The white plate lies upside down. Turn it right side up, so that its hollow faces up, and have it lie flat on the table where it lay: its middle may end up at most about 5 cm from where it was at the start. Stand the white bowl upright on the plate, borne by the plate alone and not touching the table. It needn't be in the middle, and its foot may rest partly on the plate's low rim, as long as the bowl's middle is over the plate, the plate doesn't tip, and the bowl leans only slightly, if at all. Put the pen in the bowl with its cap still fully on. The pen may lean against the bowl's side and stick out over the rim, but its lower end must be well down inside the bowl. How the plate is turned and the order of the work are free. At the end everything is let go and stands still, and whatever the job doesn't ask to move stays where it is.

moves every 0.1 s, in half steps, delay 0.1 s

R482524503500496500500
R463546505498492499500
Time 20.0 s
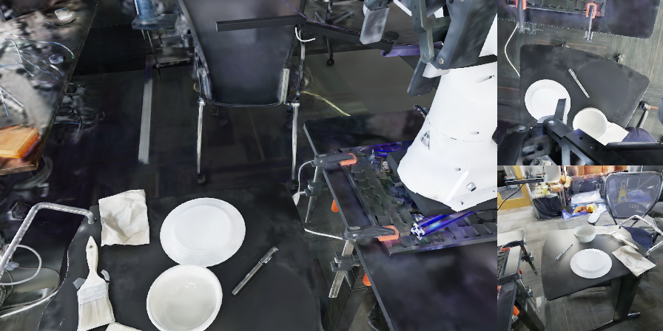C544 R540547330504599513528511405088e638477386

R445568510498488499500
R448564513498488499500
R442568518498486499500
R439570521499484502500
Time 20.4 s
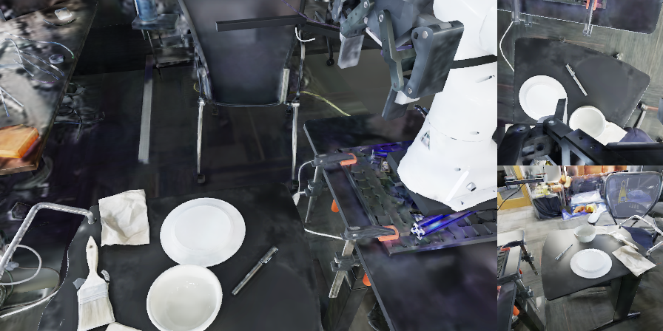C544 R534555330504599511532510406088e633475384

R434574524499482502500
R445564523499484502500
R445566523500484500500
R440568524499484502500
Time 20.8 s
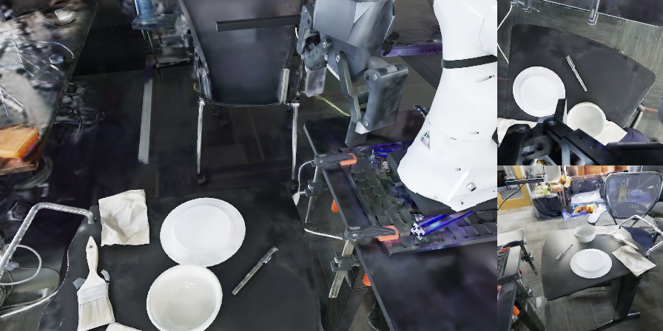C544 R527564331503599510537508408088e627472382

R436574526499482502500
R449560524499486502500
R448564526500486500500
R444568525499484502500
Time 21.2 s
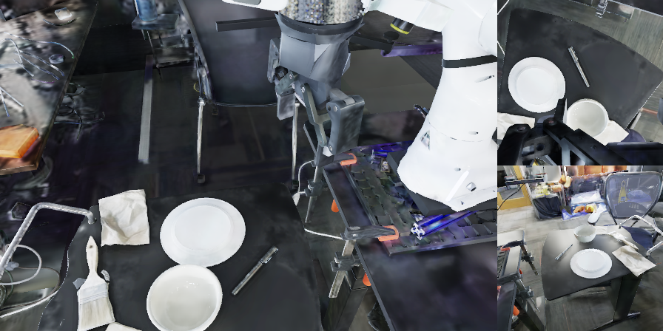C544 R520574333503600509543507410088e619469379

R439576527499482502500
R451562525500484500500
R451564525500484500500
R445568523498484501500
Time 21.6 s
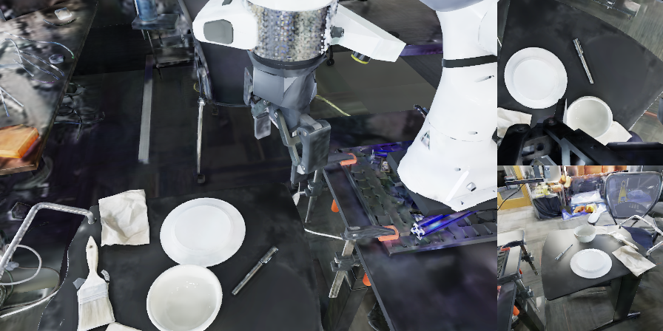C544 R513584335502600509548506413088e609468377

R438574525498482501500
R451560525500486500500
R451564525500484500500
R445566523499484502500
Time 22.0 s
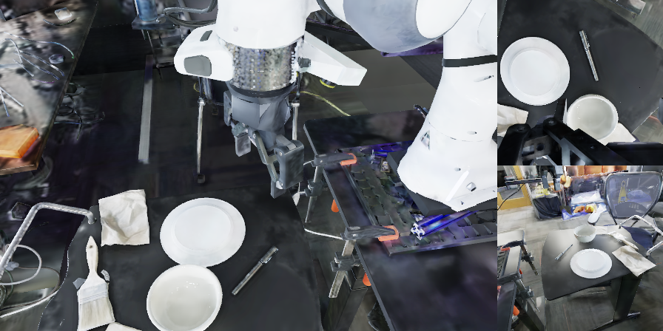C544 R507593337502600507553505416088e599467374

R437572522499482502500
R446558519500484500500
R444562520500484500500
R440566519498482499500
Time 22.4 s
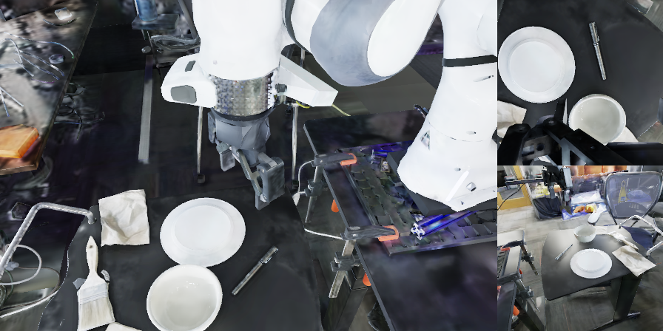C544 R501603339501600506558504419088e588468372

R433576521498482501500
R445562521499486502500
R444566520500484500500
R442570520500482500500
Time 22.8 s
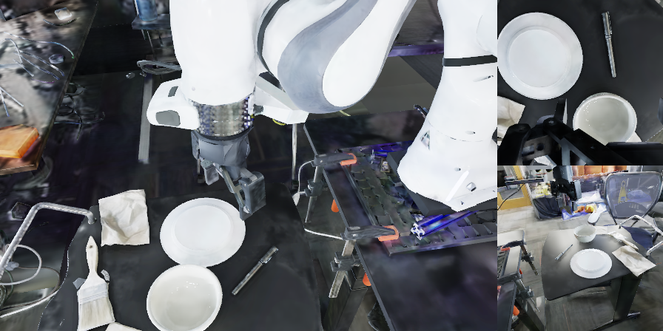C544 R494612341501600505563503423088e576470370

R435576520498482501500
R446562519498484501500
R446568519498484501500
R444572520499484502500
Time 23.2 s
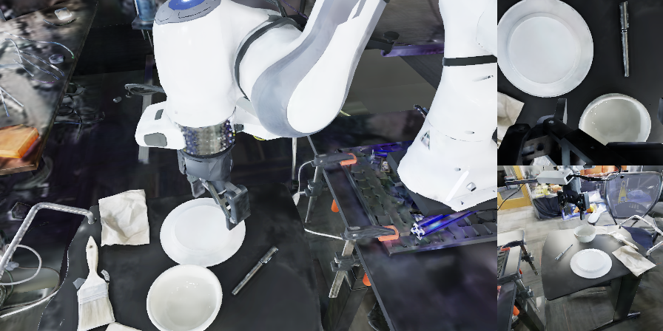C544 R488622343501600504568502427088e565475368

R437578521499482502500
R449564518499484502500
R446568519498484501500
R444572519498482501500
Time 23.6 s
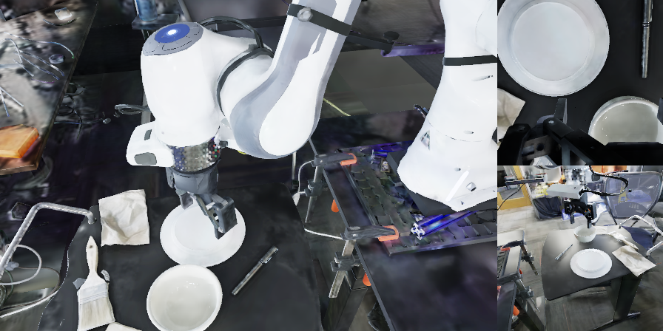C544 R482632345501600503572501431088e555480368

R439580521498482501500
R451566516499484502500
R451572516499484502500
R453576517498482501500
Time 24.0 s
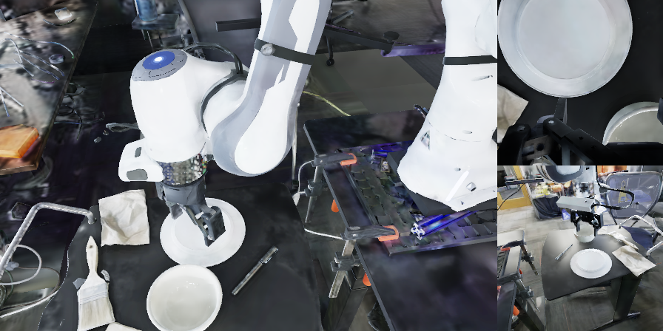C544 R476641347501600502576500435088e545487368

R452576519498482501500
R459562519498484501500
R464556516498488501500
R467548511499490502500
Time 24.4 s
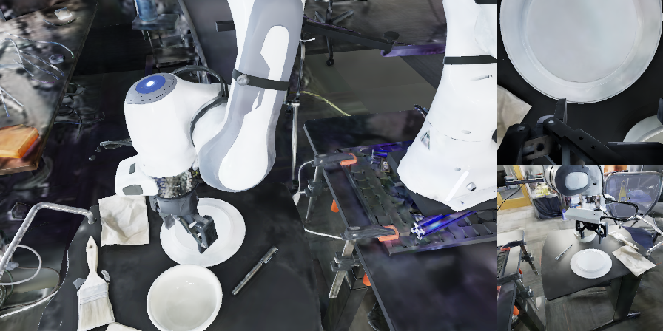C544 R472650349501600501580500440088e538494368

R472542508499492504500
R475538507499492504500
R478532510499492502500
R479528513499492502500
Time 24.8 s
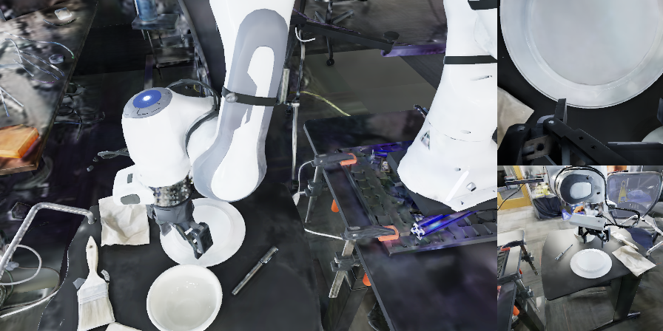C544 R469657350501600500581499441088e533500369

R481524513499492502500
R481522513499494502500
R484522512499494502500
R484520510499494502500
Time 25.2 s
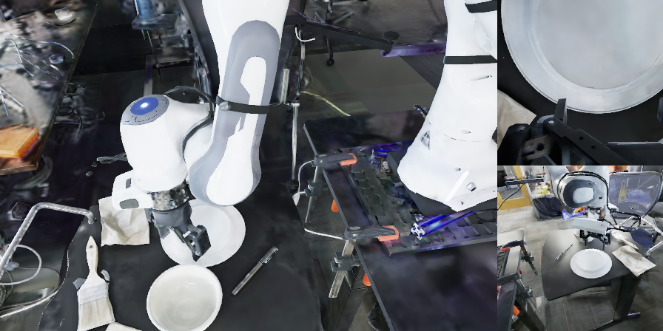C544 R468660350501600500582499442088e531503369

R487514509499494502500
R489508507499494504500
R491504508499494504500
R491502508
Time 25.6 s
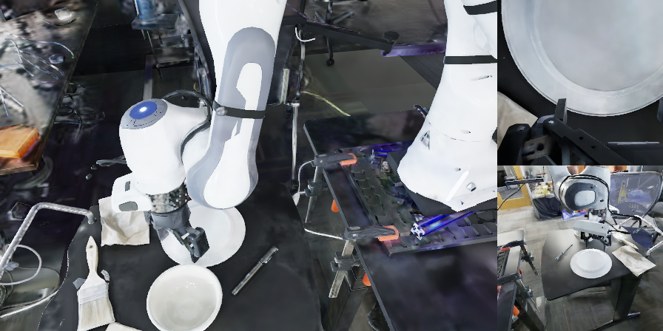C544 R467662351501600500582499443088e530504369

R493502508
R496502507
R497502503
hold
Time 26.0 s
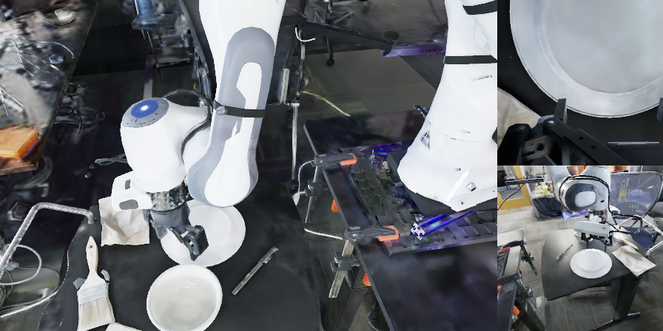C544 R466662352500600500583500444088e530505370

R501500496
R501500496
hold
hold
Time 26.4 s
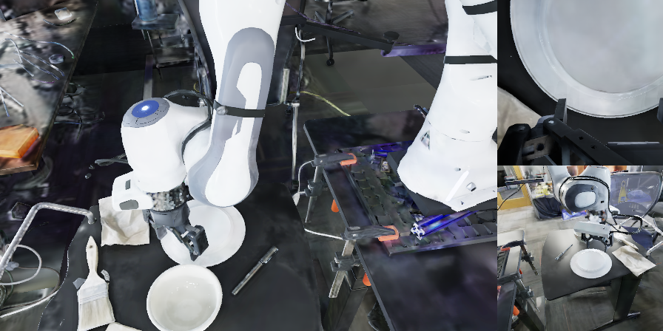C544 R466662352500600500583500445088e530505370

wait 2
R500512494
R500526487501498498500
R499536489
R497538491
R504528507
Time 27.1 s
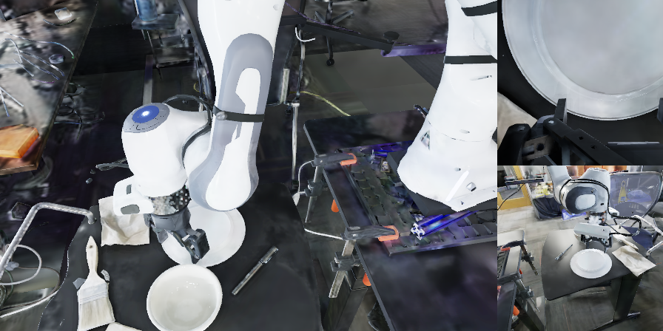C544 R467665351501600499584499445088e529507370

R512518522
R518506537
R524506551
R530506559
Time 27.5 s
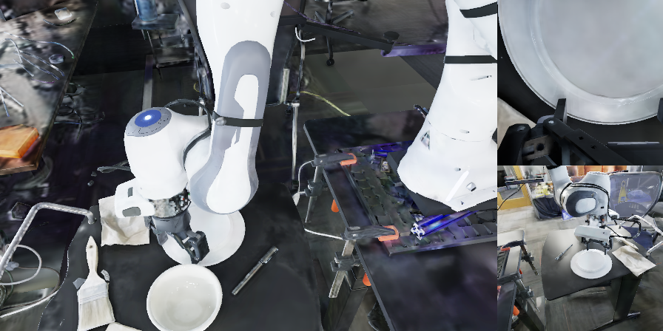C544 R466667352500600499584500445088e528508371

R535504565
R536500566
R539500564
R540500562
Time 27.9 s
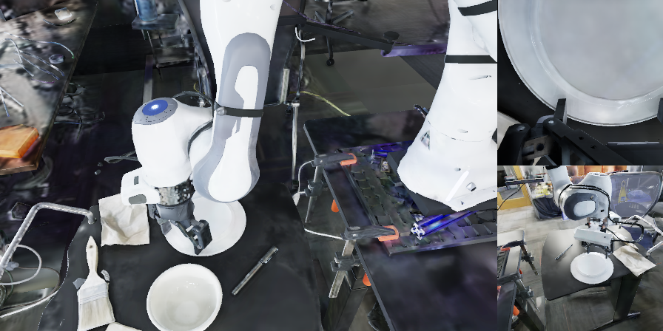C544 R467667359499600499584500445088e528507375

R540500560
R536502547
R535504544
R534502540
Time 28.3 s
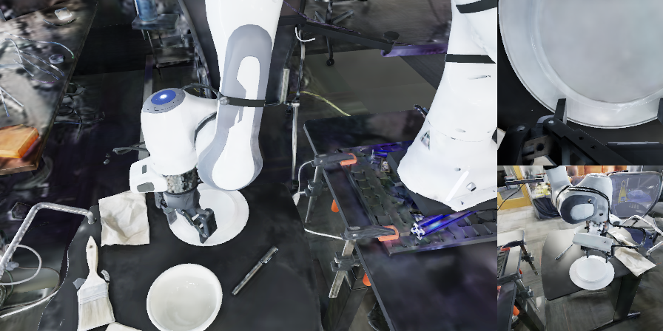C544 R469666365499600499583500445088e528506378

R534502540
R531502535
R530502532
R530500532
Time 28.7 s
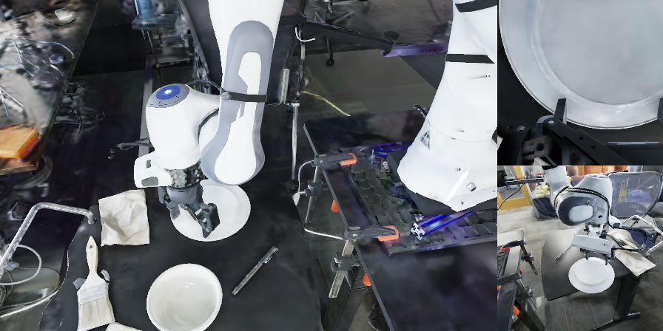C544 R470666369499600499584500445088e529506380

R530502532
R529502534
R528498532
R528498525
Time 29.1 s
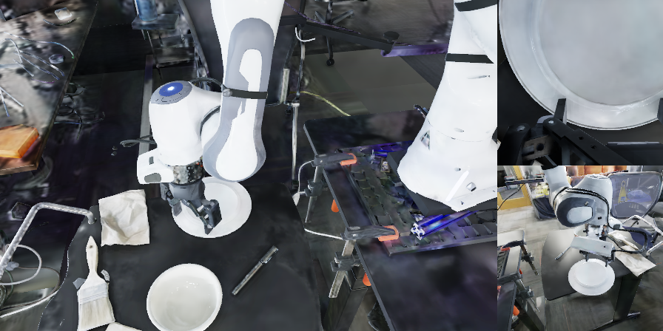C544 R471666371499600499584500445088e529506381

R525498520
R524498516
R523498513
R523498513
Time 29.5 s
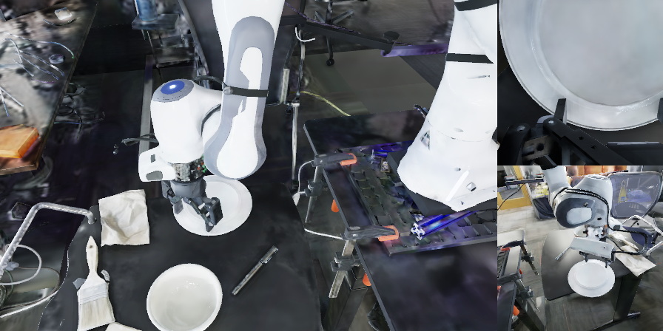C544 R472666372500600499584500445088e529505382

R523498513
R500500500500500500500
R500500500
hold
hold
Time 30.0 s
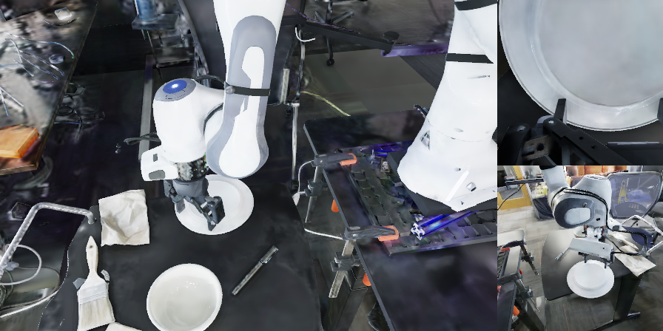C544 R472666373500600499584500445088e530505383

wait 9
R501482498497502497500
R505462497492506491500
R508446507482512482500
R511432520477518474500
R506434542472520468500
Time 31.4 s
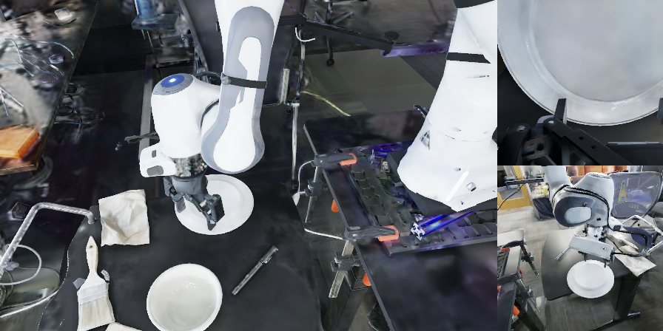C544 R473664372503600494582494443088e531504387

R502442555469522465500
R500460561467522465500
R496474560465522464500
R491490556462522466500
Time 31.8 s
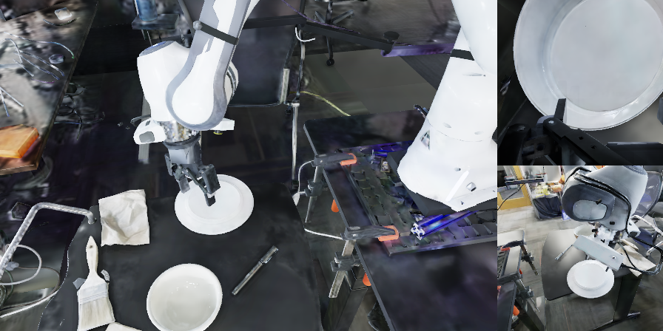C544 R474656382517596479572473436088e536502401

R487502550461522465500
R481512549461522465500
R477516547460522467500
R477514528470516474500
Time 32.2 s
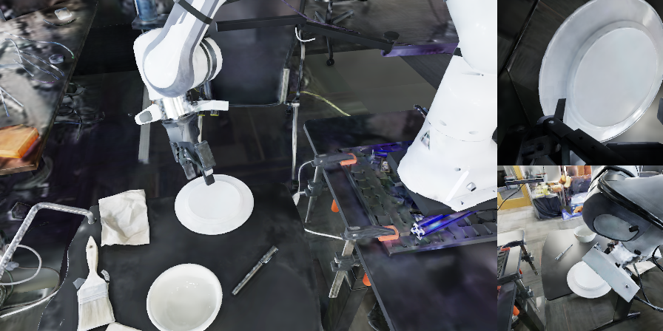C544 R475655393528588461558452435088e536509412

R477514527472514477500
R480510519475512478500
R482504519475512478500
R485502516481510482500
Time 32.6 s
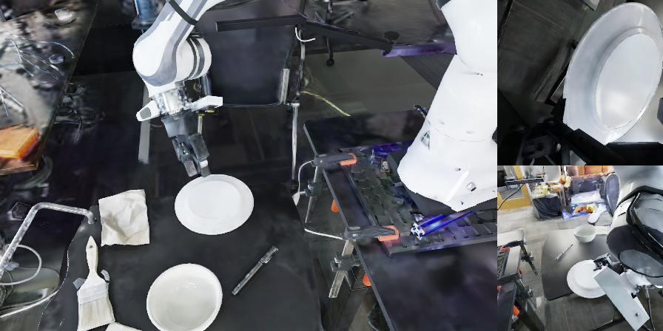C544 R473658399533579448548439437088e534520419

R487502517482510482500
R490502514484510483500
R490502512484510483500
R490502512486510483500
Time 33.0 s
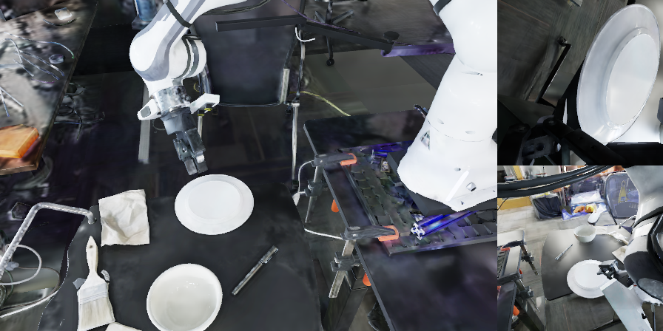C544 R472659403535573441541431440088e533528422

R491500510486510483500
R493500510487508481500
R494498505490506484500
R494498500493506488500
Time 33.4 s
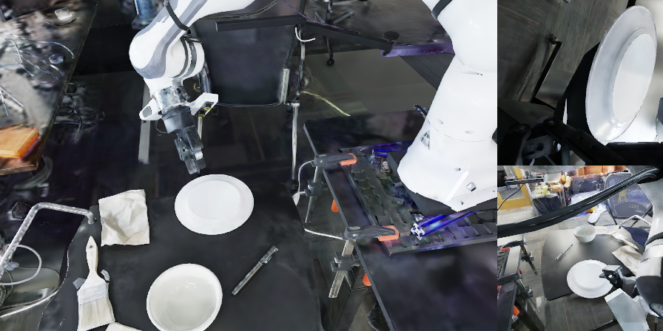C544 R471659405536567435537426444088e533534424

R495494494497504489500
R498492493499504489500
R499488491499502489500
R500488492499502489500
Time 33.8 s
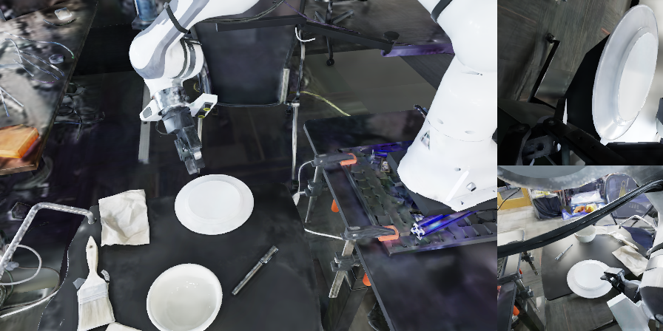C544 R471660406536566434535425444088e533537424

R498492493500502492500
R499498496
hold
hold
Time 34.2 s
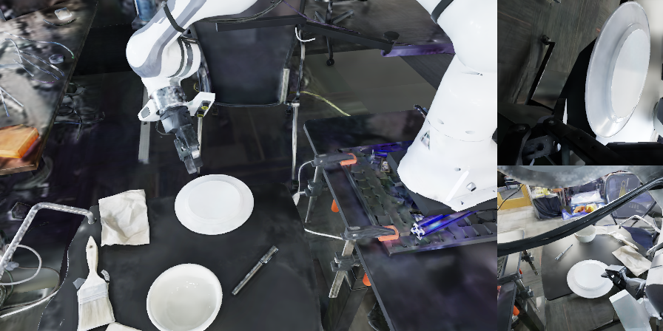C544 R470659405538564433532423444088e532537424

hold
hold
hold
hold
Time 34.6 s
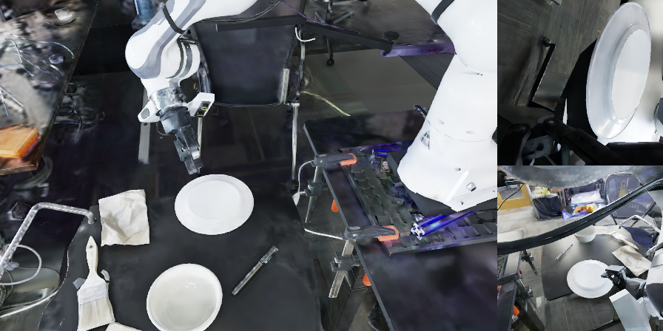C544 R471659405538564434531423444088e532538423

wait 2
R505512489
R510522482
R514528475
R513528477
R511526478
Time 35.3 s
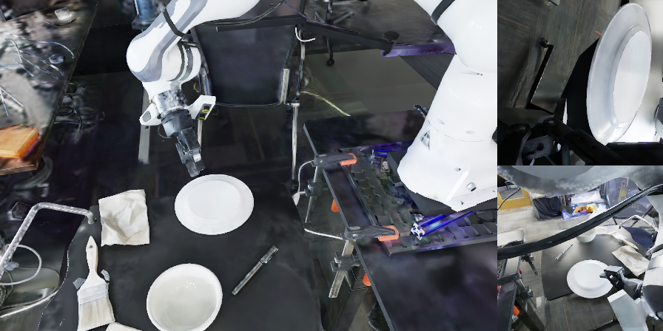C544 R472661403539563433530422445088e531539423

R508524481
R508522481
R508520481
R507520483
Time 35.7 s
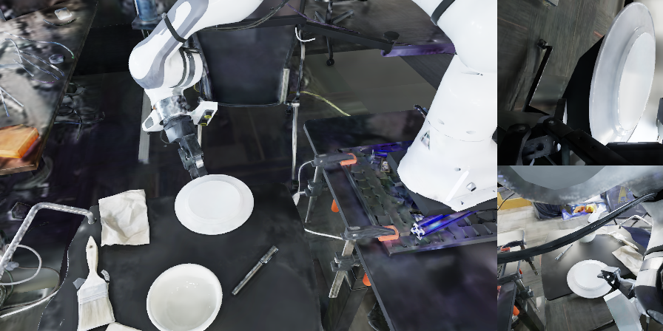C544 R473663401540563433530422445088e531539423

R507518483
R508518486
R505514489
R503512490500498506500
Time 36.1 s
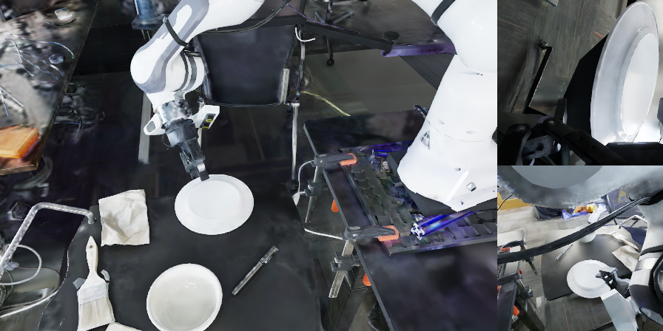C544 R474665399540563433530422445088e531539423

R502508494500498506500
R500508494500498506500
R500508494500498506500
R499508496500498506500
R499506496500498506500
R501504496
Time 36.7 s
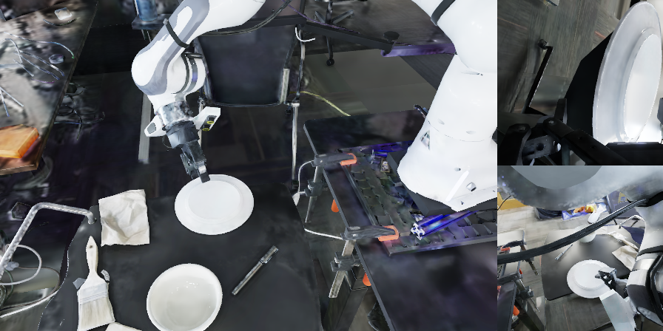C544 R475666399539563433531423445088e531539423

hold
R501496498
R500494500
R499492502
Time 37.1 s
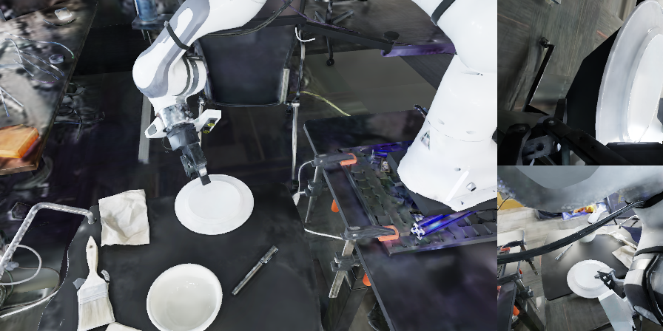C544 R475667398539564433532423445088e531539423

R501492502
R501494502
R503496503
R504498501
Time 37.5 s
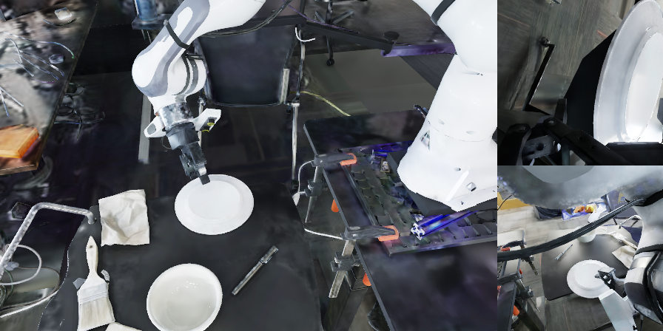C544 R474667398538564434533423445088e531539423

hold
hold
hold
hold
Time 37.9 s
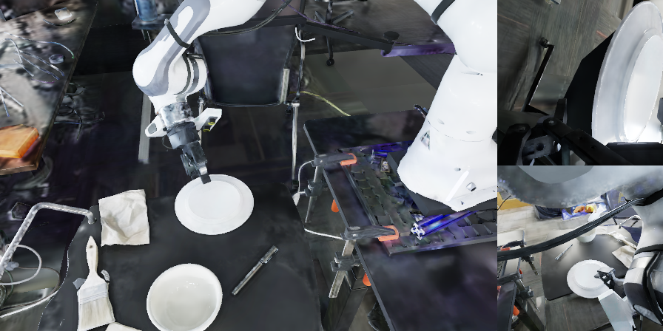C544 R475666399539564433532423445088e531538423

hold
hold
R498500499500500500460
R498500499500500500460
R498500499500500500460
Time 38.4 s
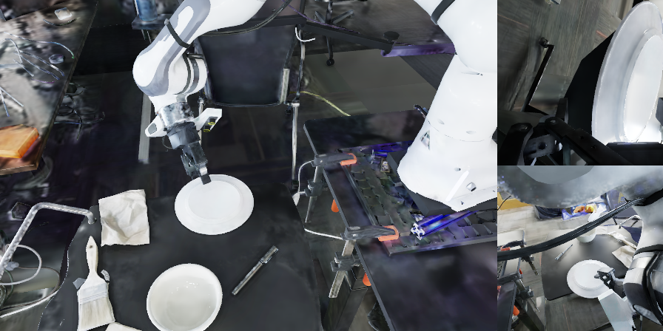C544 R475666398539564433532423445081e531538423

R498500501500502500460
R498500501500502500460
R499500502500500500460
R500500500500500500460
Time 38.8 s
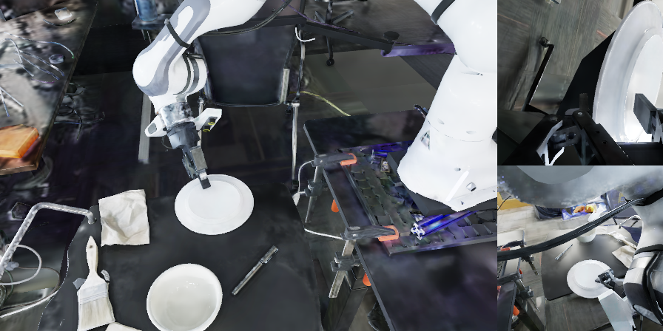C544 R475666398538564433532423445045e531538423

R499504502502500501460
R502508501502500499460
R502508501502500499460
R502508501502500499460
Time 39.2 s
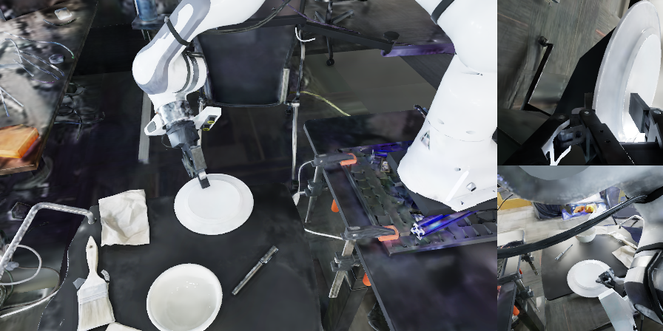C544 R475665398538564433532423445040e531538423

R502508501
R502508501
R502508501
R502508501
R502504501
R502498501
R503488503
R503478503
R504468501
R506462502
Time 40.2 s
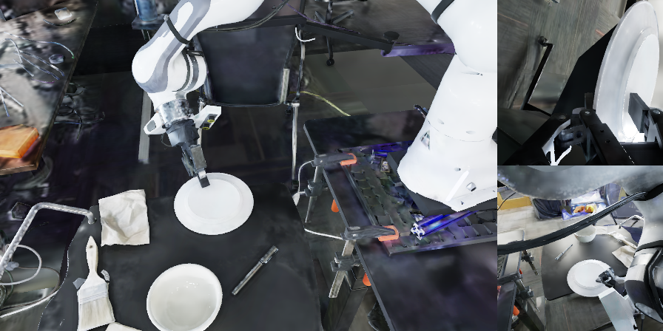C544 R475664399538564433533423445038e532536423

R506456500
R509450499501500498464
R510446495501500498465
R512444493501502498467
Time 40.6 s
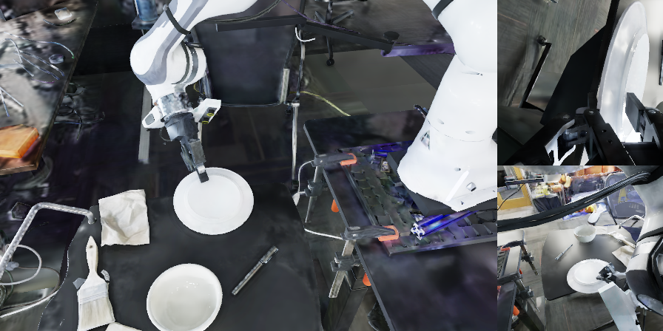C544 R475659398538564433533423445032e533532423

R516440490501502496469
R517438486501500496471
R518438482501500496474
R521436479501500496475
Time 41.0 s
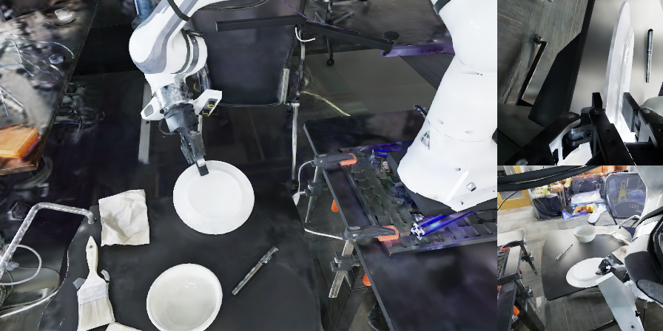C544 R475651397537564433533423445024e535525422

R536424459505502497477
R548412439507502498479
R559404424510502501481
R563402417514502502484
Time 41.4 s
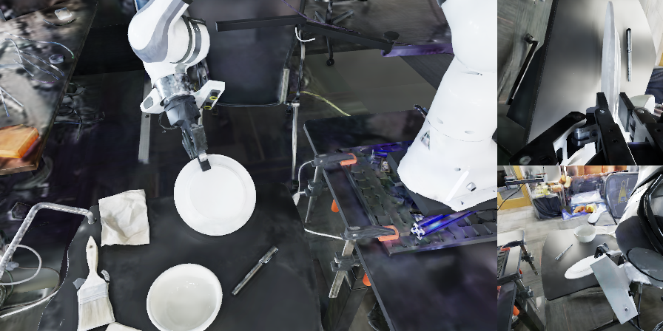C544 R478643392538564433533423446016e537517421

R554416433521502506487
R544432453530502511491
R536432457537502516494
R537418448538502518495
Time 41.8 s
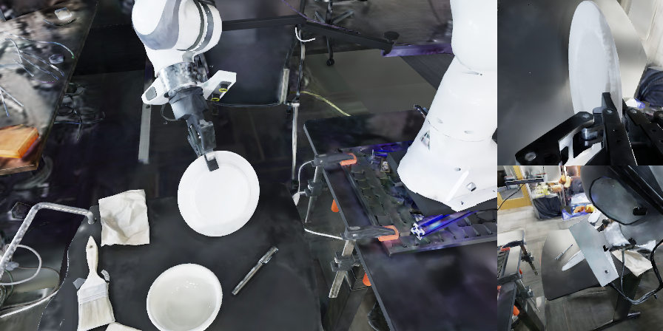C544 R485631380535570438537429440005e545498412

R530430457529502513495
R523444472521502506495
R514464490512502502495
R502480499506504502495
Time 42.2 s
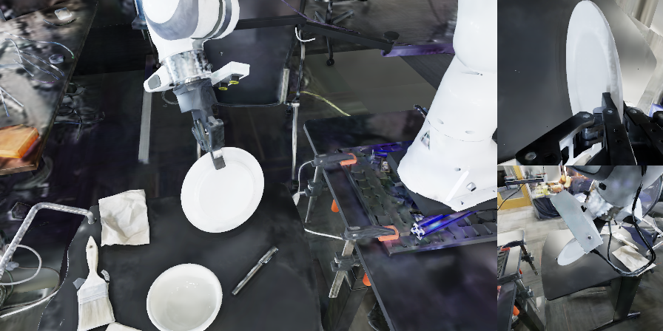C544 R489623375530580448541439432005e552486403

R494488498
R492488498
R492488500
R494488500
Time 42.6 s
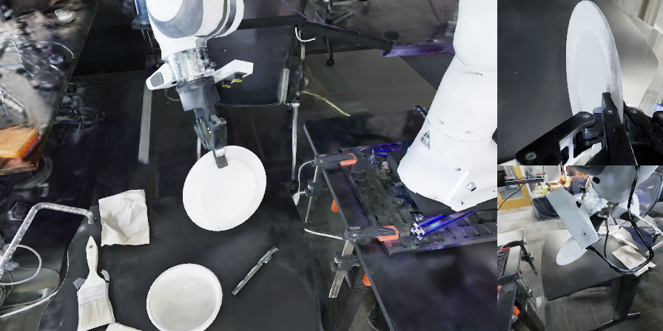C544 R489623375529580448541441431005e554484401

R496490499
R497494497
R499496498
R501498496
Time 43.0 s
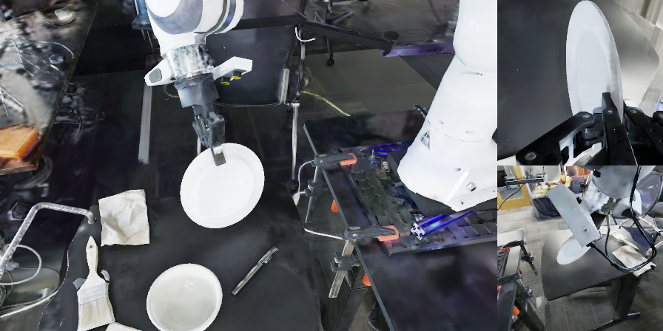C544 R488621375528581449540442430005e555484401

R501500496
R501500496
R501500496
R501500496
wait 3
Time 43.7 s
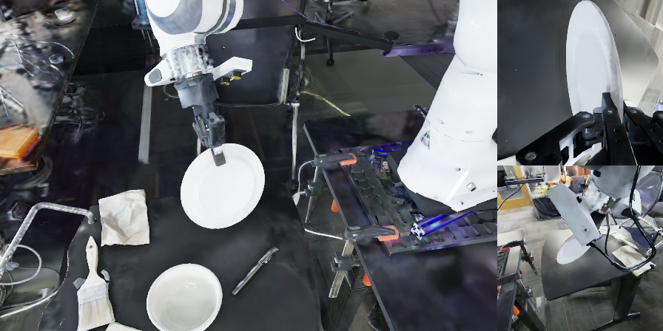C544 R489621375529581449540441430005e555483400

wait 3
R489484488512498508495
R480470477526496518495
R468462469538494526495
R466462469548494534495
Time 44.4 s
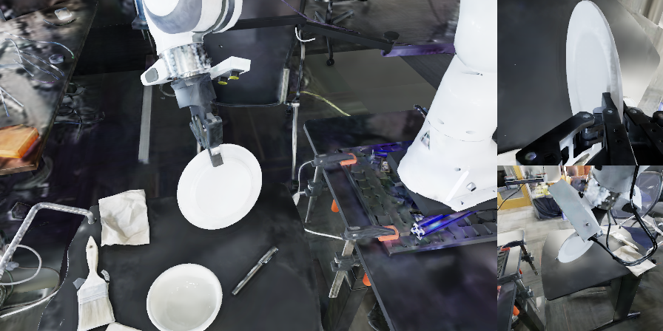C544 R486620372527583452542445428005e556482398

R473470473554492535495
R476482482554492535495
R479494487554492535495
R478502489552492537495
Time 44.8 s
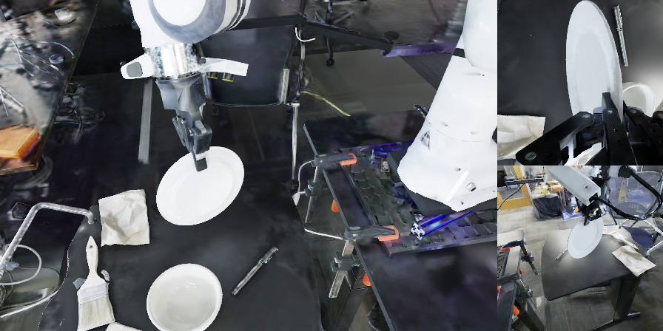C544 R480615365514595472551469420005e561477387

R481510488550492536495
R481514486549492538495
R486522485547492537495
R489526482545492539495
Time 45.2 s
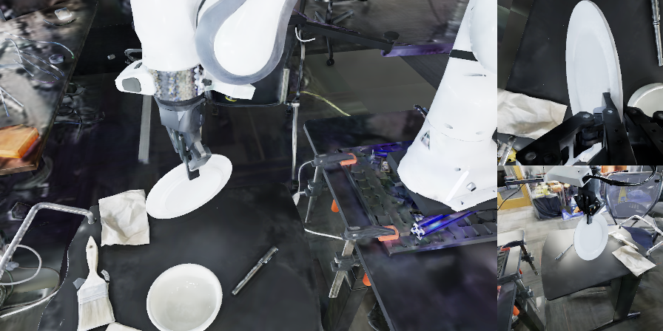C544 R476617362499600498556499417005e563475381

R494534477543492538495
R497542474541492538495
R502554471539490535495
R506566468538490534495
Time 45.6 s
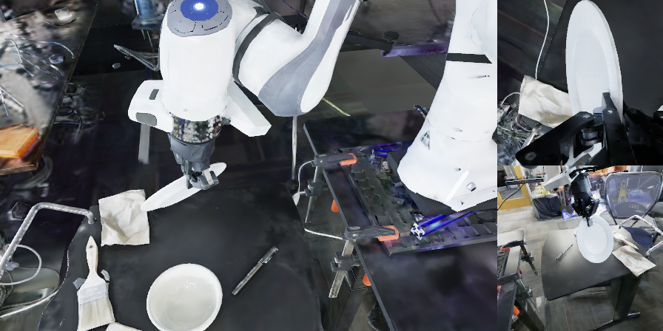C544 R476621360481595523556530423005e561476375

R508576473538490533495
R507580477541490531495
R504586480541490531495
R505592483541490531495
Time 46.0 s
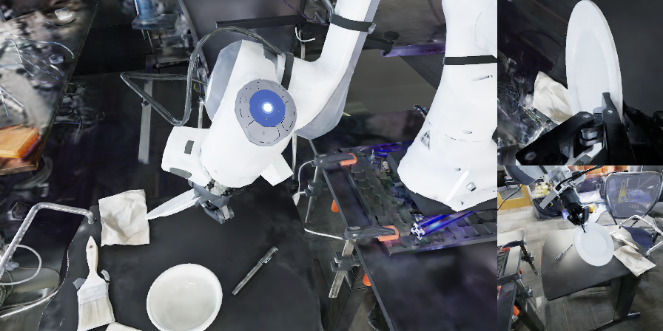C544 R479630357465584542551554433005e555481367

R507602485541490529495
R508610488539488529495
R503594490529490521495
R502584494517490512495
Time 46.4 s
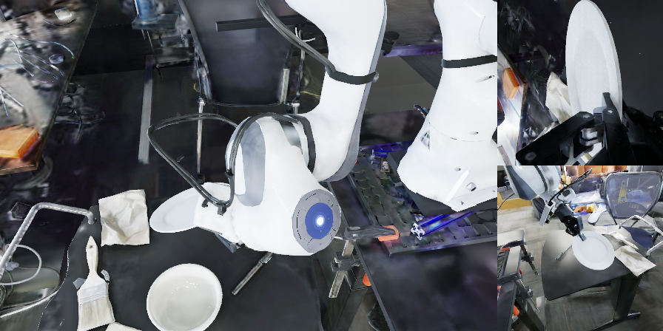C544 R482642356452567557542574448005e546490356

R501572502509492505495
R498548514504494501517
R499532518502494499517
R500536506501492498517
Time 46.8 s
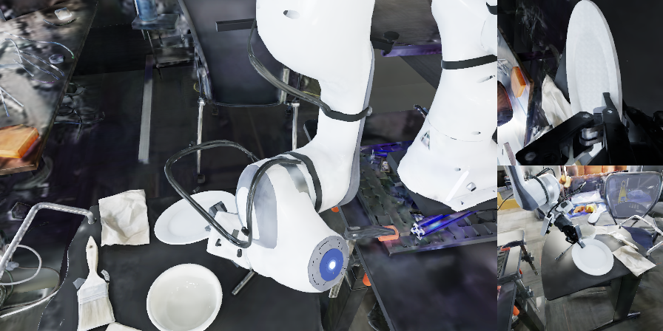C544 R483650357449561560539579453009e540498350

R506548494501492498508
R514556481499492498500
R522558477501492498500
R520548477501492498500
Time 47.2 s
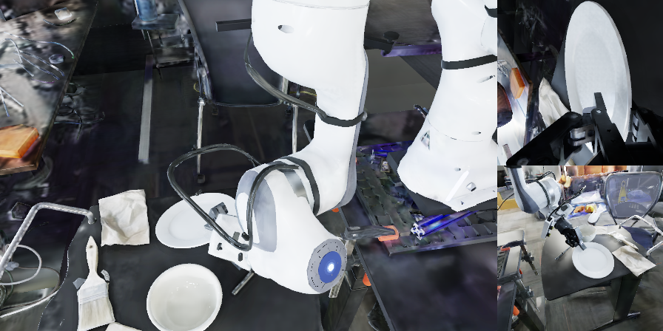C544 R484653358449561560539579452022e539501349

R520540477501492498500
R520534477501492498500
R518528481501494498500
R518524481501494496500
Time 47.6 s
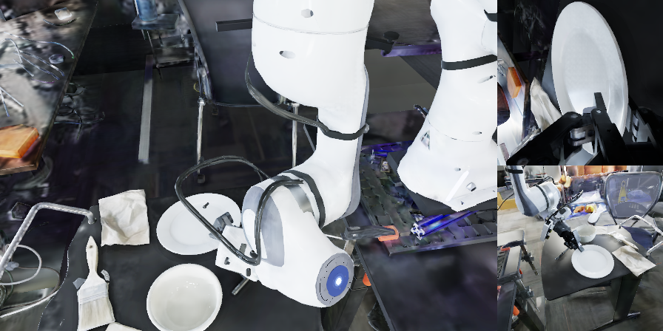C544 R486657355448561560539579453022e538504347

R520520481501494496500
R522518482501494496500
R525516480501496496500
R526516485
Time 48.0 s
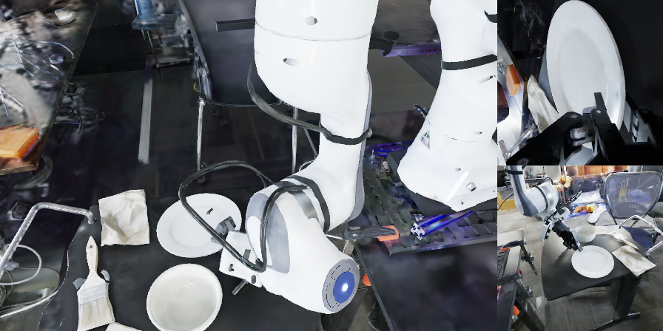C544 R487658353448561560539579453022e538504346

R524516491
R521516494
R520516498
R520516498
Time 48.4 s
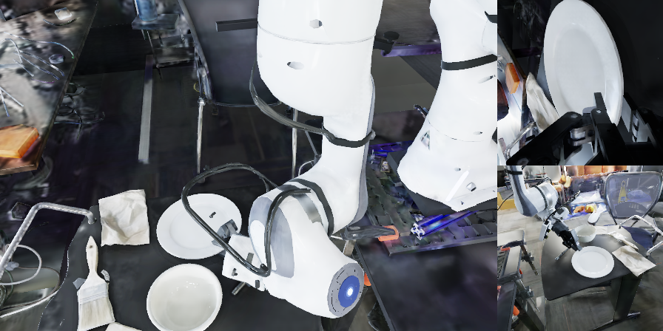C544 R487658352447561559539579453022e538505345

R517514499
R511508499
R506504500
hold
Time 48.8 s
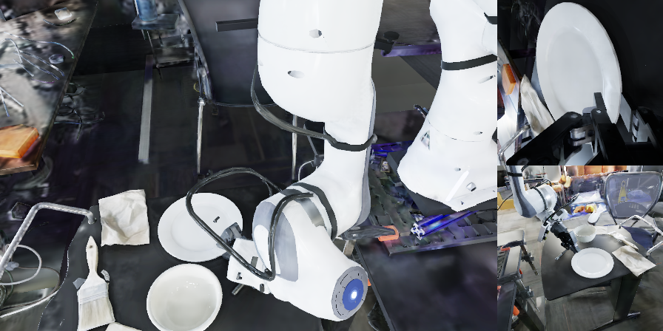C544 R490660352448561559541579454022e537506344

hold
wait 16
R510494488
R519492479
R526468477
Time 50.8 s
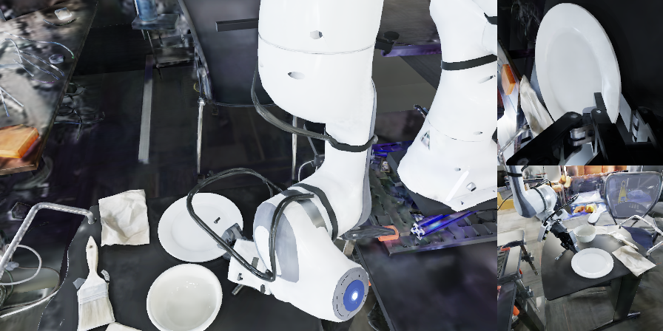C544 R490660351448562559541579454022e538506344

R527446481
R523420478486498490518
R516400474475498480518
R505402449463498470516
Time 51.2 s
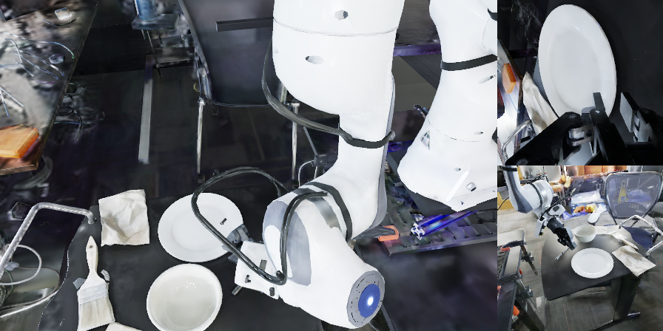C544 R493654347449563558542577453028e541500345

R496408432457500464507
R489432419459498464500
R486458410462498467500
R488480415466498473500
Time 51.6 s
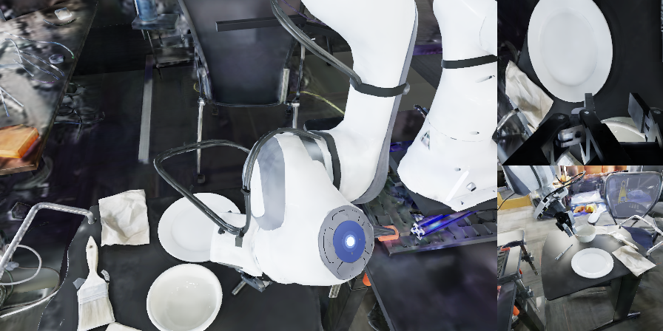C544 R492642336461580545553560440040e549488354

R484500409468498476500
R476508407470498476500
R471512412472498477500
R472518429476500482500
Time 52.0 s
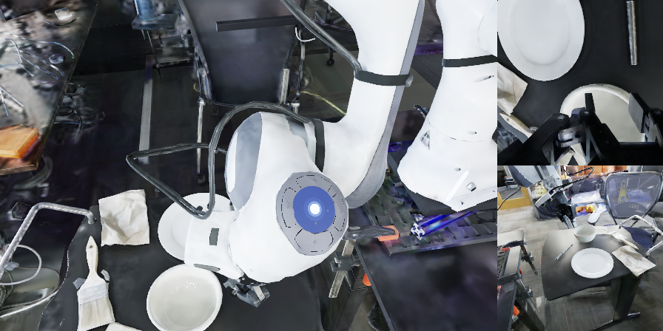C544 R491638324472590534560544433040e550486358

R474526436478500483500
R478530443477500485500
R480530448479500485500
R480528454481500488500
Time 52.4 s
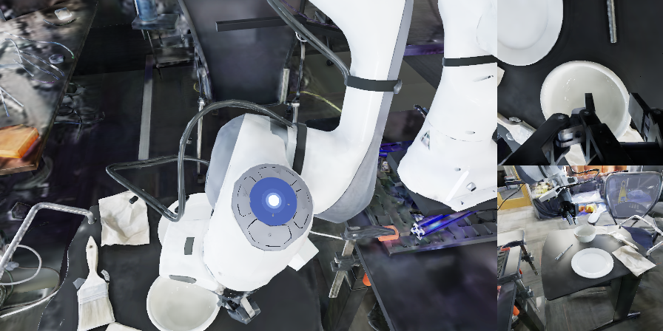C544 R489639316478594526563534430040e547488359

R481526459485500489500
R482524463486500492500
R484522464486500492500
R483522466486502492500
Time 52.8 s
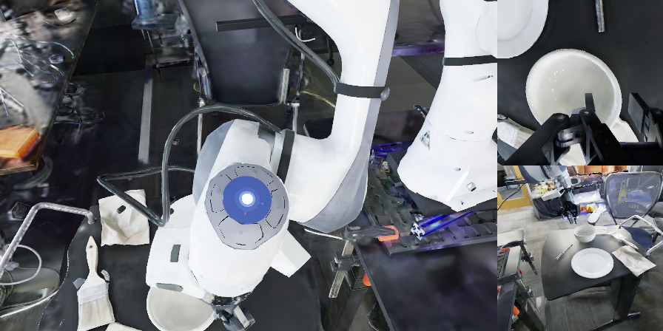C544 R488640312483596521565528429040e545490359

R483520468486502492500
R483520472487502494500
R484518478489500495500
R486518483490500497500
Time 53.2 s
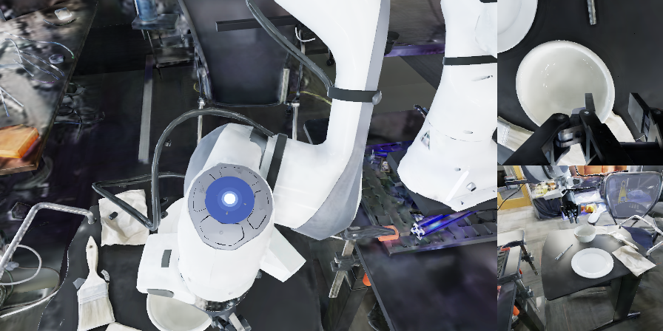C544 R487641309486597519565523428040e543491360

R488516486492502498500
R489514488492502498500
R489514488492502498500
R490512491494502498500
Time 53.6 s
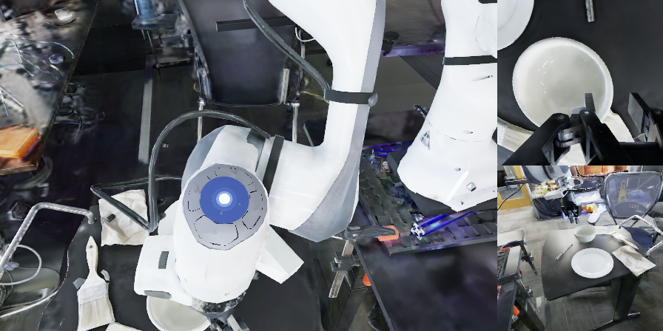C544 R487642308486598517565522428040e542492360

R494510494
R497506495
R499502496
hold
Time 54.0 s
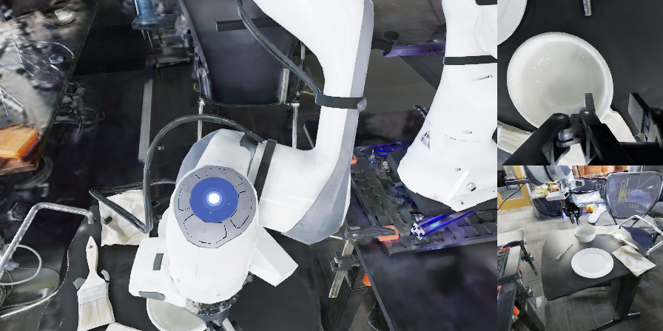C544 R486643307487598515565520427040e540494361

hold
R501496502
R501498504
R501498504
R501498504
R501498504
R501498504
R501498504
R501498504
R501498504
R501498504
R501498504
R501498504
R501498504
R501498504
R501498502
R501496502
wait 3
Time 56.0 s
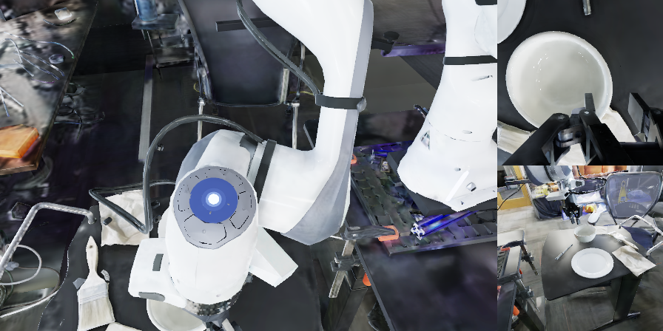C544 R486643307487598515565520427040e540494361

hold
hold
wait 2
R498526501500494500500
R495552503500486500500
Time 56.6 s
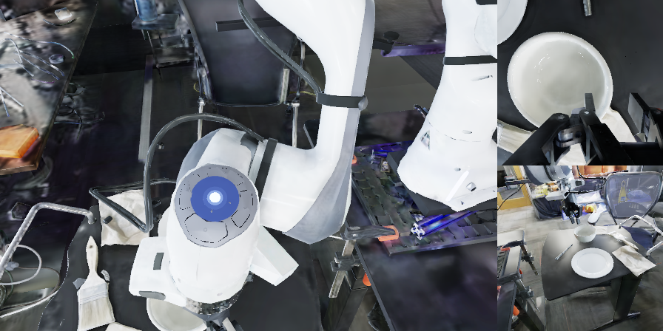C544 R486643308487598515565520427040e540494361

R493566504499488502500
R490576497498490501500
R492568493496496501500
R493556489494500500500
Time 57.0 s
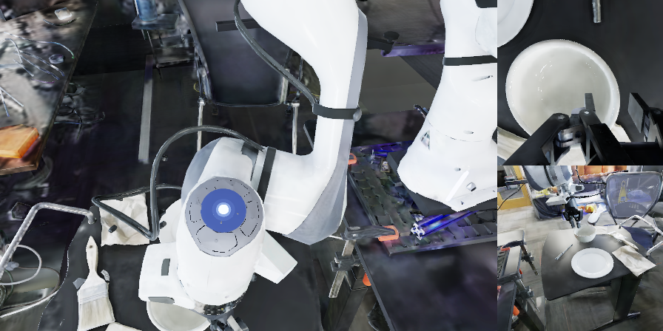C544 R486649311486598517569522431040e539496359

R492540485493502502460
R491528483493502502460
R489522482493504502462
R489518480493504502472
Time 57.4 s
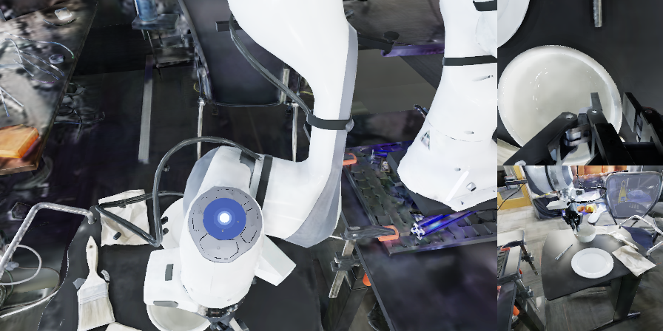C544 R486652312487598517570521432024e537498358

R489518480493504502481
R489518482493504502489
R494520486496502501492
R495518488496502501492
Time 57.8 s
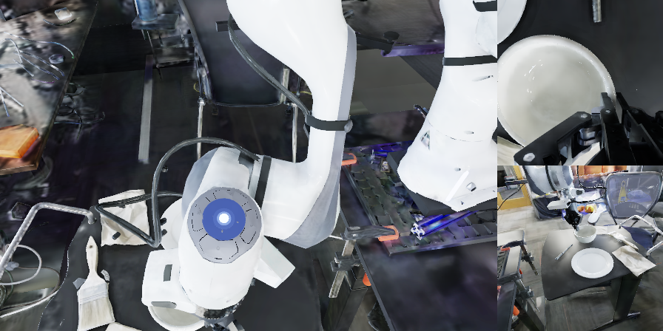C544 R486652311486598516569521431008e537499358

R495518488496500499492
R497516491
R497516491
R498516493
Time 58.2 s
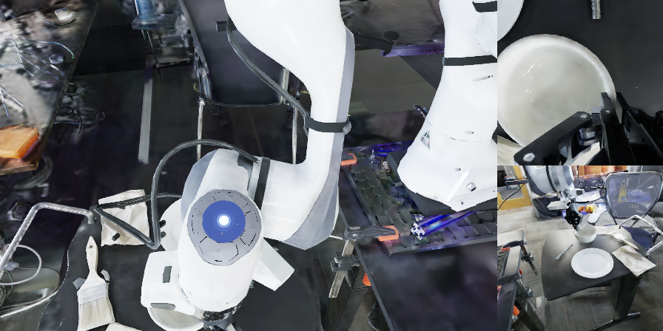C544 R485653310485598516569521431008e537499359

R498516493
R503480497
R508444500
R511416533
R513390569
R513396602
R515414622
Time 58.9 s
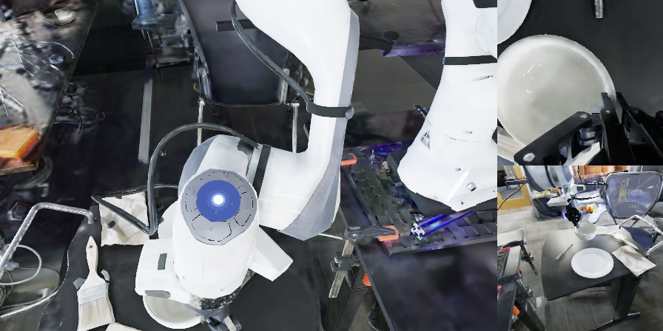C544 R484647312486598514568520430008e539495362

R520438613
R524460608
R521476603
R516482597
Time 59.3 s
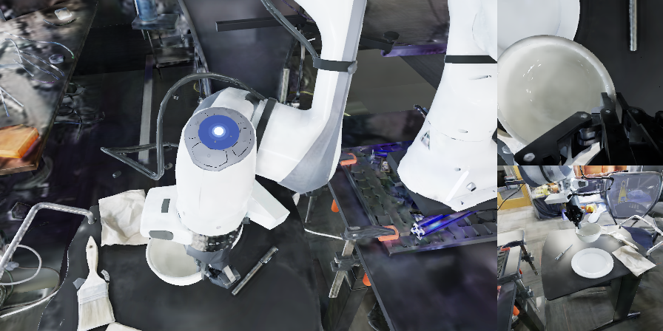C544 R484641328486598514568520430008e544488369

R512490598
R509496599
R509498595
R508494571
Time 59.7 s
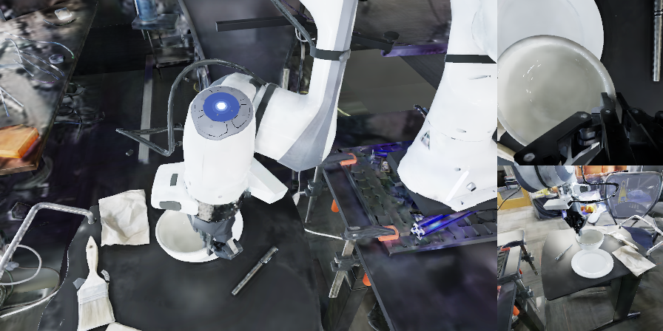C544 R485643341487598514568519429008e545487373

R508498557
R507500544
R507504540
R508506536
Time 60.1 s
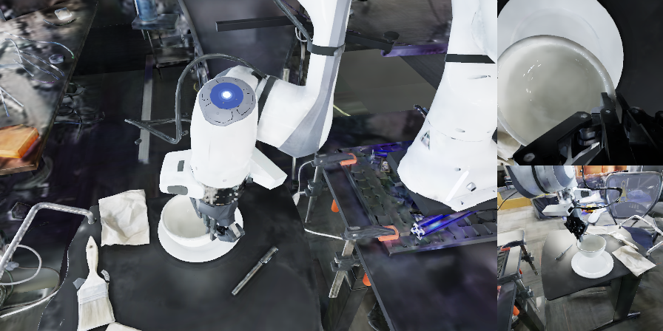C544 R485645350487598515569520430008e544487375

R505506531
R505504525
R504500520
R502500520
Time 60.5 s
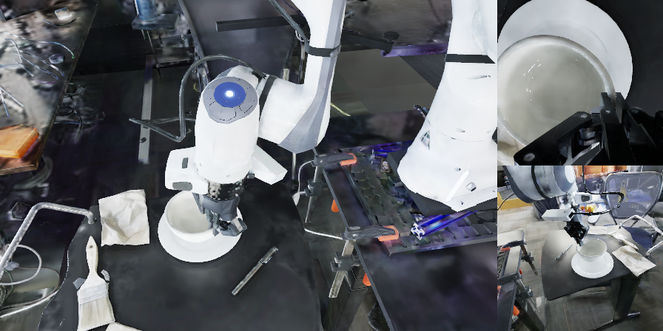C544 R486648354487598515570520431008e543489376

R500498519
R500498519
R500496513
R498492508
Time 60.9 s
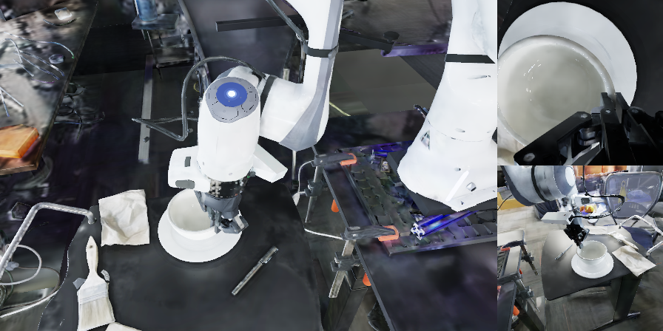C544 R487649357487598515570519431008e542489377

R497490503
R497488503
R495488503
R495488503
R497488503
R497488503
R497490503
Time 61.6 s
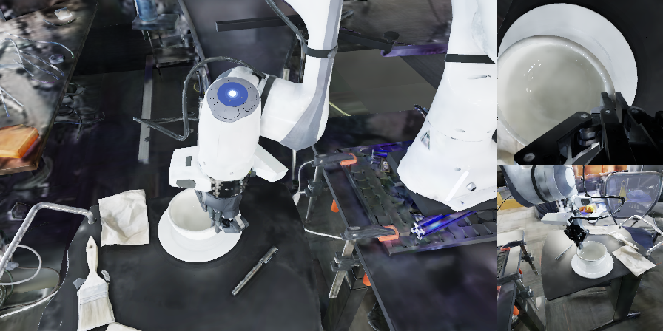C544 R487649357487598514570519431008e542489377

R497490503
R499492502
R502494501
R506498500
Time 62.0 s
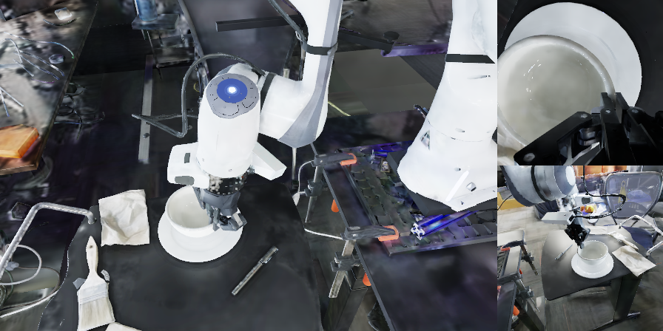C544 R486648358486598514569520431008e543489377

R507500498
R509500499
R506500500
hold
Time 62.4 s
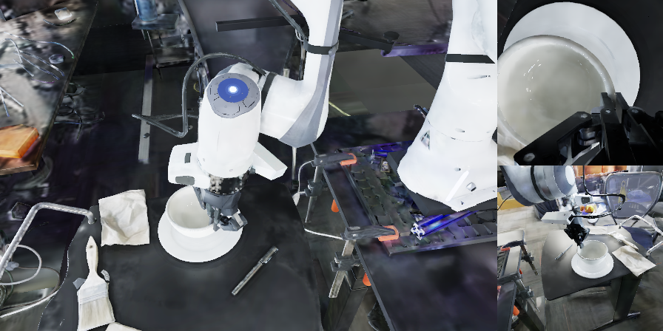C544 R486648357486598514569520431008e543489377

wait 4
R495516503
R491532503
R491540503
R489546503
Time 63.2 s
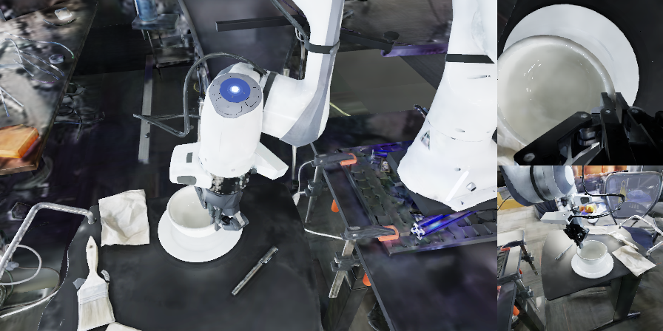C544 R487648358486598514569520431008e543489378

R489544501
R489538496
R490530493498500501532
R488524492498500501532
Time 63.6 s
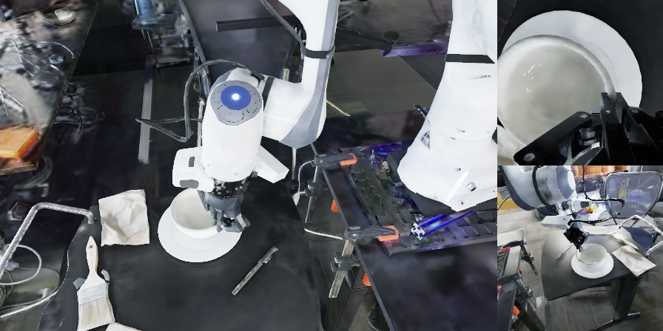C544 R487652359487598515569520431008e541491378

R488524492498500501531
R490524493498500499523
R492524493498500499514
R494524492498500499506
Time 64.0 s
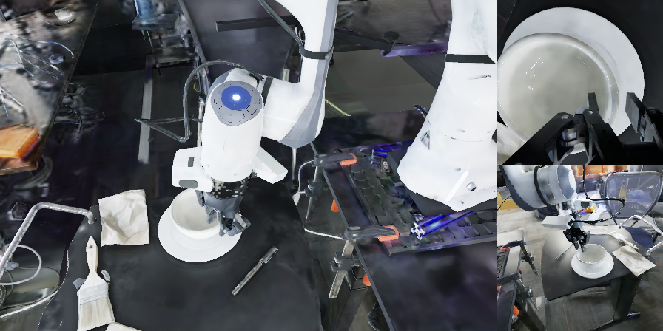C544 R486652359486598515569521430037e540491377

R497520495
R499514498
R498506499
hold
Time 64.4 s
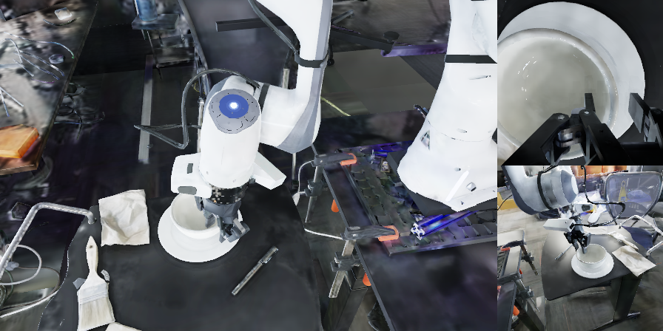C544 R486655358486598514569520430040e538494376

R500494500
R502494501
R502494501
R514446496
R528400492
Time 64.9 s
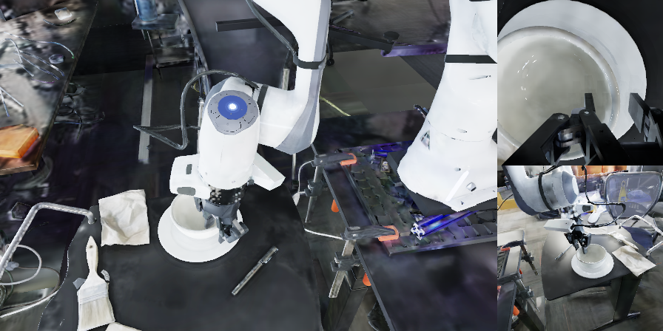C544 R486655358486598514569520430040e538494376

R552396474497496495500
R576408465497492491500
R587436470498490487500
R588482471497488482500
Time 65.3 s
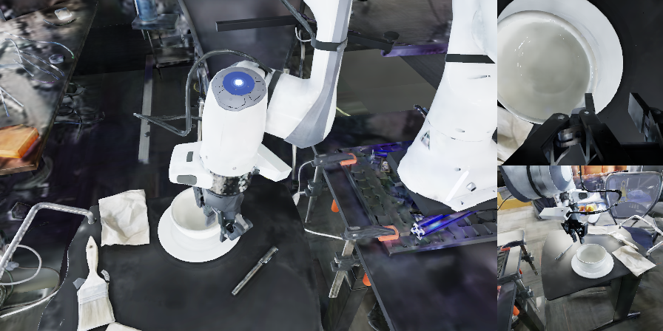C544 R489644350486599509570516430040e545486377

R580516472495488482500
R569536473495488482500
R547532483496490486500
R534538483493492488500
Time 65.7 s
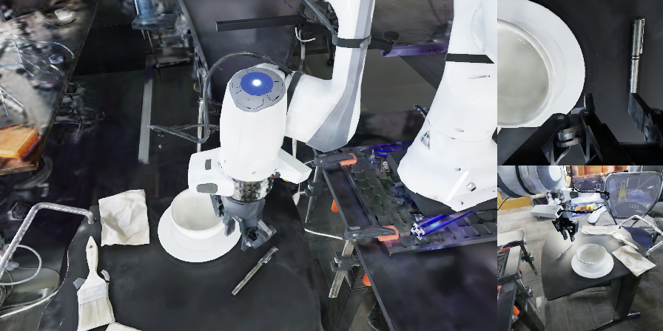C544 R499645345491599506574511433040e548484376

R525540487493492489500
R521542487493492489500
R514540490494492492500
R509536492494492492500
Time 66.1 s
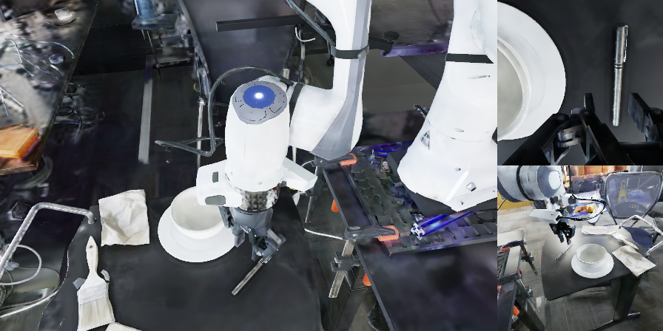C544 R503650343496600504575505434040e544487377

R506532494495492494500
R504528495495492494500
R503526497497492497500
R503524497497492497500
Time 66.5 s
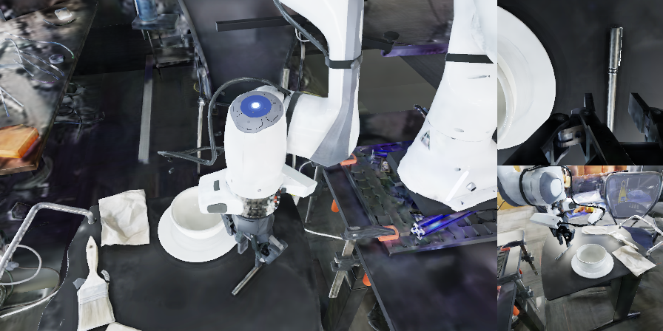C544 R505654342499600501576502435040e541491377

R503522497497492497500
R501516496499494498500
R499512498499494498500
R498508499
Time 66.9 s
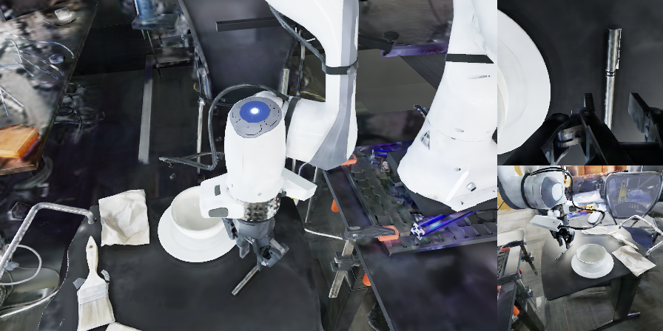C544 R505656342500600500577500436040e539493377

R498506499
R498504499
R498504499
hold
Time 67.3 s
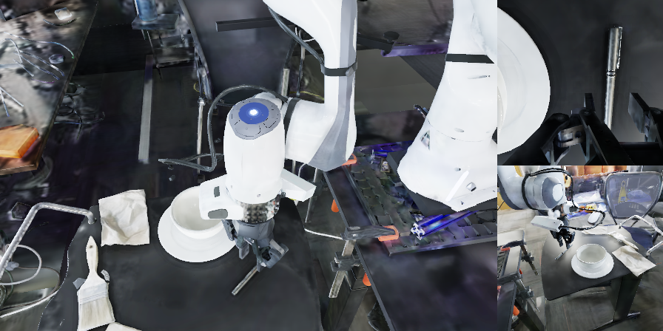C544 R505656341500600500577500437040e538493377

hold
hold
hold
hold
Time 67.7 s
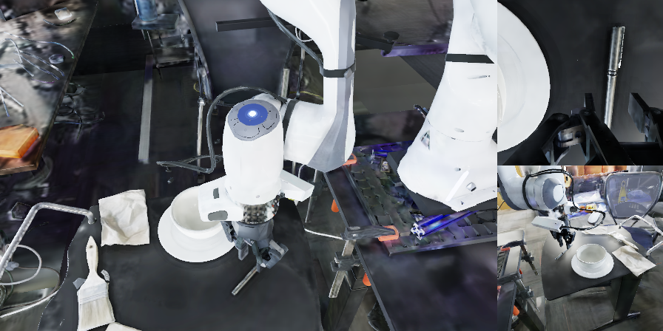C544 R505657341500600500579500438040e538493377

hold
hold
hold
hold
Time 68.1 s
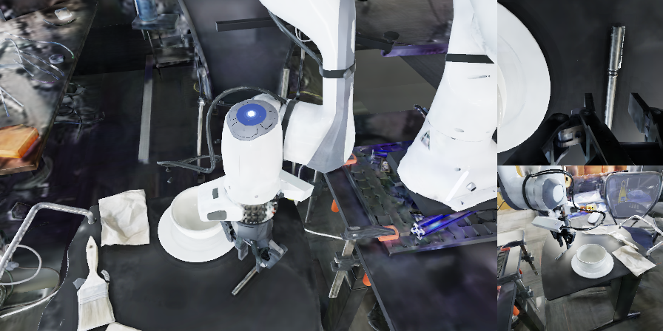C544 R505657341500600500578500438040e538494377

R506510502500510500500
R508520500500516500500
R510528501500522500500
R509528497500520500500
R506526494501514502500
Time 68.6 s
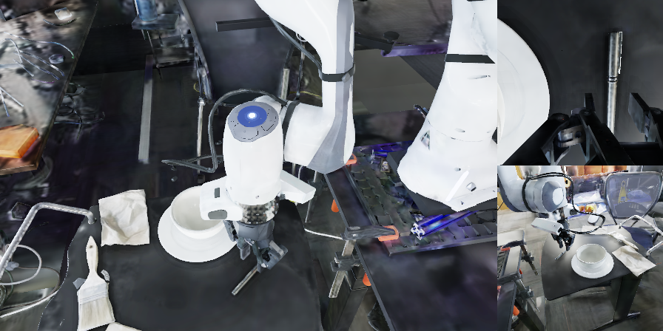C544 R506659342501600500575499434040e537495376

R500524494501508502500
R499522496
R497520495
R499518498
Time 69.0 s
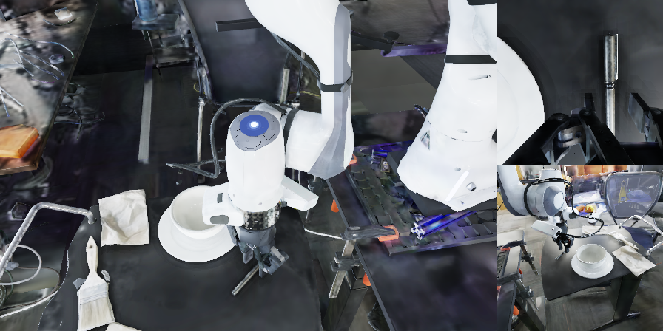C544 R507662342501600500572499431040e535497373

R501514498
R501510498
R501506498
R499502498
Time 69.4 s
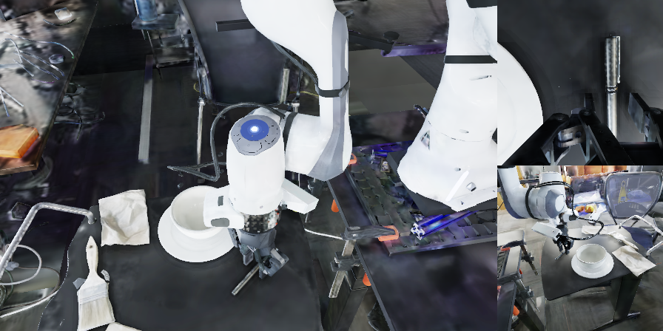C544 R507664342502600500572499430040e534499372

hold
hold
hold
hold
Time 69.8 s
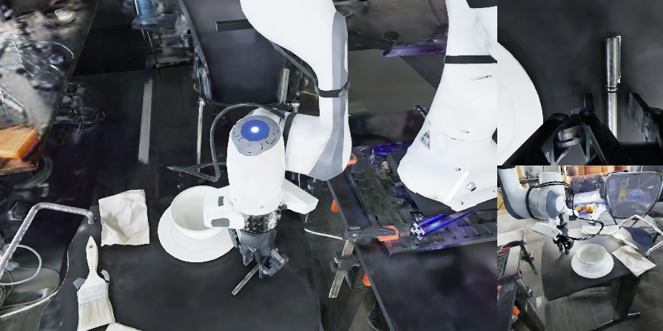C544 R507664342501600500572499431040e534499371

hold
hold
hold
hold
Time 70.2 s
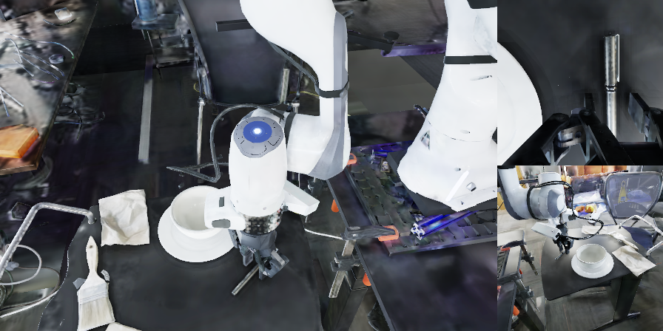C544 R507664342500600500571500430040e534499370

hold
hold
R502500501500500500460
R500500500500500500460
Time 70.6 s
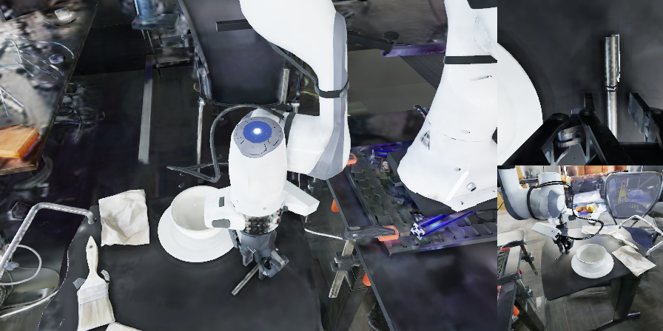C544 R507664342500600500571500430039e534499370

R500500500500500500462
R501500498500500500471
R501500498500500500481
R501500498500500500489
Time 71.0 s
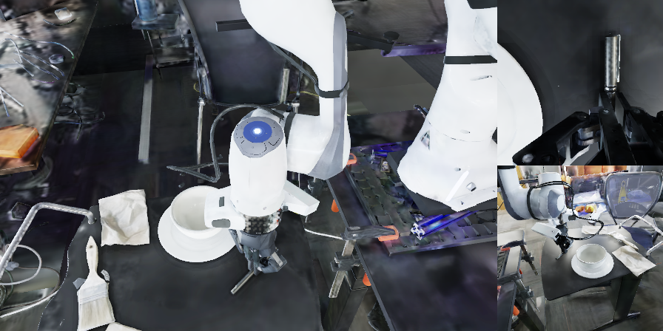C544 R507664342500600500571500430009e534499370

R500500500500500500492
R500500500500500500492
R500500500500500500492
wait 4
R504462507503500497492
R506424514506500495492
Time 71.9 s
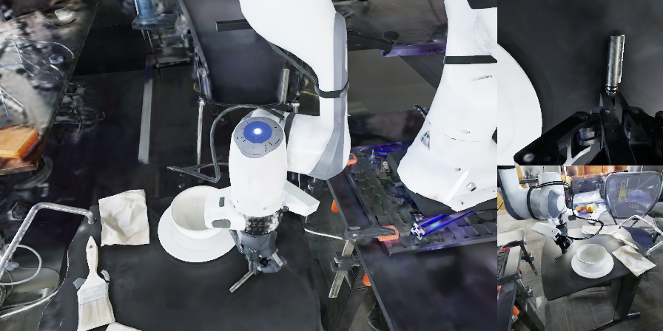C544 R507664341500600500571500430008e534498371

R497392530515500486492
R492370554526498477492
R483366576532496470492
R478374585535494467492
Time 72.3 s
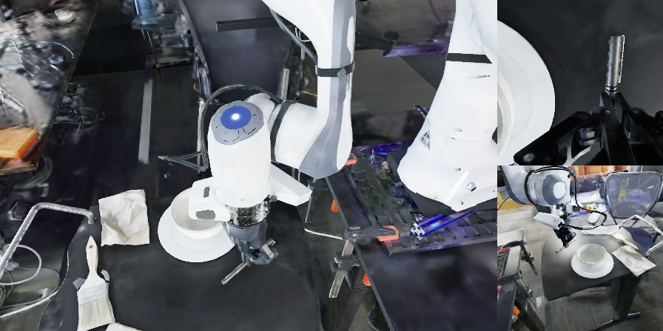C544 R503654343506600506569500428008e540492378

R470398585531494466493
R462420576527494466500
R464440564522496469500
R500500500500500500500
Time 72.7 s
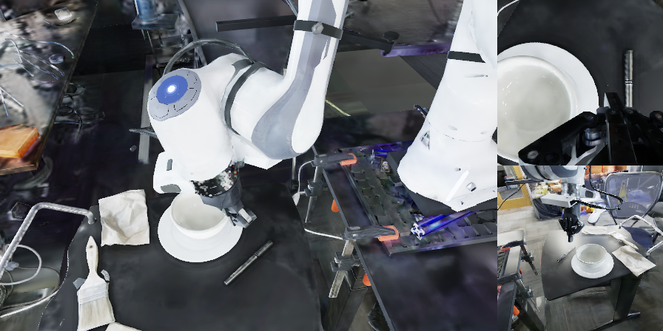C544 R496639356518595524570504429000e547485381

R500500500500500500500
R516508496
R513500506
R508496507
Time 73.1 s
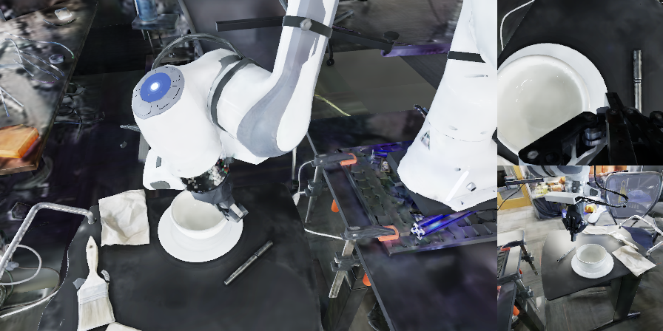C544 R494639356519595525570505428000e546486381

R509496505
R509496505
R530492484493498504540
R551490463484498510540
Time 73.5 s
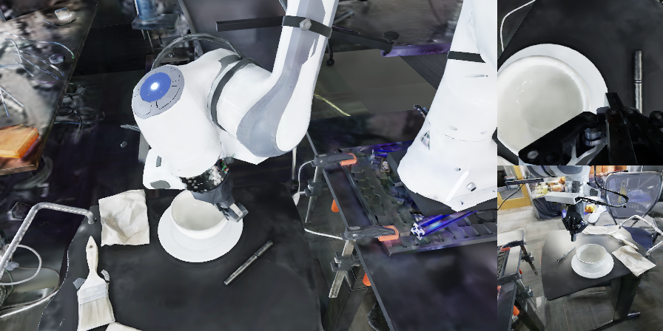C544 R494639357519595525570505428001e546486381

R553488458484498512538
R552510461481498515529
R539532468478500516521
R532550472478500518512
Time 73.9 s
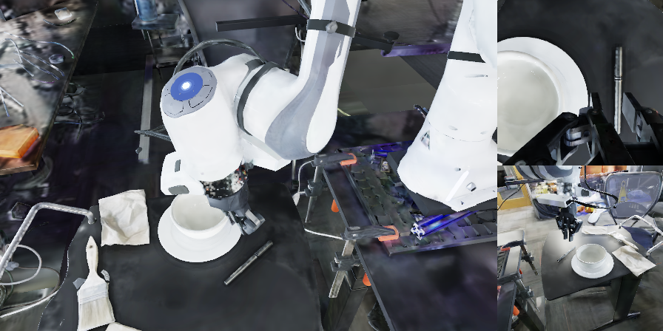C544 R500640350514597518571503430032e548484380

R524558482481502515500
R520558483482502511500
R513552483485502508500
R508544486488502507500
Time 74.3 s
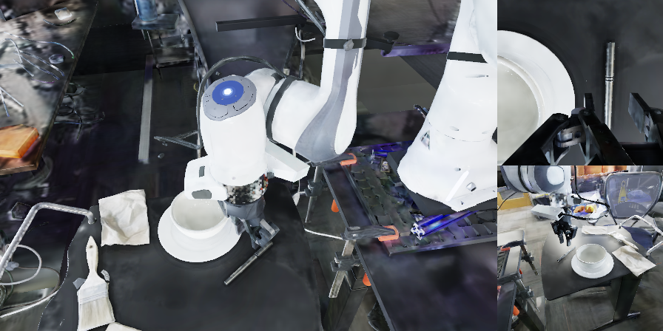C544 R504648349506599509571502430040e546486380

R504536487488502507500
R502528488490502505500
R501524490490500505500
R501522490492500506500
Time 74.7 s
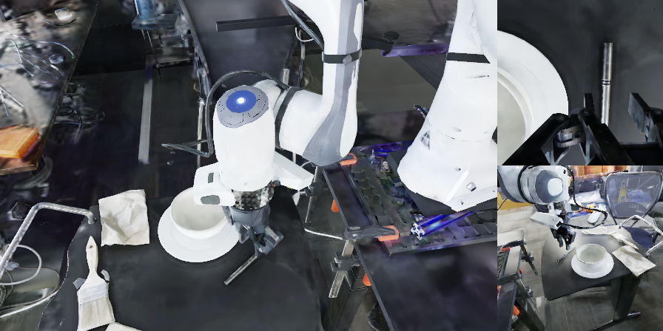C544 R505653348504600505571501430040e542490380

R499522489492502506500
R499520489493502504500
R499514489495502503500
R497510491
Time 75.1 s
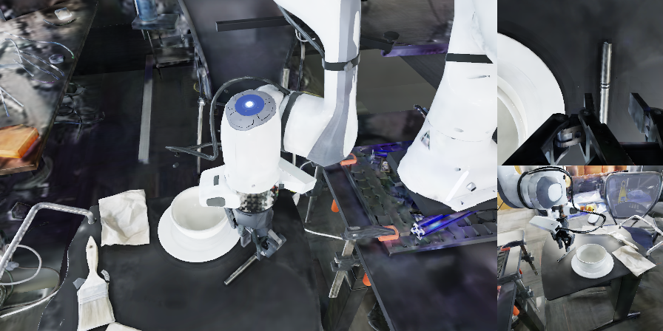C544 R506656347502600503572500430040e540491378

R492506491
R490504493
R490504493
R492504493
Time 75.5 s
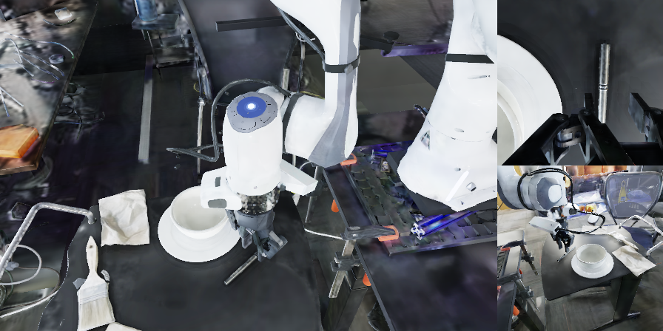C544 R506656347502600503571500430040e540492377

R494504494
R497504497
R499502498
hold
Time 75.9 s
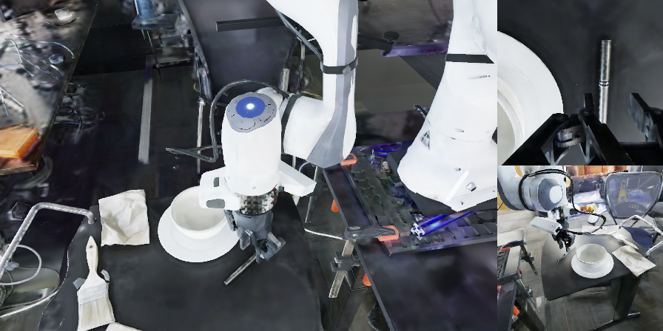C544 R505657347501600501571500430040e539492378

hold
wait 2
R495512496499498502500
R491520495
R488528492498496501500
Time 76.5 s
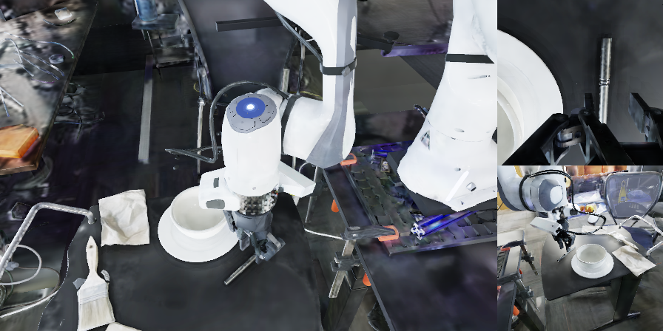C544 R505657346501600501571500430040e538493377

R488530490
R490526493
R493524496
R496522499
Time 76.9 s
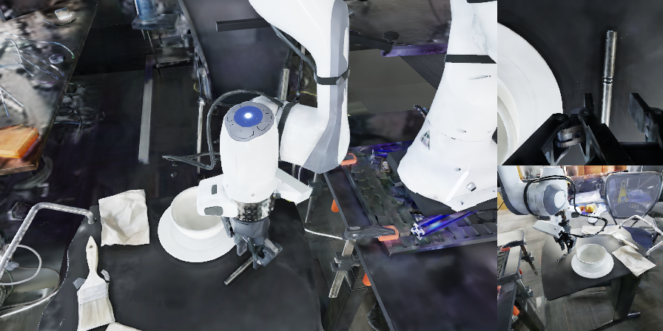C544 R504661345500600500572500431040e536496375

R500522500
R500520500
R502516499
R502512499
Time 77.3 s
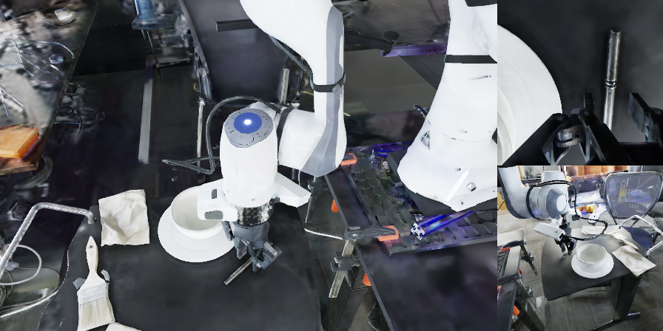C544 R504663345500600500572500431040e534498374

R502508501
hold
hold
hold
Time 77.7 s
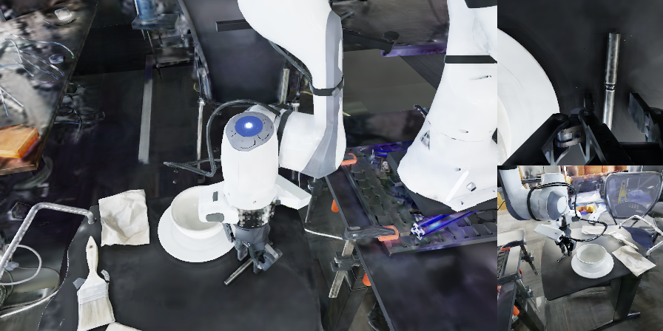C544 R504665345500600500572500431040e533499373

hold
R500500500500500500460
R500500500500500500460
R500500500500500500462
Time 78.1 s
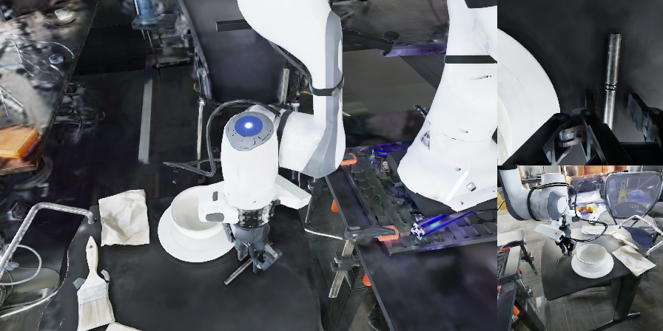C544 R504665345500600500572500431033e533499373

R502500499500500500471
R505502497500500500480
R507502498501500498489
R507502498501500498492
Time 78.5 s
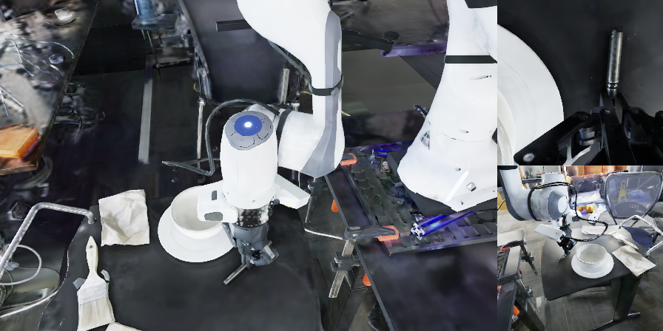C544 R503664346500600500572500431008e533499373

R507502498501500498492
R507502498501500498492
R507502498
R507502498
R507502498
R507502498
R509458505504500493492
R512416514510500488492
R498380535521498479492
R482354566531496474492
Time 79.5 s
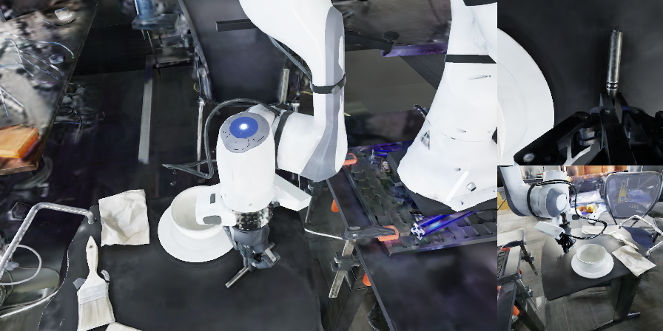C544 R504662343504600502571498430008e535497376

R462352591539496468492
R449362599540494464492
R438392592535496467492
R434418580528496469492
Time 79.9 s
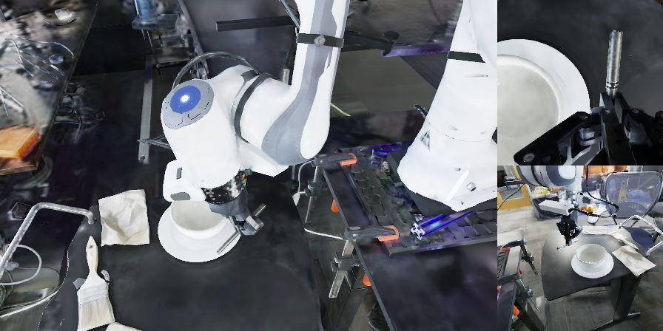C544 R498643355519596521571501430008e544488382

R437442569521498471492
R449462551516498476492
R456482541511500476492
R462494536511500478492
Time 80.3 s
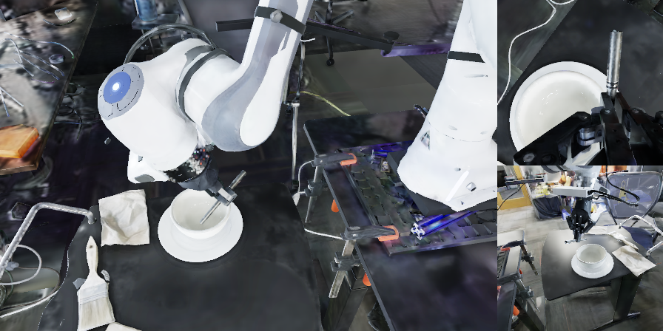C544 R490634364528590533572503431008e544488382

R465498533508500480492
R468500530507498483492
R471498527507498485492
R474494523506496487492
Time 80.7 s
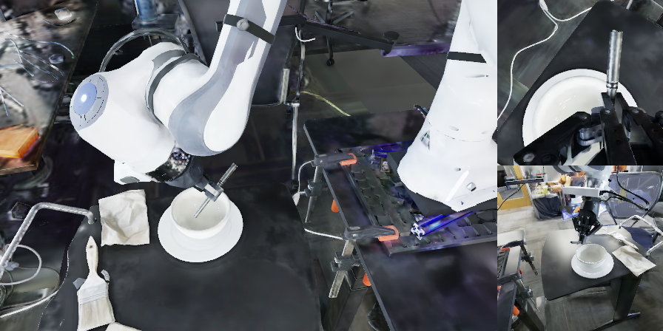C544 R486635369535585538571502430008e538493382

R477492522505496489492
R477492522505496489492
R478492525505496491492
R477492527505496491492
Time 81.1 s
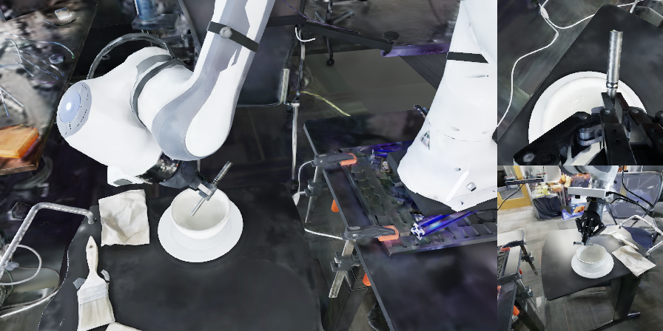C544 R483635371539583540571501430008e536496381

R483490522504496493492
R486490519502496492492
R490490514502494494492
R492488514502494494492
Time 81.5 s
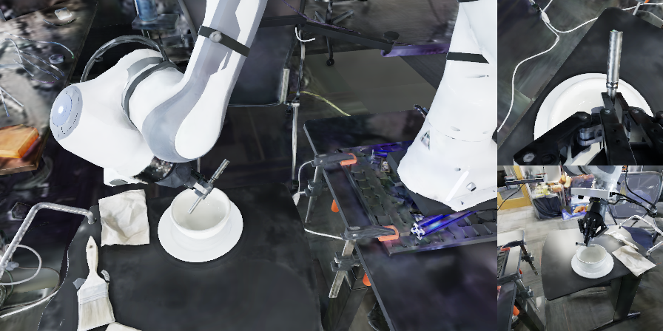C544 R482636372540582541571501429008e534498381

R492488512501494496492
R492488514501494496492
R492490512
R495492509
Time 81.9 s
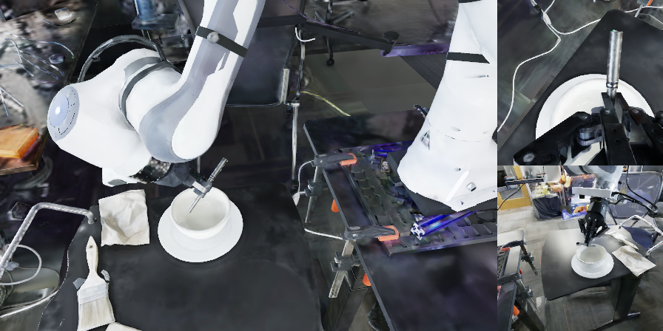C544 R481635373540581542572501430008e534498381

R499496504
hold
hold
hold
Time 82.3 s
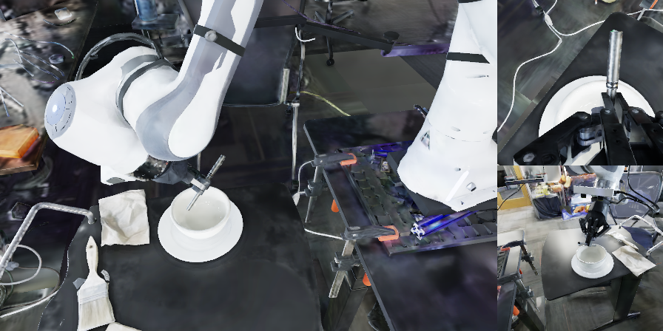C544 R481634374541581543573500431008e534499381

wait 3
R499528504
R496558507
R493574508
R489594501
R487602494
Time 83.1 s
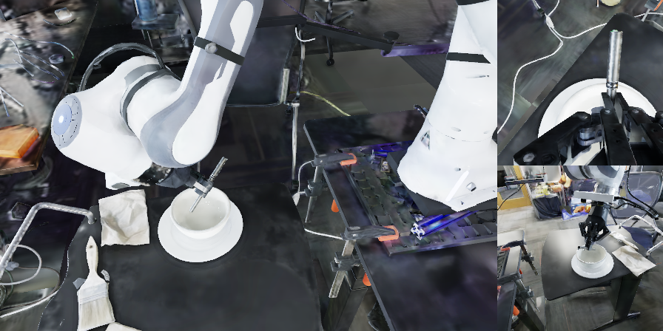C544 R481639376541580544574500432008e532501381

R488586490496504505492
R493568489498506506492
R495542490498506506492
R496524493498506506492
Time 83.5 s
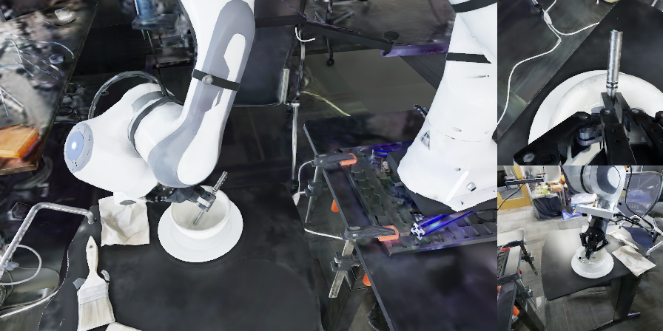C544 R482650377542579544574498433008e528508381

R494514492498506508522
R494512492500506508522
R494512492500504508521
R494512492500504508513
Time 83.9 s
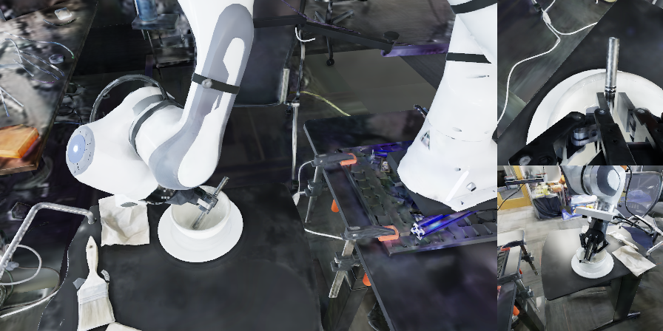C544 R482651377542579544574498432021e527509381

R494512492498504506500
R497512491498506506500
R498510493498504506500
R500510494
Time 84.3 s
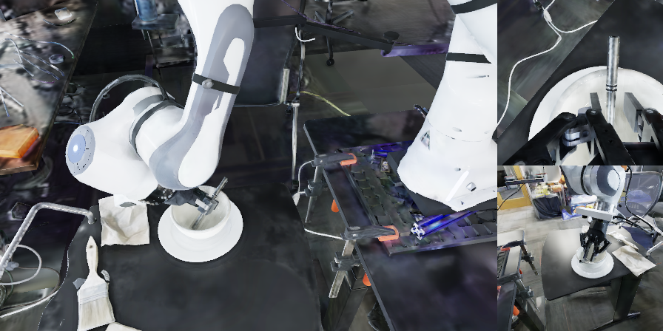C544 R481651376541580543573499432030e527509381

R503506497
R504504499
R504500501
hold
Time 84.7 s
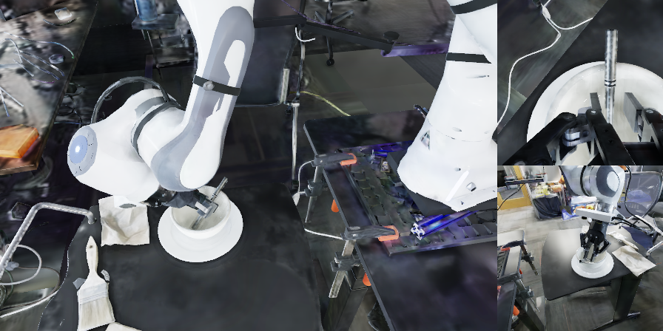C544 R481652375541581542572500431030e527509381

R486462483
R469424463
R458380454500500500540
R455344449501500496540
R472372460500502494540
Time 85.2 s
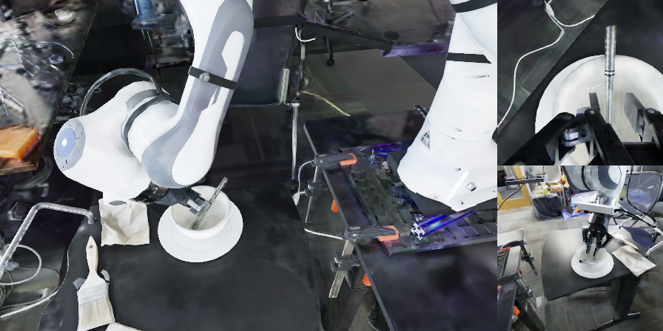C544 R477645372538582543573502431036e528507380

R489412474498500493540
R504456487497500491539
R512482493495500488531
R516488495495500488522
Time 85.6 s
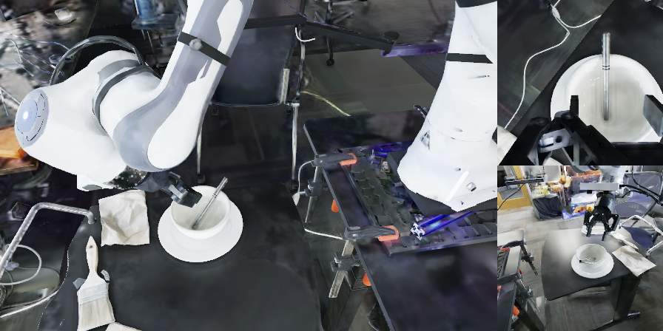C544 R472633369537582544572505431070e532501377

R514490494495500488513
R508490494496500493505
R501490496
R499492498
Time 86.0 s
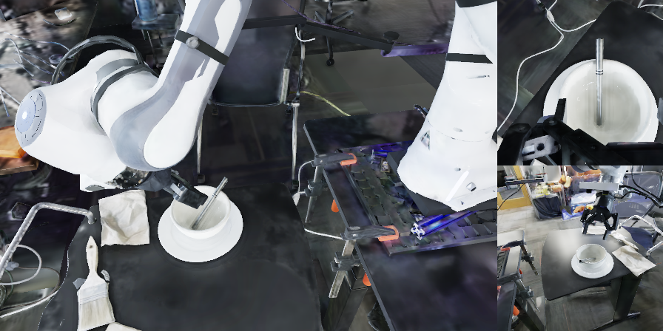C544 R474633368540581543572501431088e532501377

R498494499
R498498499
hold
hold
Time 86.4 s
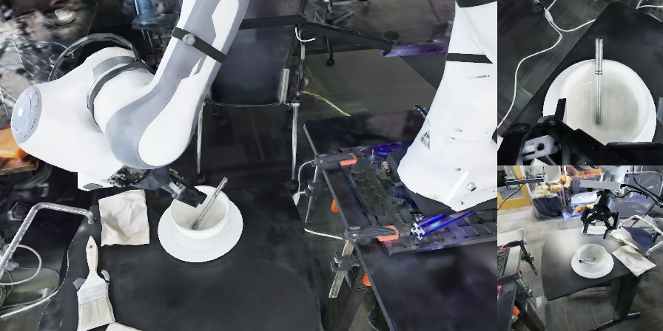C544 R474632368541581543573500431088e532501377

hold
hold
hold
hold
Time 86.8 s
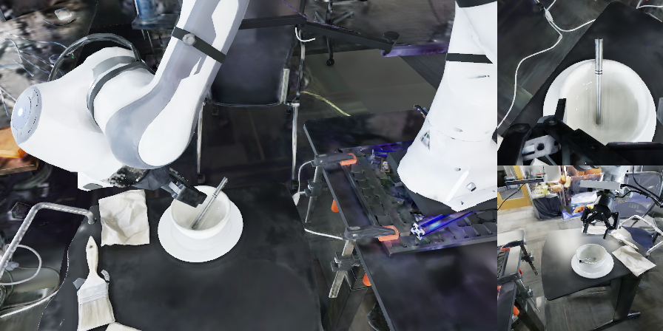C544 R474632368541581543573500431088e532501377

hold
hold
hold
hold
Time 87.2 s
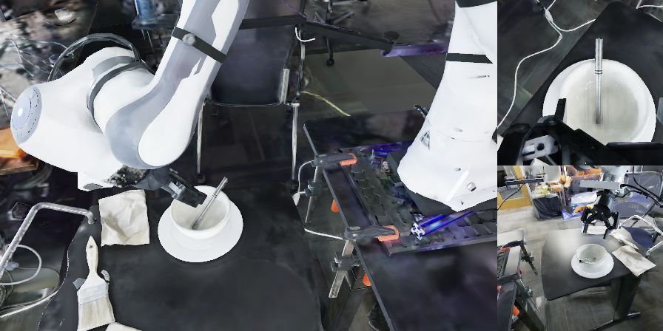C544 R474632368541581543573500431088e532501377

hold
hold
hold
hold
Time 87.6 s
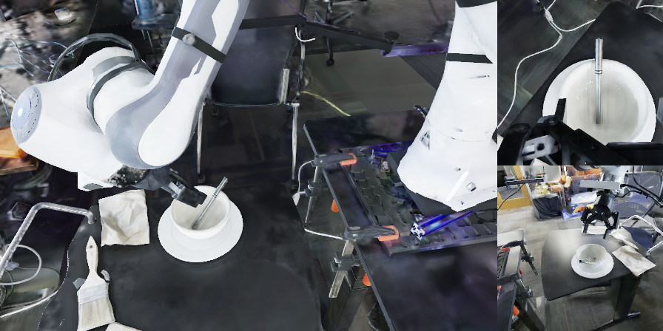C544 R474632368541581543573500431088e532501377

done
